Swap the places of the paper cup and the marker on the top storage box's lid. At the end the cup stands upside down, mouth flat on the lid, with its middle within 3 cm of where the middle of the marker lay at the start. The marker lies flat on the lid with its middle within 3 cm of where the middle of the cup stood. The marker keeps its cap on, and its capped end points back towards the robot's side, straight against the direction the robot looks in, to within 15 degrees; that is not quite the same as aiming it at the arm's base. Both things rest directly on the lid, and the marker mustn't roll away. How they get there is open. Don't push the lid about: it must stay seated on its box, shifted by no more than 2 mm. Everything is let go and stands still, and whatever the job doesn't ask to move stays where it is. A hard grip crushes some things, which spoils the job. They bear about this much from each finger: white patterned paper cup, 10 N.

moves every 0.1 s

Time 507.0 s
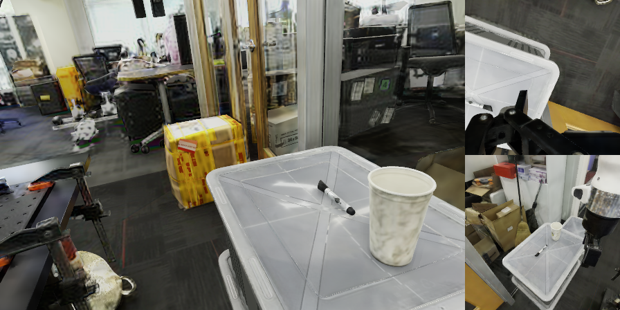C524 R460494402498600508440493580089e371385329

R505503497500503500460
R511506493500507500460
R522513487500514500460
R532519481500519500460
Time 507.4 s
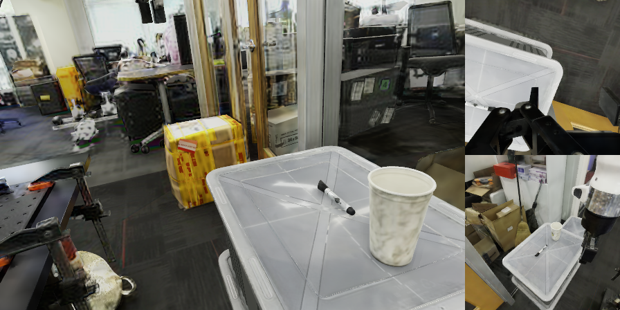C524 R462495400499600508446492584063e373385330

R528517484499516501460
R531519482499517501467
R534519482499520500477
R531515485498518500486
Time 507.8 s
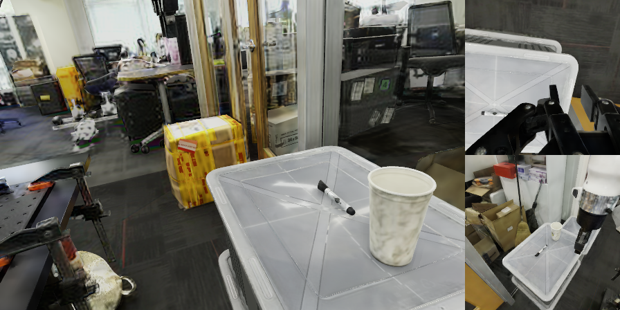C524 R470501395499600509461491592028e379385333

R534517482498519500495
R537518481498520500500
R533515484498518500500
R535518482498519500500
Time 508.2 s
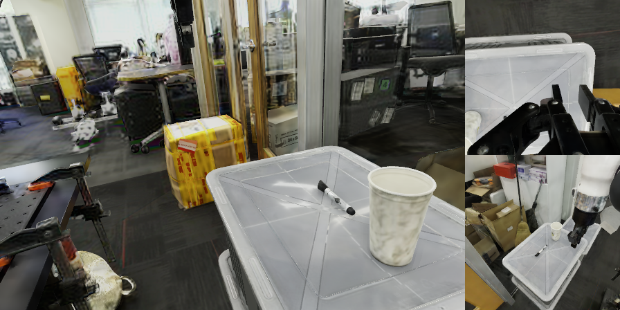C524 R479506390499600508479492597025e385385335

R537519481498521500500
R532516484498518500500
R534518482498519500500
R537519480498520500500
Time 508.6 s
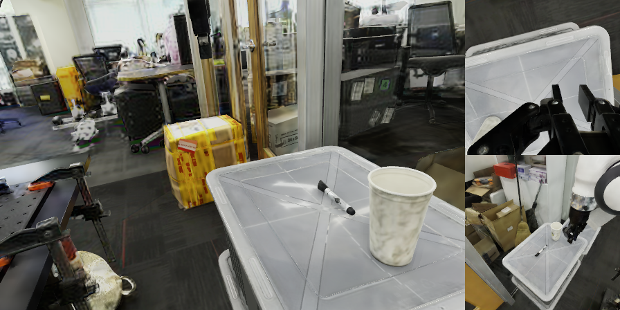C524 R487511385500600508498492600025e393387338

R533516483498518500500
R535518481498519500500
R537520480498520500500
R532517483498518500500
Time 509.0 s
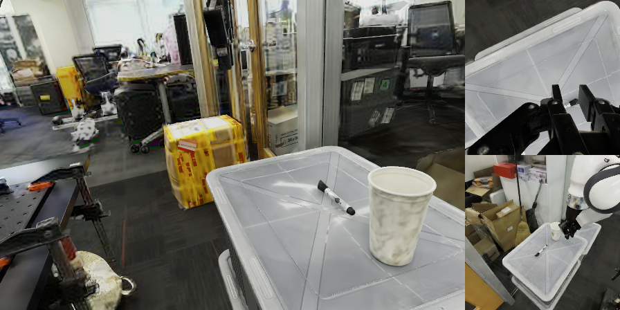C524 R496516379501600507516493598025e401389339

R535519481498519500500
R537520480498521500500
R533516483498518500500
R535518481498519500500
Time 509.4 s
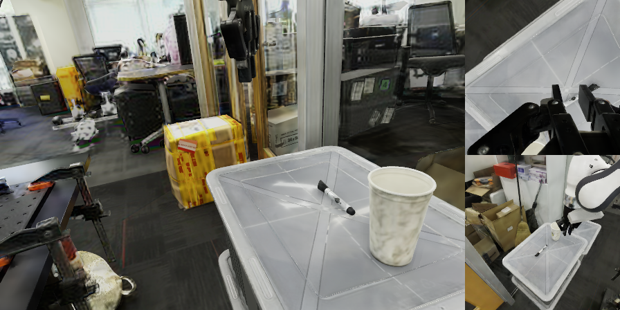C524 R505521374501600506534494594025e409392341

R538520480498520500500
R533517483498517500500
R535519481498519500500
R537520481498521501500
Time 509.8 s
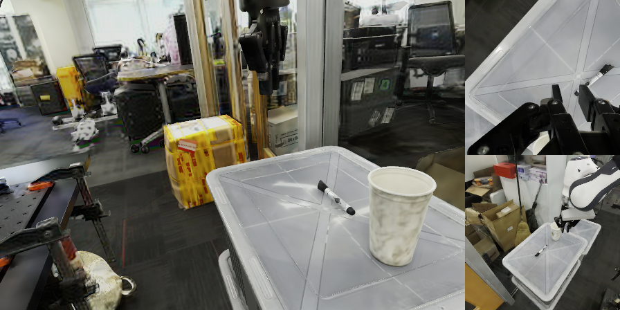C524 R514527369501600505551495586025e417396342

R532517484498518500500
R535519482499519500500
R537520481499521501500
R532517484499519501500
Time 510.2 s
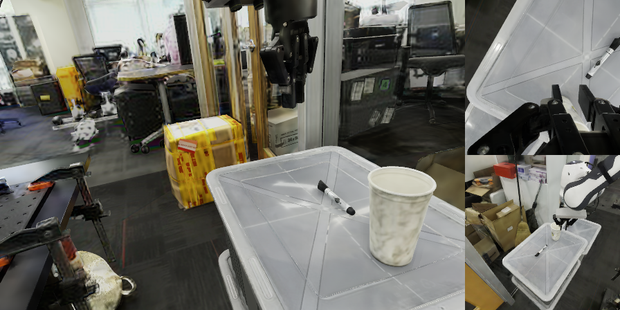C524 R523532363502600503566496575025e424401343

R534518483500520501500
R535520483500521501500
R530517486500519501500
R532518484500520502500
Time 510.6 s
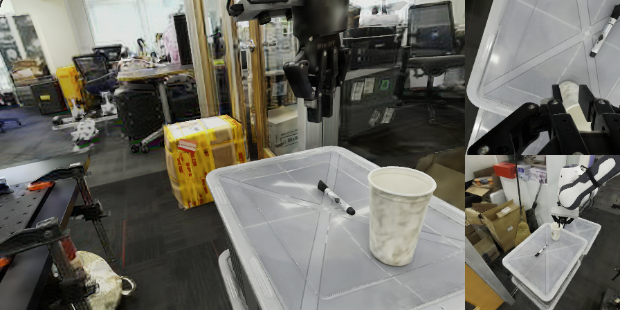C524 R532537357503600502578497562025e432407344

R534520483500522502500
R530516486501519502500
R532518484500520502500
R533519483500521503500
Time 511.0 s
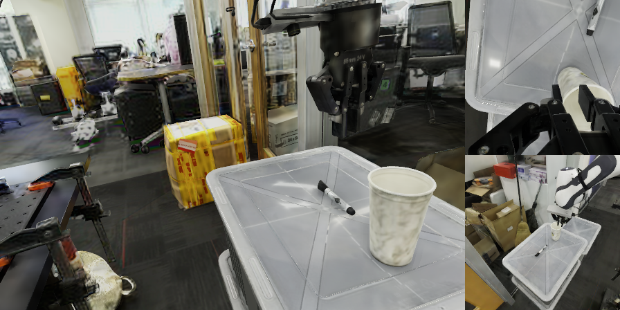C524 R540542352503600501588497546025e438414345

R529516486500519503500
R529516487501517502500
R526515489501516502500
R523513490501515502500
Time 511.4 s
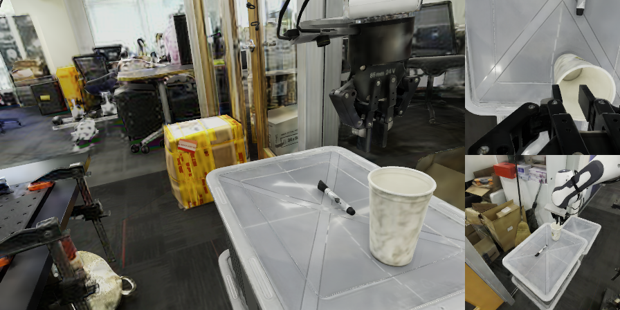C524 R548547348503600500595497532025e444421345

R519510492500512502500
R516507494500511502500
R513506495501509502500
R511505496501508502500
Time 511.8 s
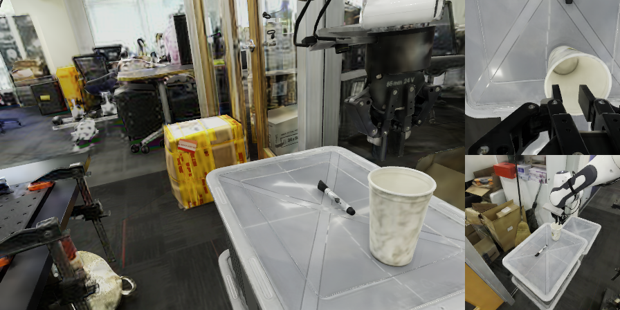C524 R553550346502600500597498523025e447427345

R509504496501508502500
R508503496501507502500
R507503496501507502500
R507503496501507502500
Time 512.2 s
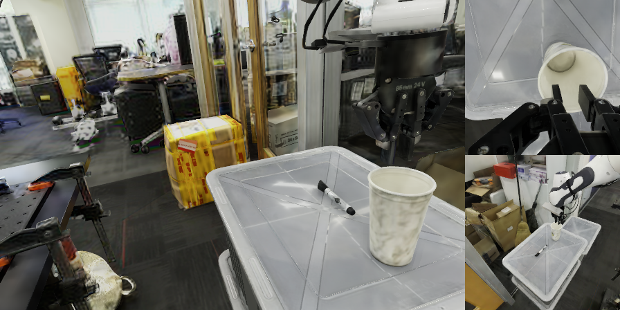C524 R555551344502600500598498518025e449430345

R505503497501506502500
R503502498501505502500
R501500500501503502500
R500499501501503502500
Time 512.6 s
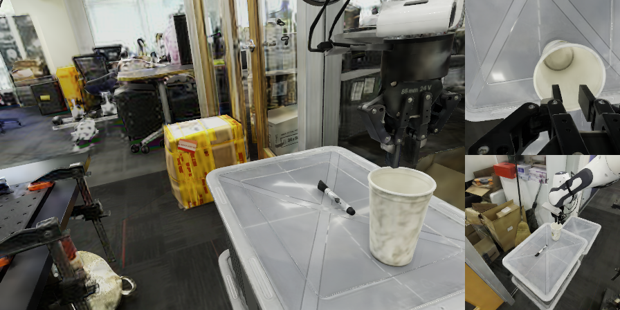C524 R557552344502600499599498516025e450431345

R499498501501502502500
R499498500501502502500
hold
hold
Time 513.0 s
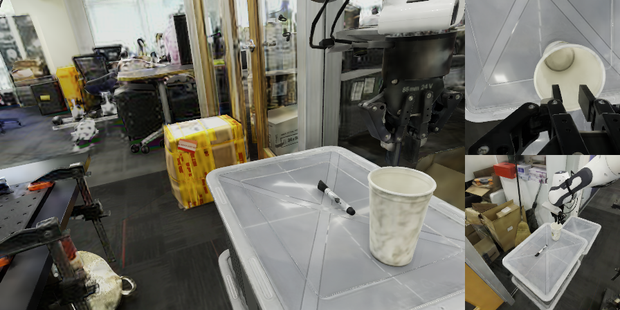C524 R557552344500600500599499514025e450432345

hold
hold
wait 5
R502506502
R504512504
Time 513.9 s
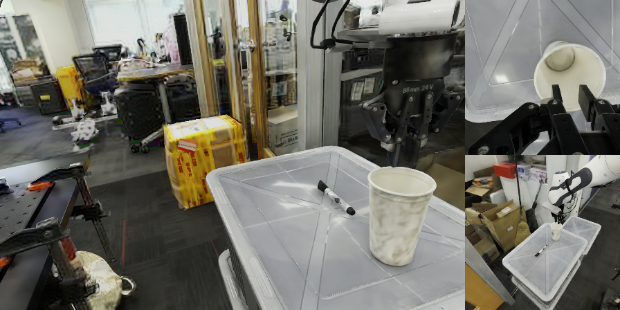C524 R557552344500600500599500514025e451433345

R505519505
R505524505
R504525505
R504523504
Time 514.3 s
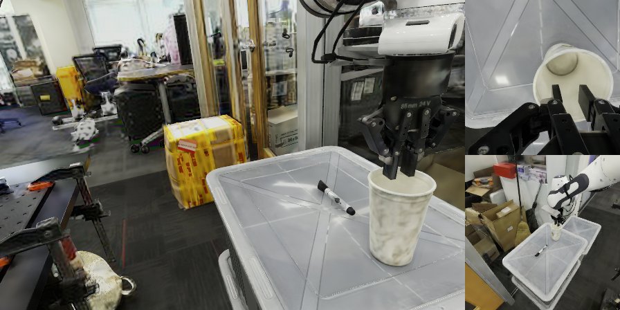C524 R556558344498600500599502514025e452436345

R505516504
R506510503
R506505503500500497531
R506503503501500497531
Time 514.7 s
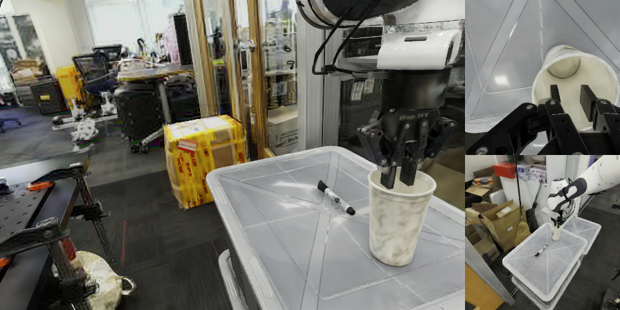C524 R557561344498600500599502514033e453439345

R505502503501500497528
R504502503501500498519
R504506503501500498511
R504509503
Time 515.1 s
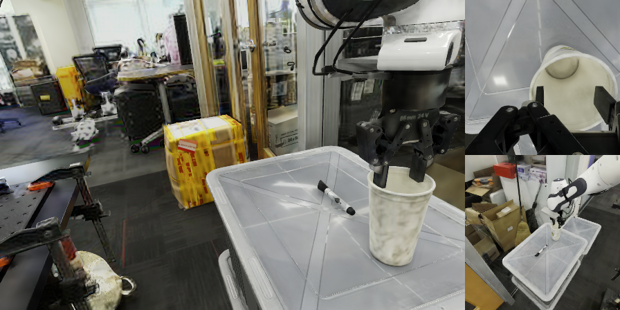C524 R557562344499600500599501514057e453439345

R503510502
R503511501
R503511501
R502511501
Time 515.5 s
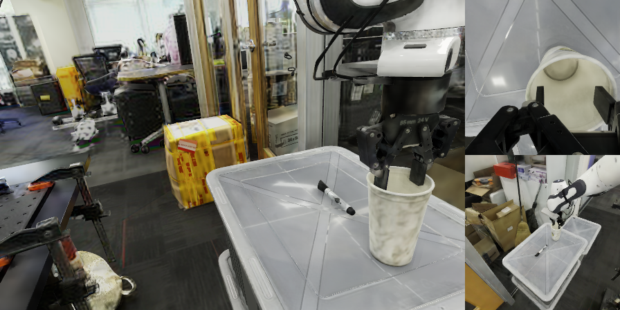C524 R558563345499600500599501514057e454440345

R501512502
R500514502
R500514502
R500513502
R499513502
R499513502
R499513502
R499513502
R499512502
R499512502
R499499502499500499500
R499486501
R492473507494500498500
R485460512489500498500
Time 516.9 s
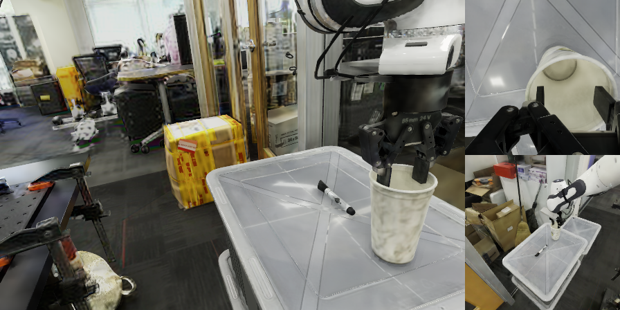C524 R559562345501600499599499513056e453440347

R472465520484500498500
R459476527480499498500
R459487521484499499500
R457496519483499498500
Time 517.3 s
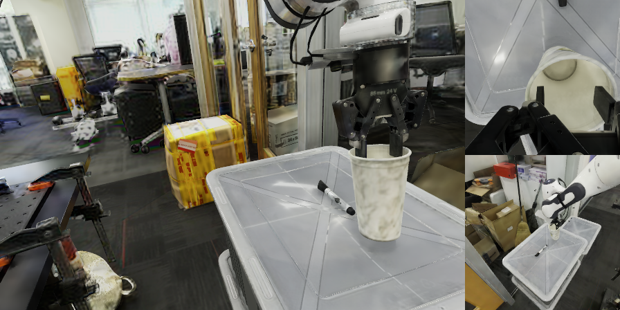C524 R552556355502599483599500514056e447434358

R457499515483500497500
R465498507486500497500
R464497512485499497500
R462497515484499497500
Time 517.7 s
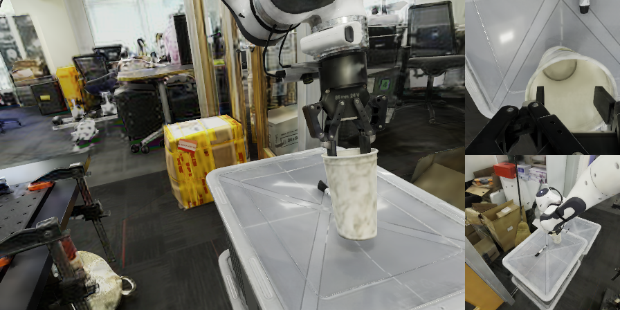C524 R543558360504595469599500513056e441432368

R468495511486499497500
R465496516485498497500
R463497517483498497500
R470496510486499498500
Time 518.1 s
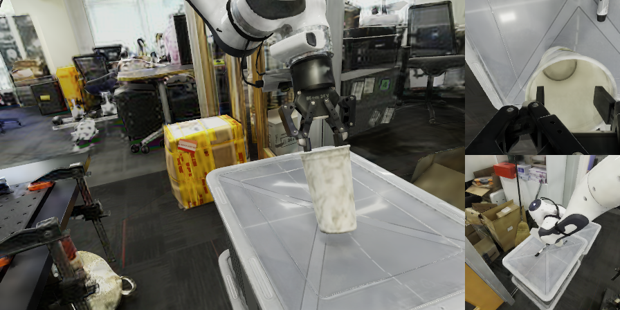C524 R535558367506590457599499513056e435432377

R468498512485499498500
R469499512484499498500
R476498506487499499500
R477499508486499498500
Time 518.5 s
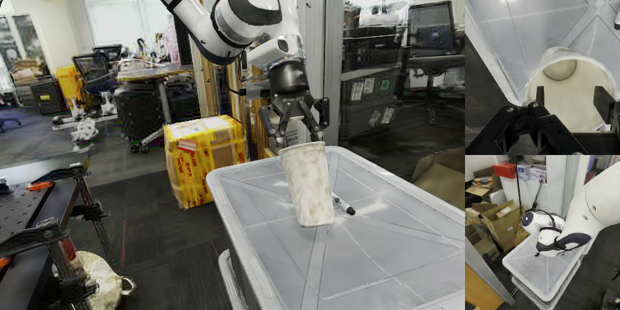C524 R526559373507584447599500513056e429433384

R479499507487499498500
R482498504488498498500
R484497505488498498500
R487496504489498498500
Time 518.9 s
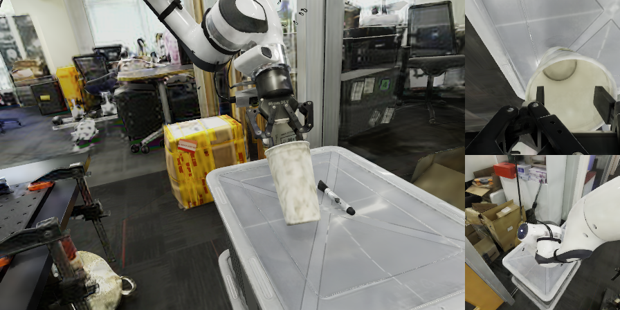C524 R520560377508579439599500513056e425435389

R490496503490498498500
R494495502492498499500
R495495501493498499500
R496495501493498499500
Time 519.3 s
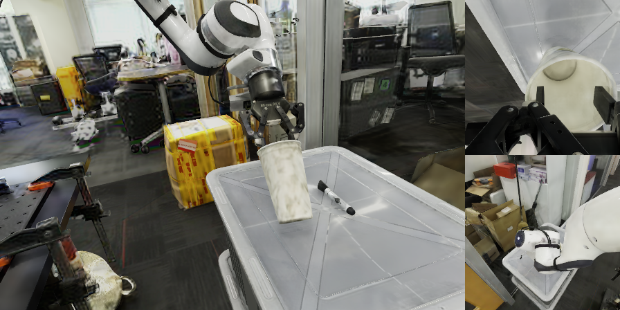C524 R517561379508576435599500513056e422437392

R496495501493498499500
R497495500493498499500
R498495500494498498500
R498495499494498498500
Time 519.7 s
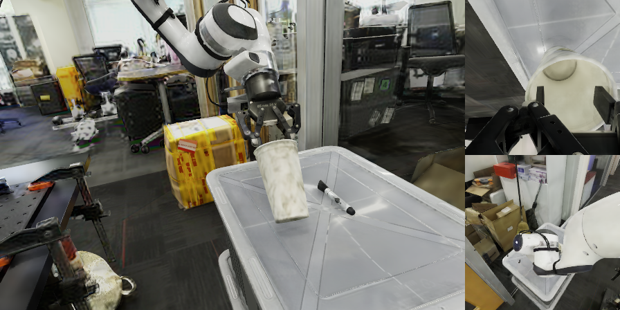C524 R516561380509574433599500513056e421438393

R500495498495498499500
R500494497495498499500
R502494497496498499500
R502494497496498499500
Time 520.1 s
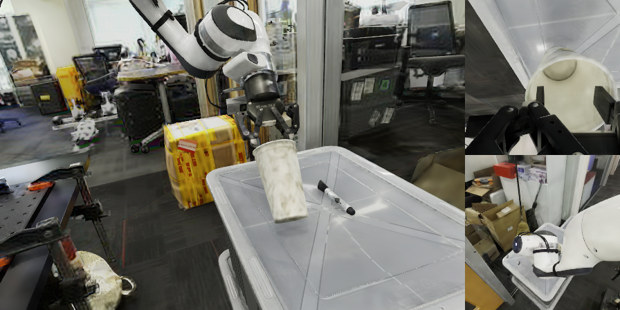C524 R515561380509573432599500513056e421439394

R502494497496498499500
R501494497496498499500
R501495498497499499500
R500497499
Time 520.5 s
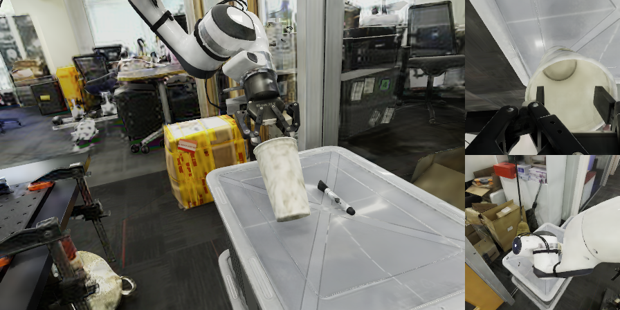C524 R516560380510571430599499514056e420439394

hold
hold
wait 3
R500509501
R499518503
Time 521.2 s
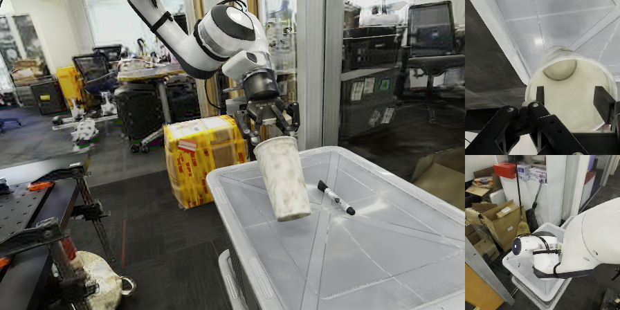C524 R516560379511570430599499514056e420440395

R499528508
R498537514
R498542522
R498543528
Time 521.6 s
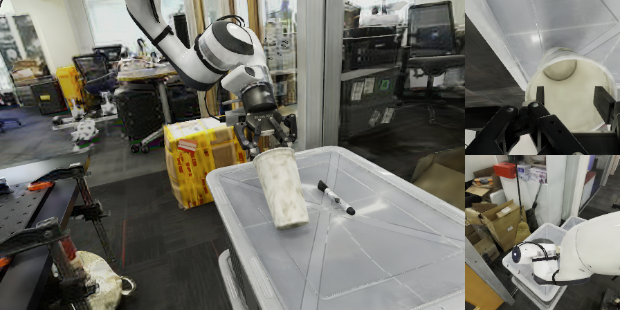C524 R515568383512569428599499516056e421446396

R498542529503501501500
R498541527503502502500
R498533518503502502500
R499531514503503502500
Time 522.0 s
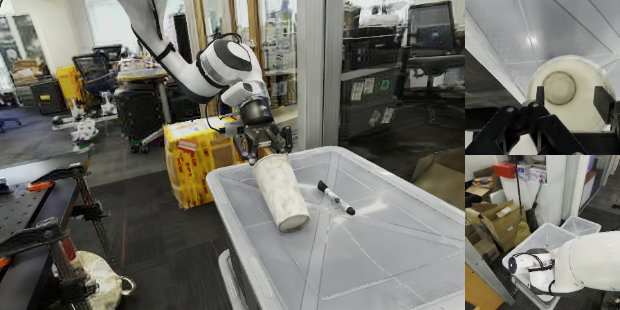C524 R514577389514568428599498517056e422455398

R499528512504503502500
R499523511504503502500
R498521510504503503500
R498519509504503503500
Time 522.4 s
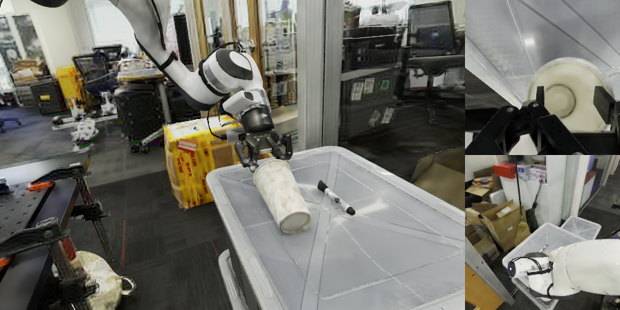C524 R514582391514568428599498517056e423460398

R497519509504503503500
R497518508504503502500
R496517508504503502500
R496517507504503502500
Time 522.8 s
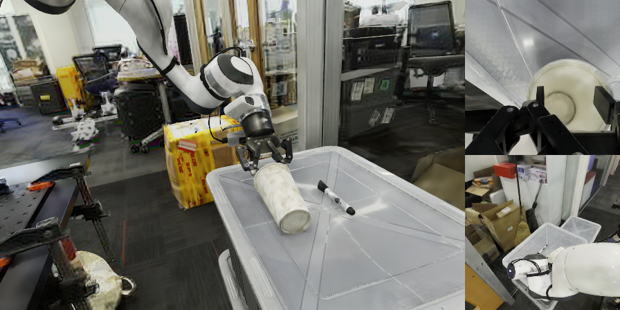C524 R514585393514568428599498517056e424463398

R496515507503503502500
R496512505503503503500
R496510505504503503500
R496509504504503503500
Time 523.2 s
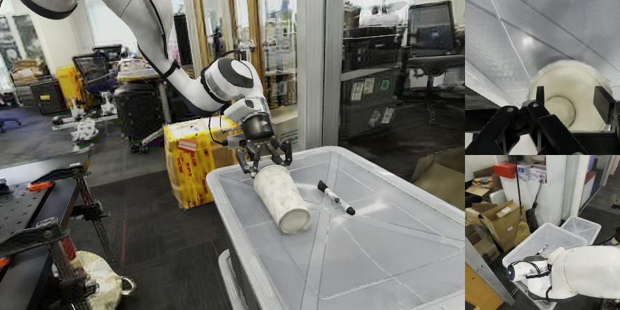C524 R514587393514568428599498517056e424465398

R496508504504503503500
R496507503504503503486
R496506503504503503486
R497504503503502502489
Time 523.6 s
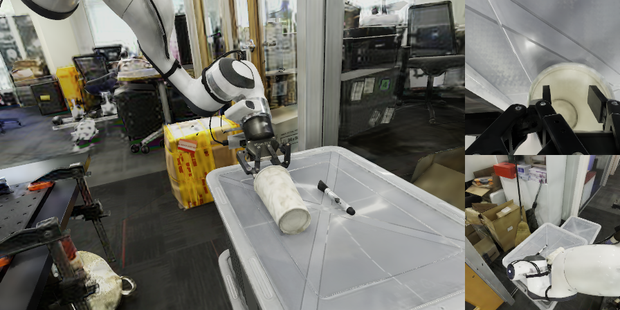C524 R514588394512569429599498515043e425465397

R498502502
R497501502
R500500500500500500500
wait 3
R499494507
R498489514
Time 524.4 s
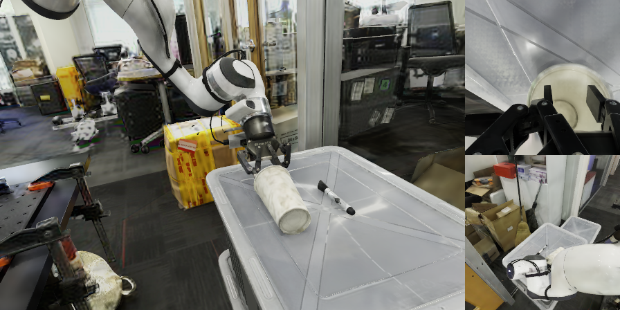C524 R514587394512570429599498515042e425465397

R499480523
R498474530502500500500
R511466526508499502500
R522459520513498504500
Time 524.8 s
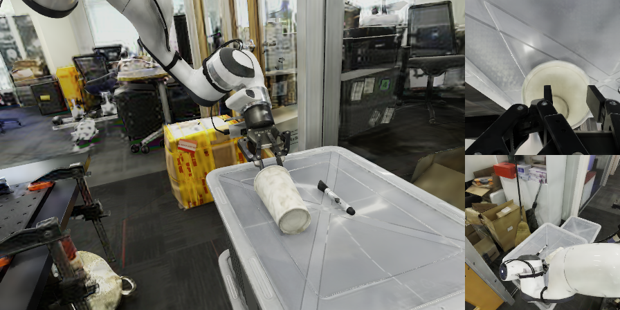C524 R516581402513571431599497515042e425464397

R535456508519497506500
R544456500524496507500
R544468490527495508500
R537481484528495509500
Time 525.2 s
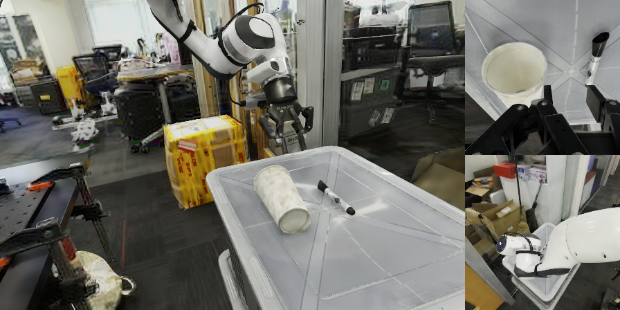C524 R531570402511584447598498517042e432454390

R527497480528494509500
R521508478527493508500
R516514478526493507500
R513515481524494506500
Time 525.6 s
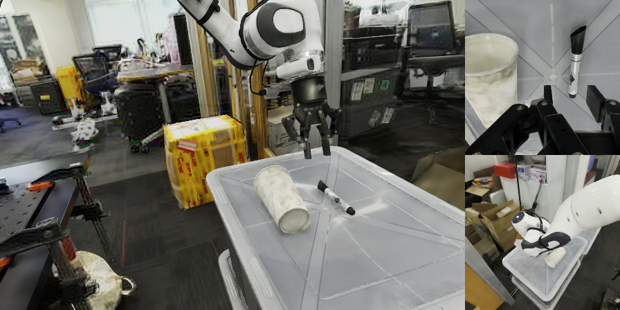C524 R541572394506595471598500520042e441449378

R507510487519495505500
R505506491516495504500
R504503496514495503500
R503501498513495502500
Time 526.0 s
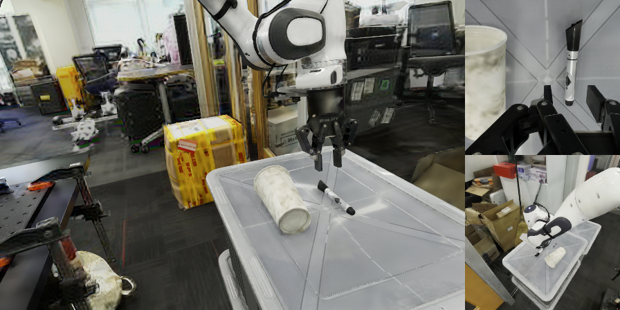C524 R545576389502599485597501523042e447449370

R503499499510496501500
R503499498509496501500
R503498499508496500500
R503499499508496500500
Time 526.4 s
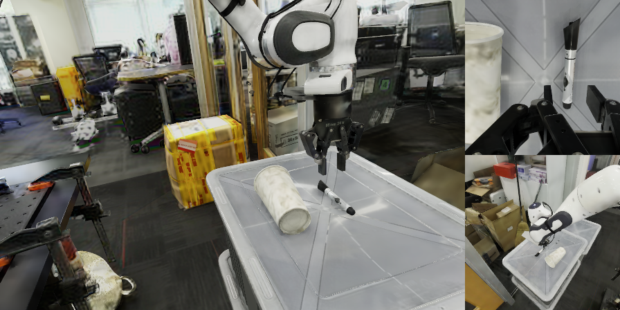C524 R546578387501600493597501525042e449449365

R504499499507497500500
R504499498507497500500
R505499499506497500500
R504499500505497500500
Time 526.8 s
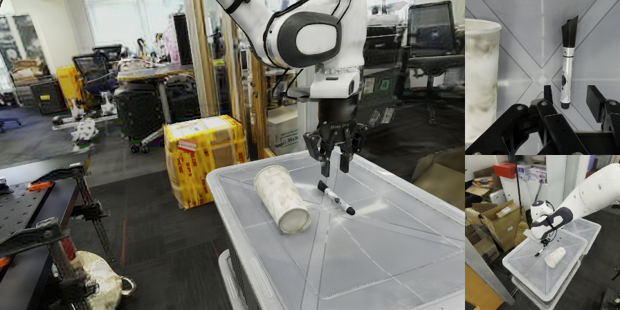C524 R548578386500600497597501525042e451449363

R502499502504498499500
R501499503503498499500
R500500504502498499500
R500500503502498499500
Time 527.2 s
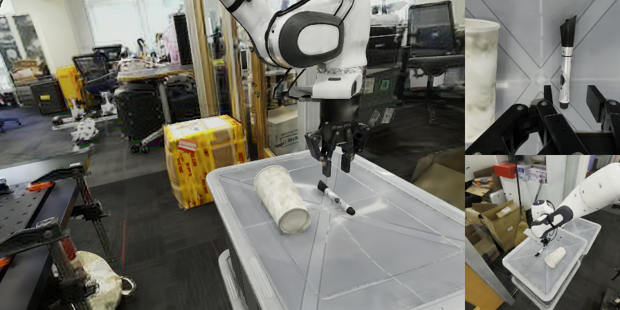C524 R548578386499600499597501526042e451449362

R500499503502498499500
hold
hold
hold
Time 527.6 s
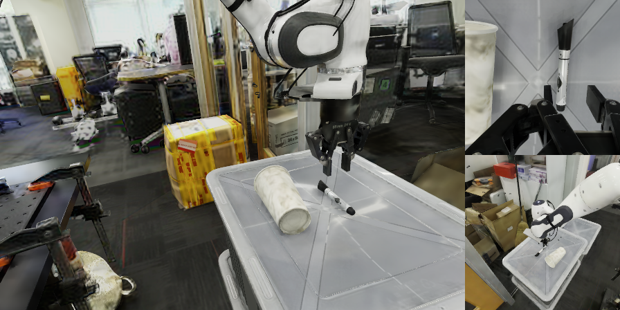C524 R549578387500600500596500527042e451449362

R498500498
R497500498
R497500499
R498499500
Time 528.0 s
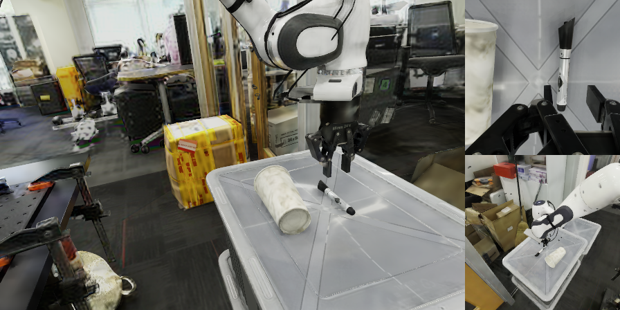C524 R548578386500600501596499527042e451449361

R498498500
R499497500
R499497500
R499498500
hold
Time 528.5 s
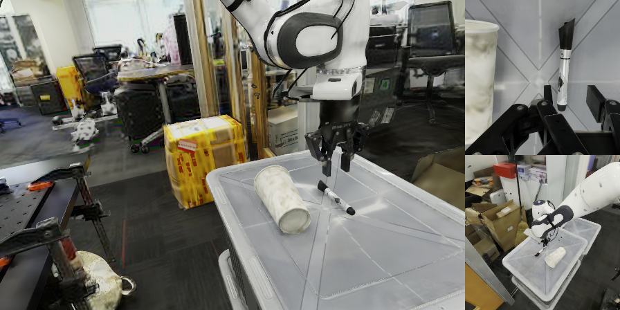C524 R548578386500600501596499527042e451449361

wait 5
R501506500
R502512501
R504523502
R506532502499501500500
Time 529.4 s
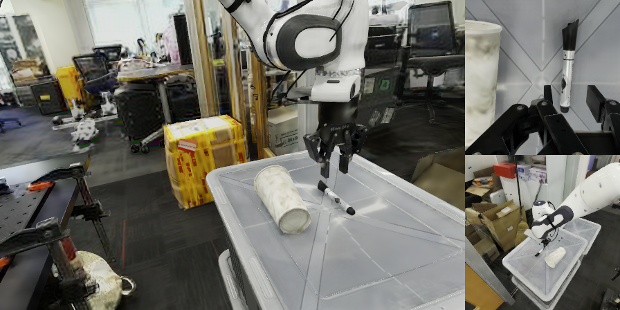C524 R547579386499600501596500527042e451449361

R508531502
R511532503
R513530503
R514527503500502498500
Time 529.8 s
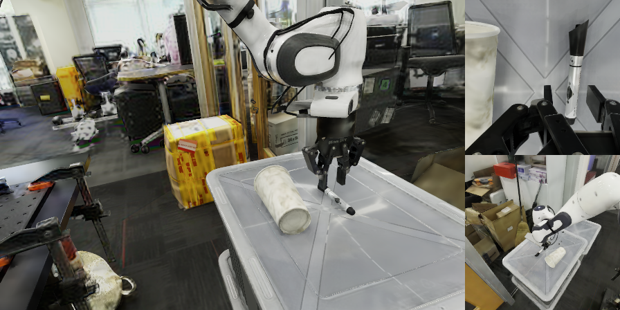C524 R546586386498600500596502528042e452455362

R513521503500502498500
R512519502500502498500
R512517502500502498500
R511517502500502498500
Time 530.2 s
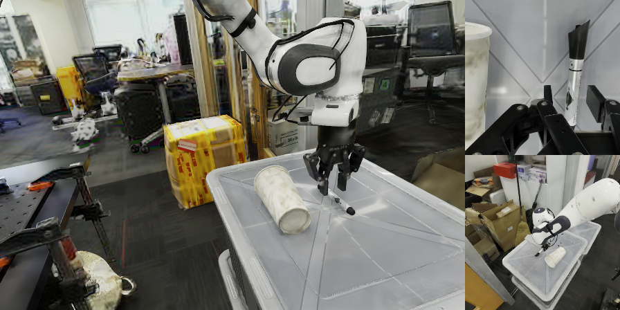C524 R547590387499600500596501528042e453459362

R510515502500502498500
R510516502500503498500
R509517502
R509515501
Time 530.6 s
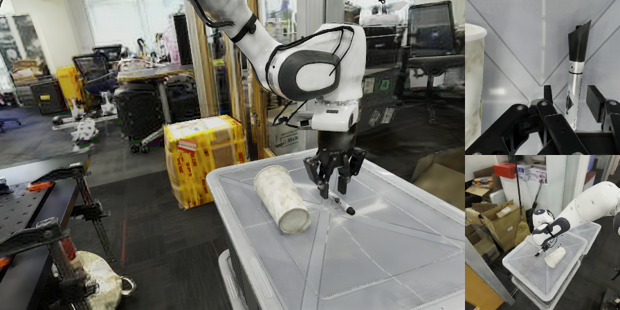C524 R547592387499600500596501528042e453461362

R509513501
R509511501
R509509502500502499460
R509508502500502499460
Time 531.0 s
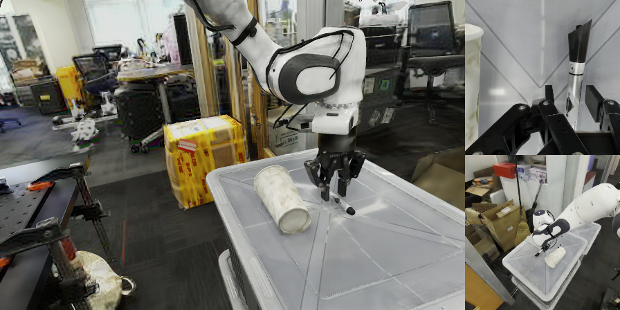C524 R548594387500600500596500528035e453462362

R508508502500502499461
R507507501500502499470
R506504501500501499480
R504501501500501500486
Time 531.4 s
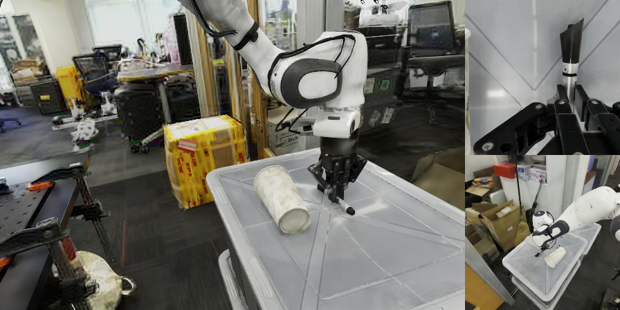C524 R549595387501600500597499526015e453465361

R502501501500500500486
R500501500500500500486
hold
R498501499
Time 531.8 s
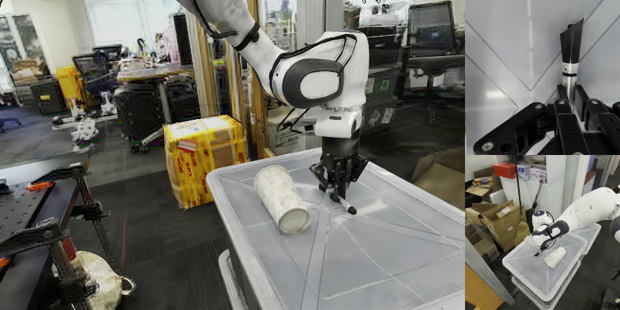C524 R550595387501600501597499525014e453466361

R498501499
R498501499
R498501499
R498501499
R498501499
R498501499
R498501499
R498501499
R498501499
R498501499
R498501499
R498489499500497501490
R498478499500494501490
R499474492500486501490
R501470484499478501490
R502472476500473501490
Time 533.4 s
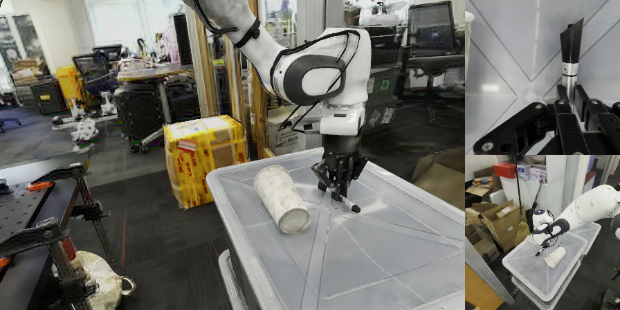C524 R551593385501600500593499537014e454464360

R503476472500471501490
R503480470500470501490
R503483471500470500490
R503484472500470500490
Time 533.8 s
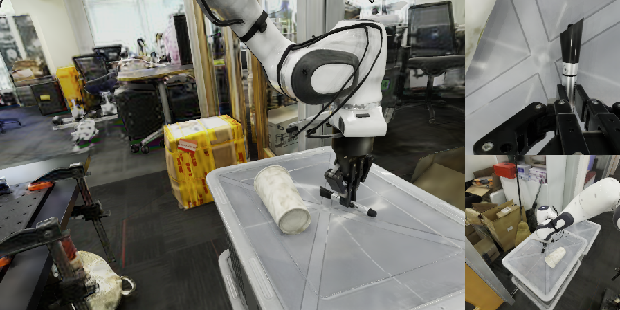C524 R552592376499600500579500561014e455461355

R504484473500470499490
R505484474500469499490
R506484473500469499490
R506484473500469499490
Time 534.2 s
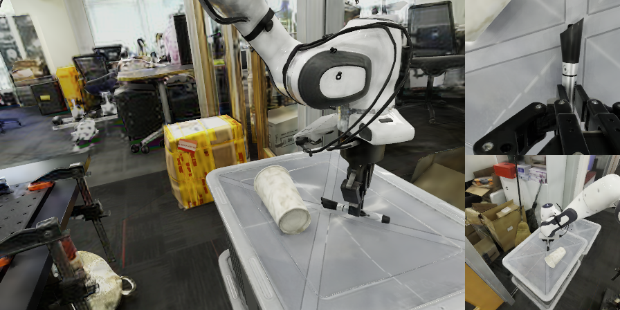C524 R553592368499600501558500581015e457460349

R507484472500469499490
R507485472500469499490
R507485471500469499490
R507485471500470499490
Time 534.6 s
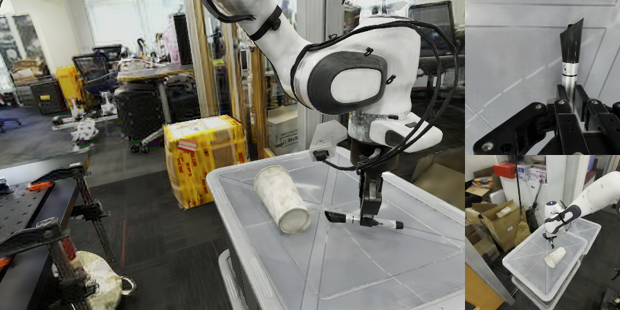C524 R555591359499600501533499595015e458460343

R507485471500470499490
R508485471499469499490
R508485471499469499490
R508487473499469499490
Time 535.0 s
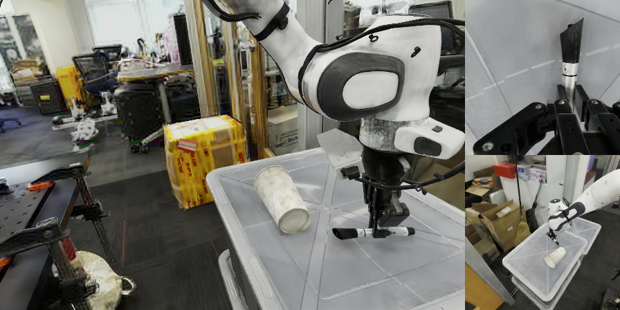C524 R556591351499600501504499600015e459460337

R508488474500470499490
R507488481500478499490
R506494487499480499490
R506499493499481499490
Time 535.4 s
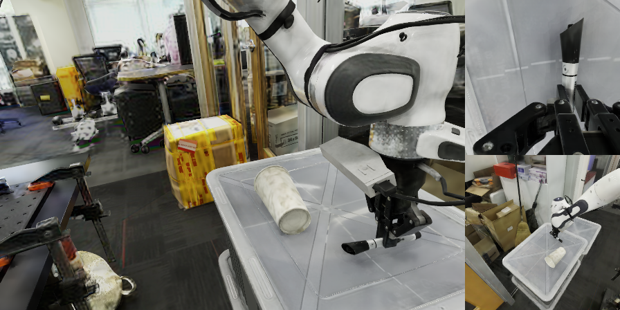C524 R557591345499600502482498598015e459460333

R505500497499485499490
R506502498499487499490
R508502497499489499490
R510502496499490498490
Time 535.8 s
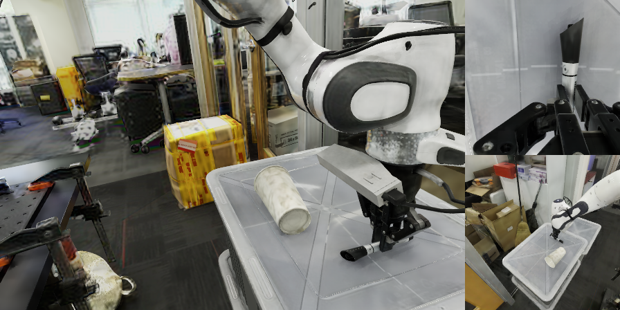C524 R556594346498600502472498596015e459462333

R510503495499492498490
R510503495499494498490
R510503494498496498490
R510502494498497498490
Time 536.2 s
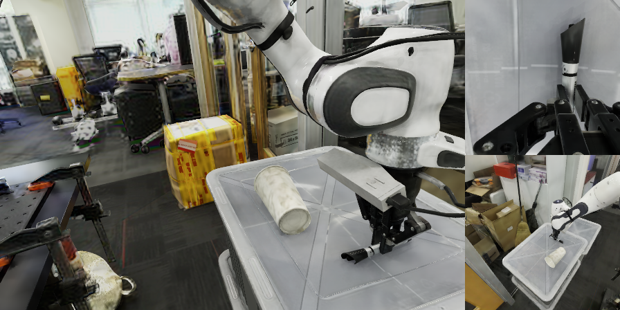C524 R556595346498600502468498595015e459463333

R510502494498497498490
R510502494498497498490
R509502494498497499490
R509501494498497499490
R509501494498497498490
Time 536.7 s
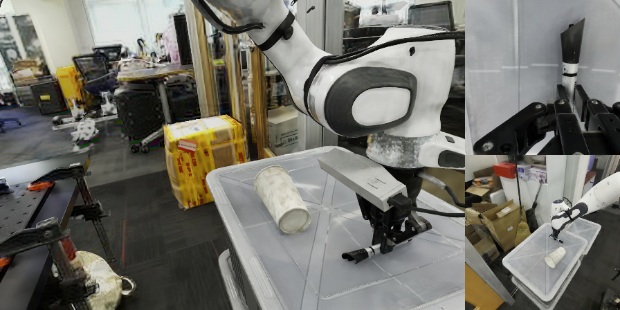C524 R556595346498600502468498595015e459463333

R509501494498497498490
R509501494499497498490
R509500494499497498540
R509499494499497498540
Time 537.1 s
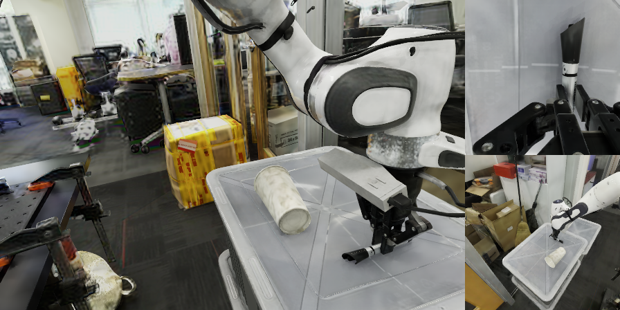C524 R556595346498600502468498595020e459464333

R509498494498497498540
R508496495499498498540
R508483497499501499537
R508472497500504501528
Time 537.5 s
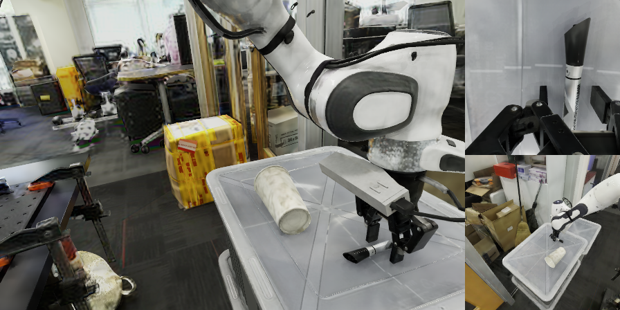C524 R557596345498600501467498594055e459464332

R505455499502511503520
R499440501503518506511
R490443506505523509500
R481452510506525511500
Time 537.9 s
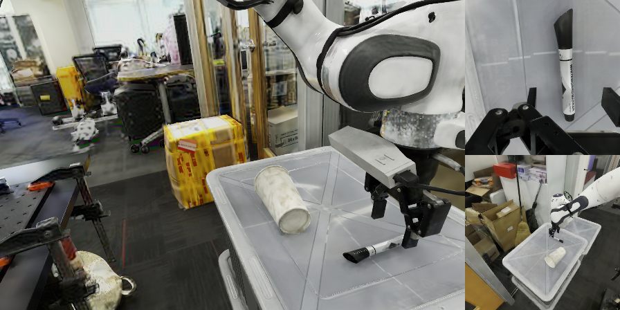C524 R558585346495600505482494598071e459460332

R473466513506527512500
R468476515506527512500
R466481515506528512500
R466481515506528512500
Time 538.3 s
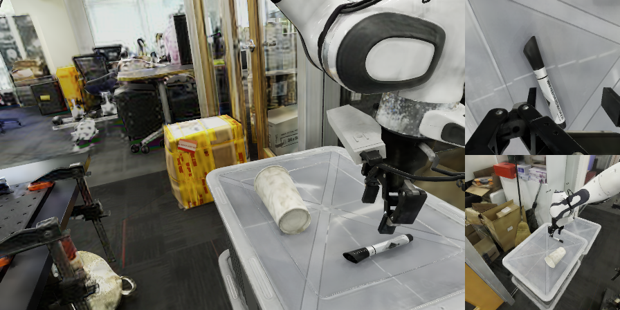C524 R552582350487598514508487599071e458455331

R467479515506528512500
R467476514506528512500
R467475514506528512500
R467474514506528512500
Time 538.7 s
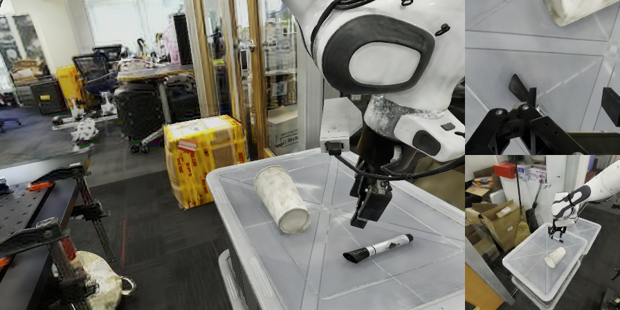C524 R545580355483595524535483592071e458450330

R466474514506528512500
R466475515506527512500
R467475514506527512500
R468476514505528512500
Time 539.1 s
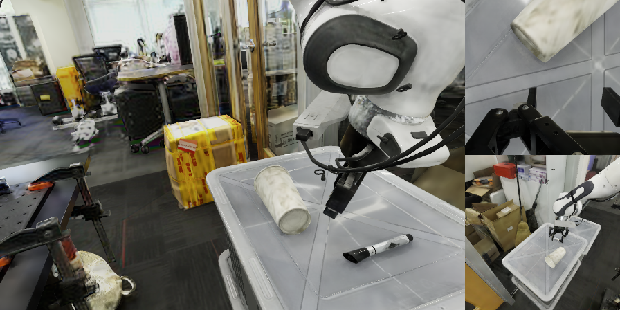C524 R537578359479591535559483579071e456445328

R469476514505528511500
R470477513505529510500
R470477513505529510500
R469477512505529511500
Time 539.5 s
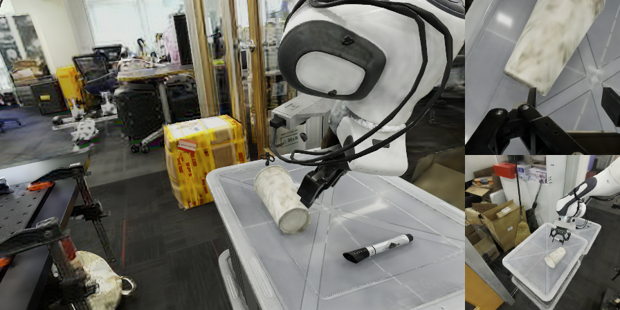C524 R531576364481586546579486559071e455440326

R469477512504528511500
R471477511504527510500
R477479507502521507500
R479479506502518507500
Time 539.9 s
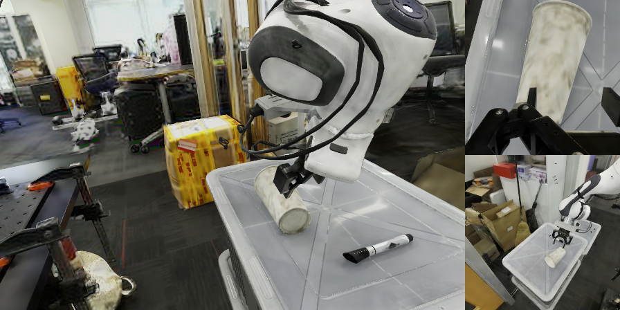C524 R524574368484582554592491539071e452434324

R481480504502517506500
R483481504502516506500
R487482502501513504500
R488483501501512504500
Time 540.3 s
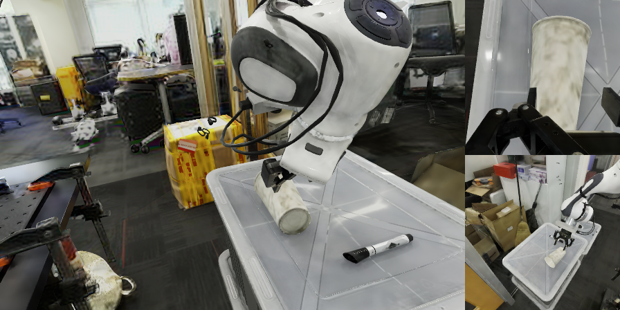C524 R520572370487580558596495528071e451431323

R489483502501512504500
R489483502501512504500
R490484501501511504500
R490484501500510503500
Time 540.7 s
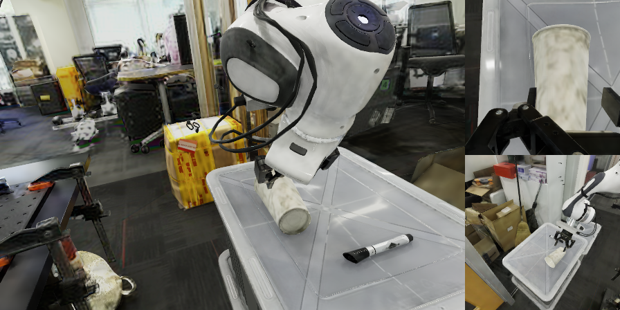C524 R518572372489579561598498520071e450430322

R493485499500508502500
R495485498499506502500
R496486497499505501500
R498486497499504501500
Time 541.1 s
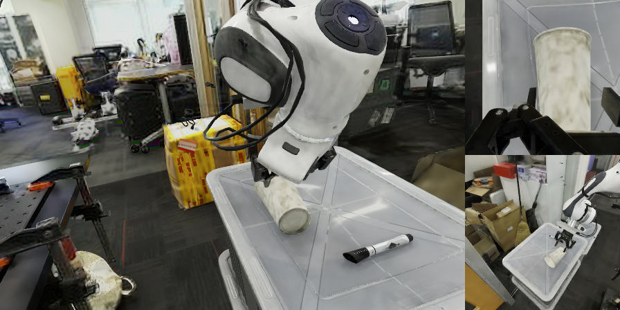C524 R517571372490578561599499517071e450429322

R498486497499504501500
R498487497499504501500
R498488497499503500500
R498491498
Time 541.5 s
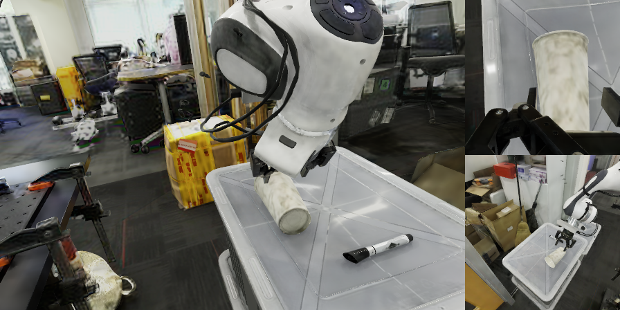C524 R517569372492579561599500514071e448427322

R498495498
hold
R500502500
R501504500
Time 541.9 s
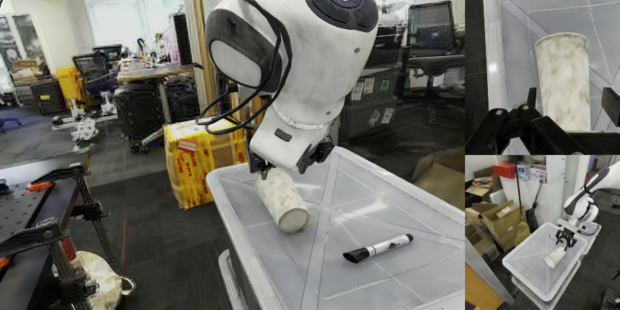C524 R516567372492579561599500513071e447425323

R502503500
R502503500
R502503500
R502503501
R502503501
R502503501
R502503501
R503502501
R503501501
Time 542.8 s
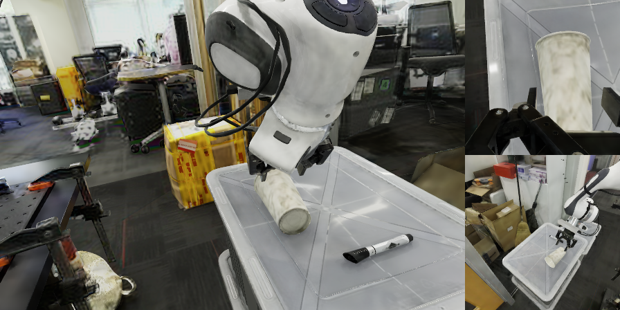C524 R516568371492579561599500513071e448425322

R503501501
R502500501
hold
hold
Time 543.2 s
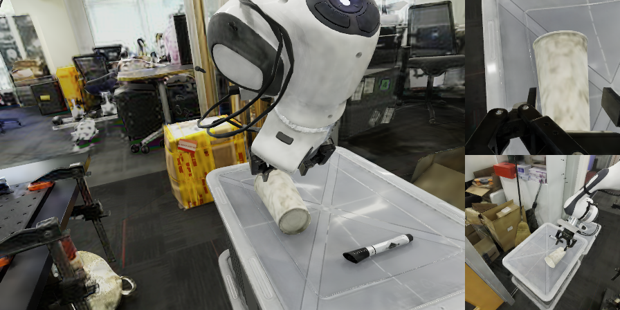C524 R517568372492579561599500513071e448425322

hold
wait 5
R501505498500499500500
R503510497500498500500
R505518497501497500500
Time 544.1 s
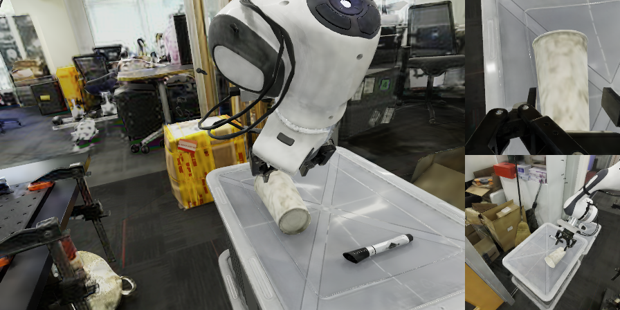C524 R517569371492579561599499514071e448427323

R506524498501495501500
R504527500501496501500
R503527501500496501500
R501524503500497501500
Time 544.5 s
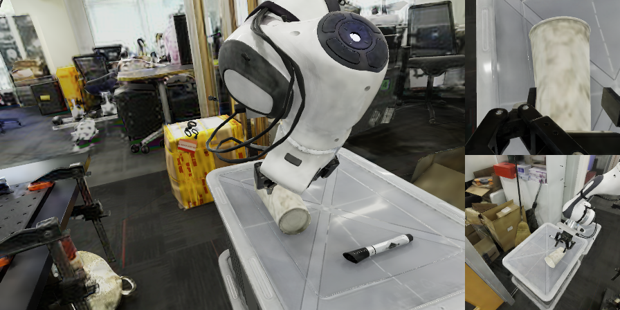C524 R518576371491578561599499515071e451432323

R500521503500497501500
R500518503
R500516502
R500516501
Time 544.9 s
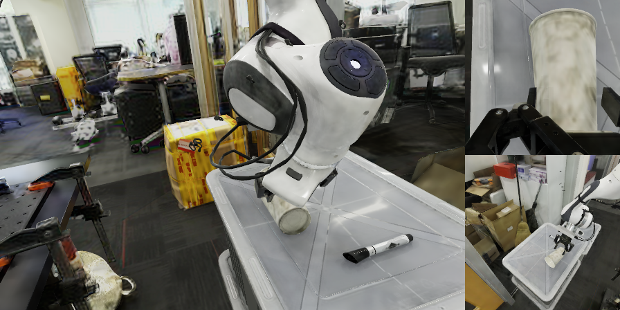C524 R518581373490578562599500516071e453437323

R500515501
R501512500
R501512500
R501511500
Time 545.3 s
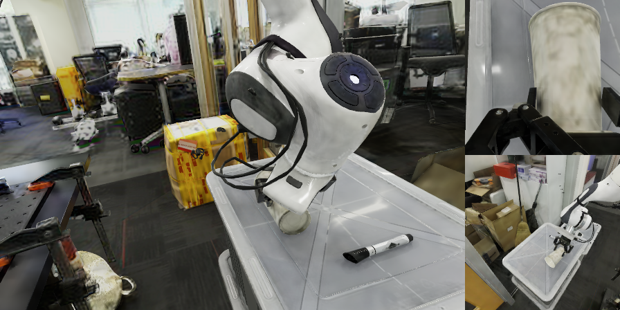C524 R518584374489578562599500517071e454439323

R501511499
R501511499
R500511499
R500509499
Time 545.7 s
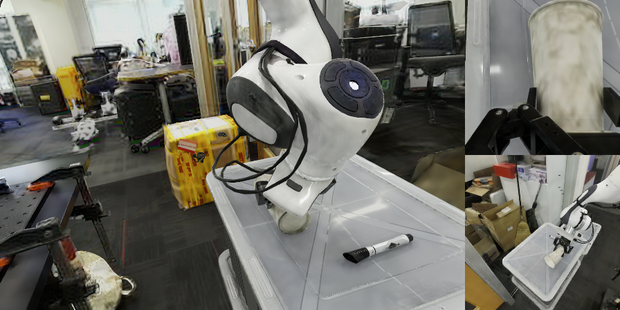C524 R518585374489578562599500517071e455440324

R500509499
R500509499
R500509499
R500509499
R500509499
R500509499
R500509499
R500511500
R500513500
R500514500
R500515501
R500515501
R500516501
R500516501
R500515501
R500515501
R500515501
R500515501
R500515501
R500515501
R500515501
R500506501497498499500
R500496500496498498500
R502483501491497497500
R504470501486496496500
R505464502479494495500
R504461503475494496500
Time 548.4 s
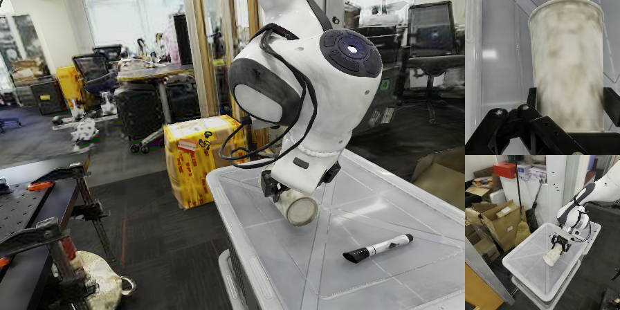C524 R522581375491585553598497522071e453436331

R503463503473495496500
R502467502472495495500
R502473499473496495500
R503478497473496494500
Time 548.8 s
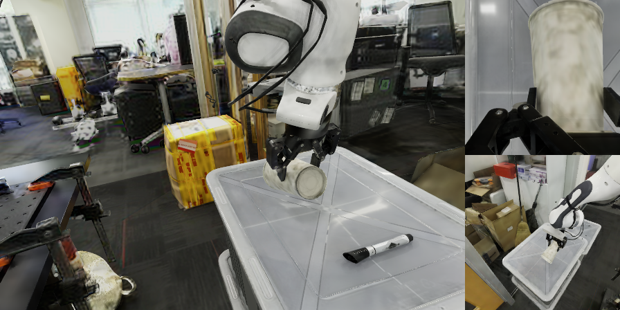C524 R526572379494596529596497529071e448428346

R505483496474497493500
R506486497475497493500
R509490499475497491500
R512493500476497490500
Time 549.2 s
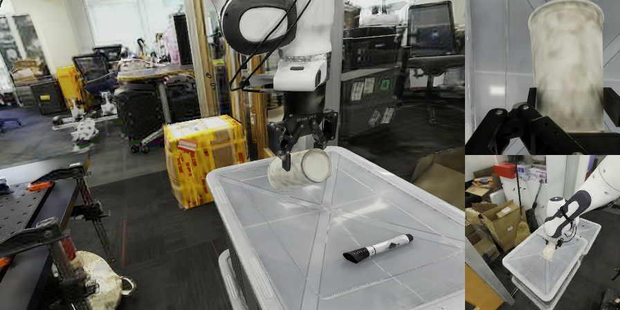C524 R529568380501600504594498535071e442427360

R516496502476496489500
R518501503475496488500
R521505503475496488500
R523507503475496487500
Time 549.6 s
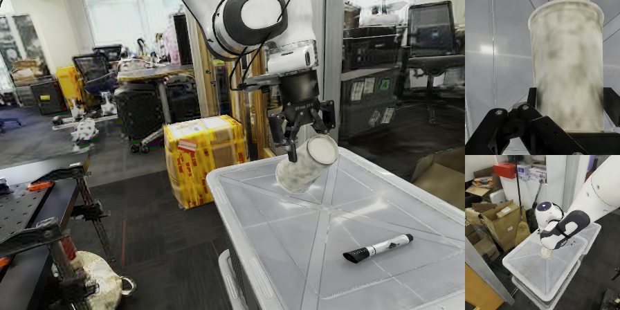C524 R533566382512598482591496541071e436430374

R524508504474495487500
R524507503474495488500
R524506502474496488500
R524506502474496488500
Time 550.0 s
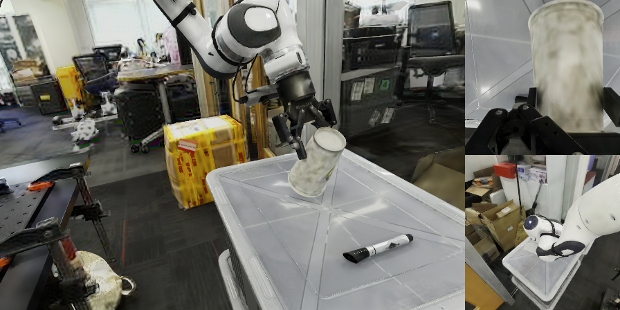C524 R539566386526588461588496548071e430440387

R524505501474496487500
R523506500475496488500
R519506498480497490500
R517506497483498492500
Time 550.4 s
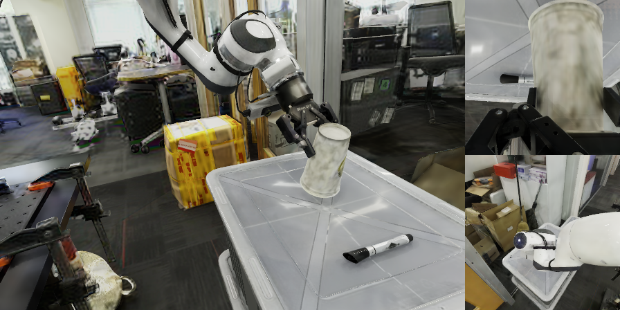C524 R544566388537576446585497553071e426452395

R515504495485498493500
R514503494486499493500
R513502495487499493500
R511503496487499493500
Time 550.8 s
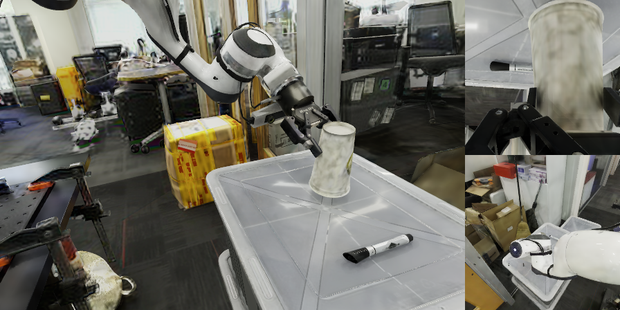C524 R547566389542567439583498556071e425460397

R509503495488499494500
R507504494490500495500
R505504493493500497500
R503503492495501498500
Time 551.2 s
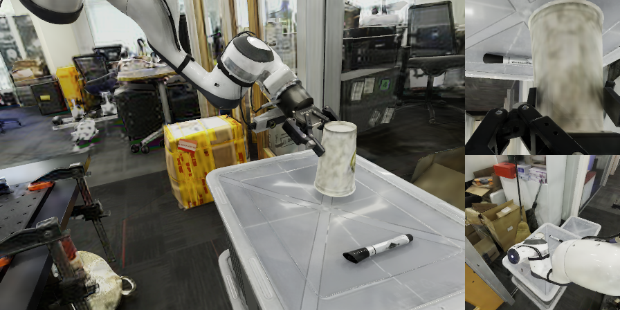C524 R549567390546561435582499557071e424465398

R502502490496502498500
R500502490496502498500
R500503490497502499500
R500504492
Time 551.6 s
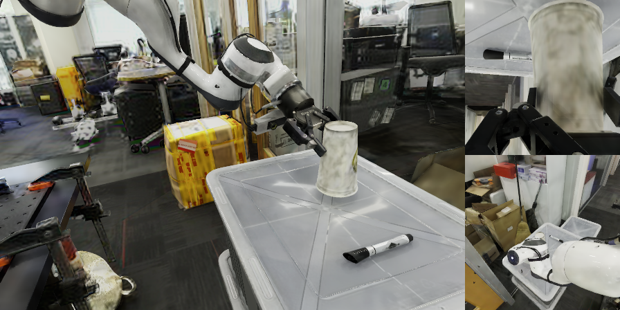C524 R550566389546559433582500557071e424466397

R500504494
R500503497
R500502499
hold
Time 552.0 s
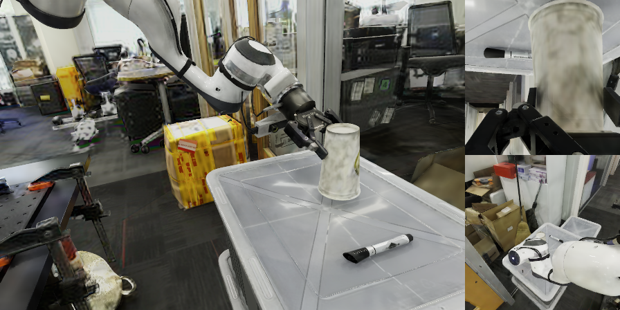C524 R550567388546558432583500556071e425467397

R498501502
R498500502
R498500501
hold
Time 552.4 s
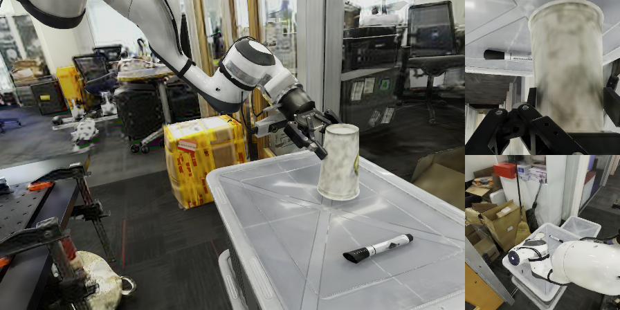C524 R550567388546558433583500556071e425467397

hold
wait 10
R499505499
R499510499499500499500
R499514500
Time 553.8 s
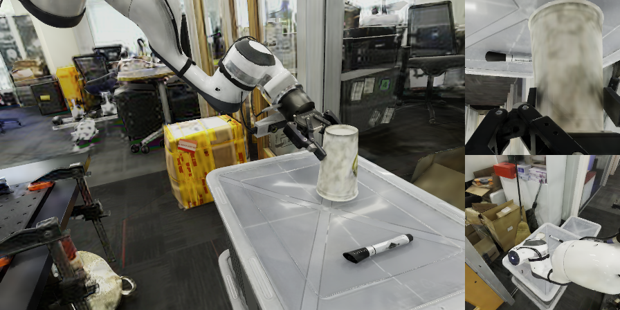C524 R549568388545559433583500556071e425467397

R501515500
R503515500
R504515500
R506514501
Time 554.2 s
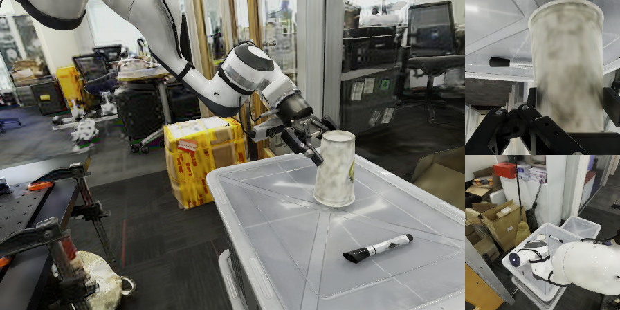C524 R548571388544559432583501555071e425468397

R507512502
R508512502
R508513503e508513493
R507511503e508512494
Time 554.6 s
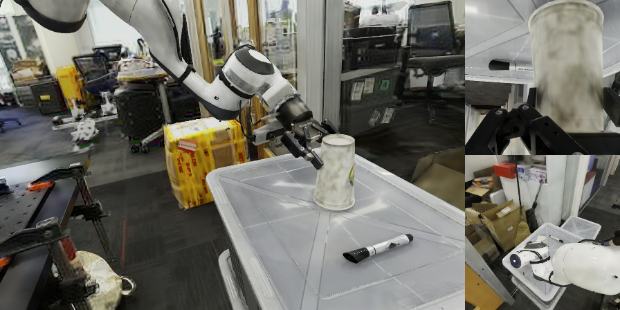C524 R548573387545559432583501556071e426469396

R507509503
R507506502
R506504502
R505504502
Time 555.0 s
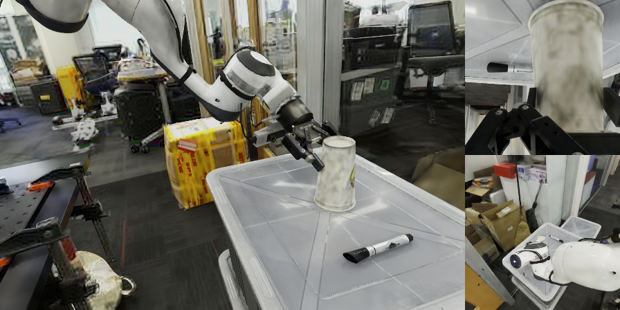C524 R548574388545559433583501556071e427470395

R505505502
R505505501
R504504501
R503503500
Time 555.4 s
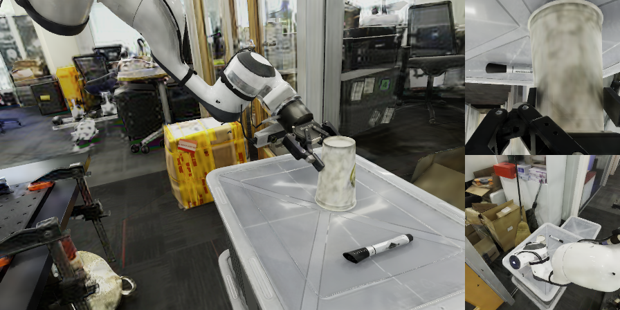C524 R549575388545558432583500556071e427471395

R503503499
R503502498
R502502498
R501502499
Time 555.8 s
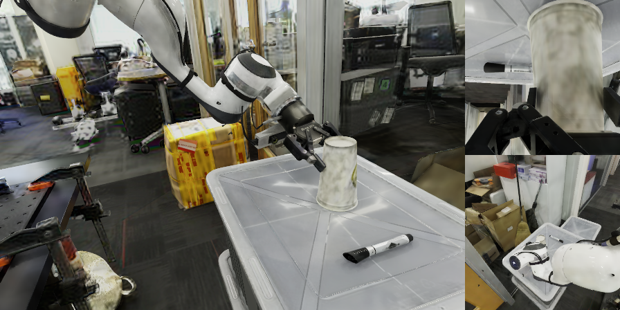C524 R549575388546557432583500556071e427472395

R500502500
R500502500
R500502500501499500518
R500501500501499500518
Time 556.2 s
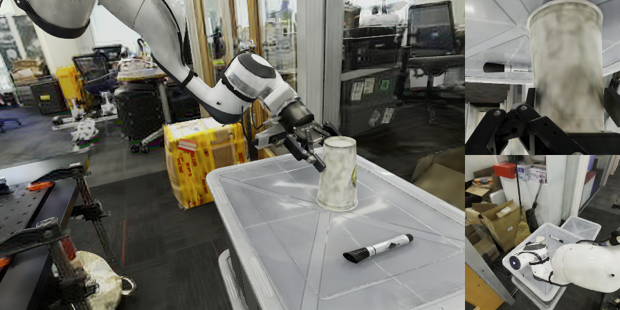C524 R550575388546557432583500556078e427472395

R500500500501500500515
R499497501500500500506
R495491508
R492486514
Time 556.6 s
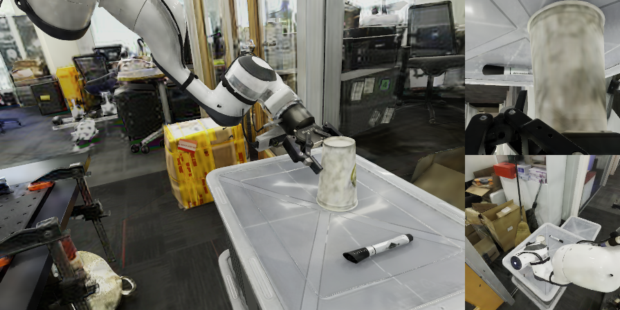C524 R550576388546557432583500556089e427473395

R485478523e489478509
R479471529e485472512
R475468530
R473467527
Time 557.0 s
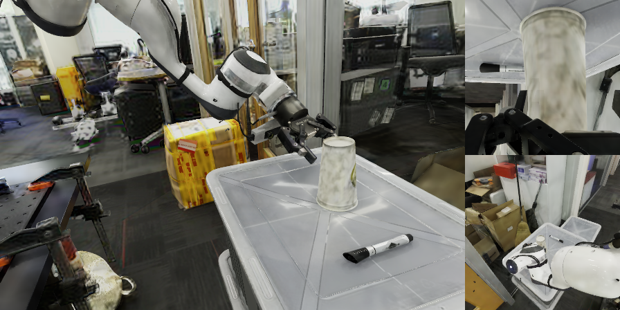C524 R548572396549557434582498558089e425471397

R474472519500502502500
R477477512500502502500
R480483504499503503500
R483487499499503503500
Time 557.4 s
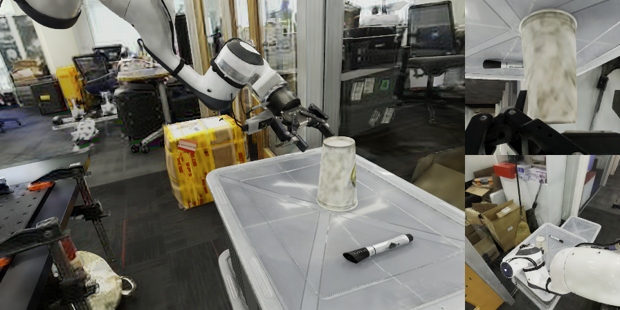C524 R545568401549557434582498558089e423467398

R485489497499502502500
R487490497
R487490498
R487490499
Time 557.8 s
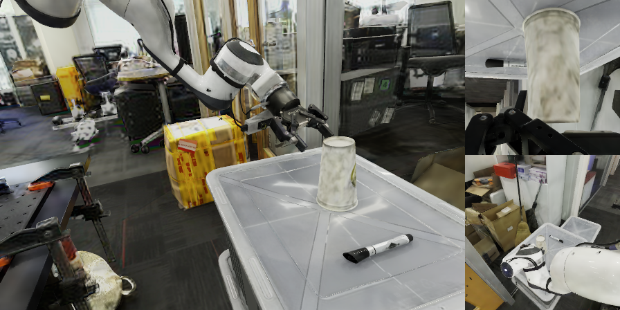C524 R544568400548557433582498557089e422466399

R488490500
R490492499
R493495498
R497498497
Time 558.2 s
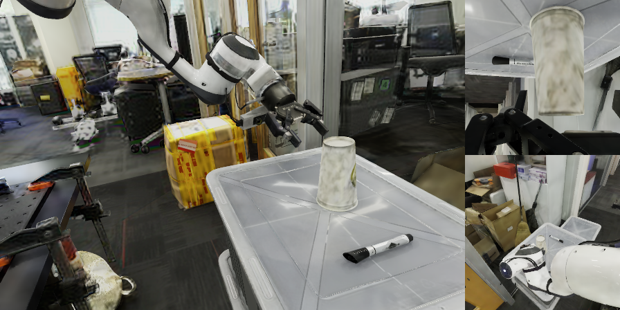C524 R541565401547558433582499557089e421463399

R501501497
R503502498
R503502500
R504502501
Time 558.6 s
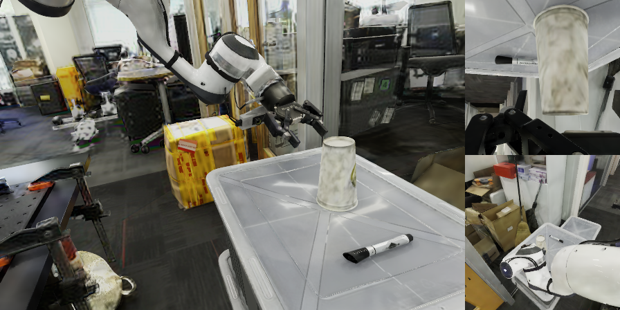C524 R541565400546558432583500556089e421462400

R504502501
R504502501
R504502501
R504502501
R504502501
R504502502
R503502502
R502501502
hold
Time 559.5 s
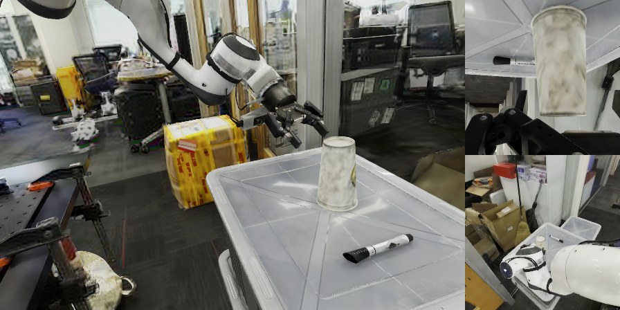C524 R541565400546557433583499556089e421463399

hold
hold
hold
hold
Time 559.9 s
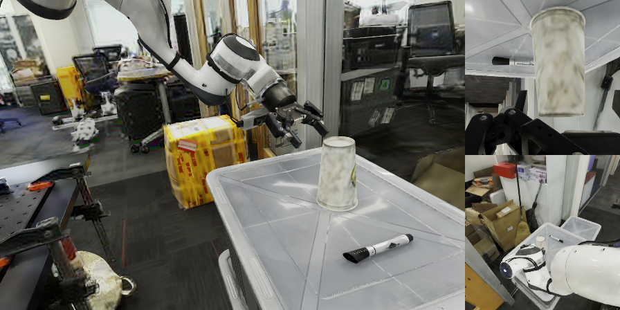C524 R542566400547557433582499557089e421463399

hold
hold
hold
hold
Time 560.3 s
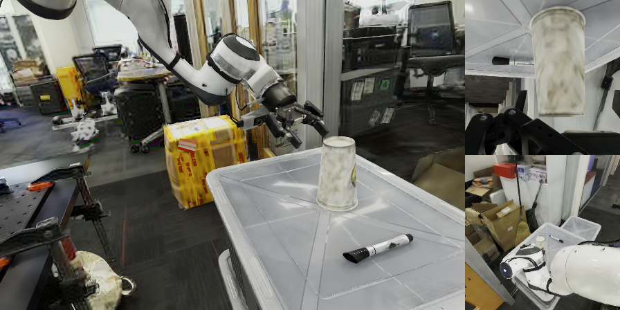C524 R542565400547557433582499557089e421463399

hold
hold
hold
hold
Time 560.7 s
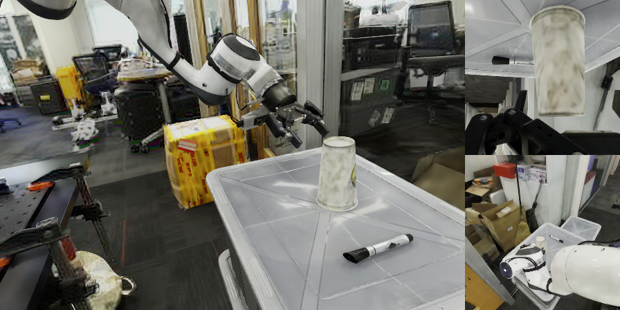C524 R542565400547557433582499557089e421463399

done
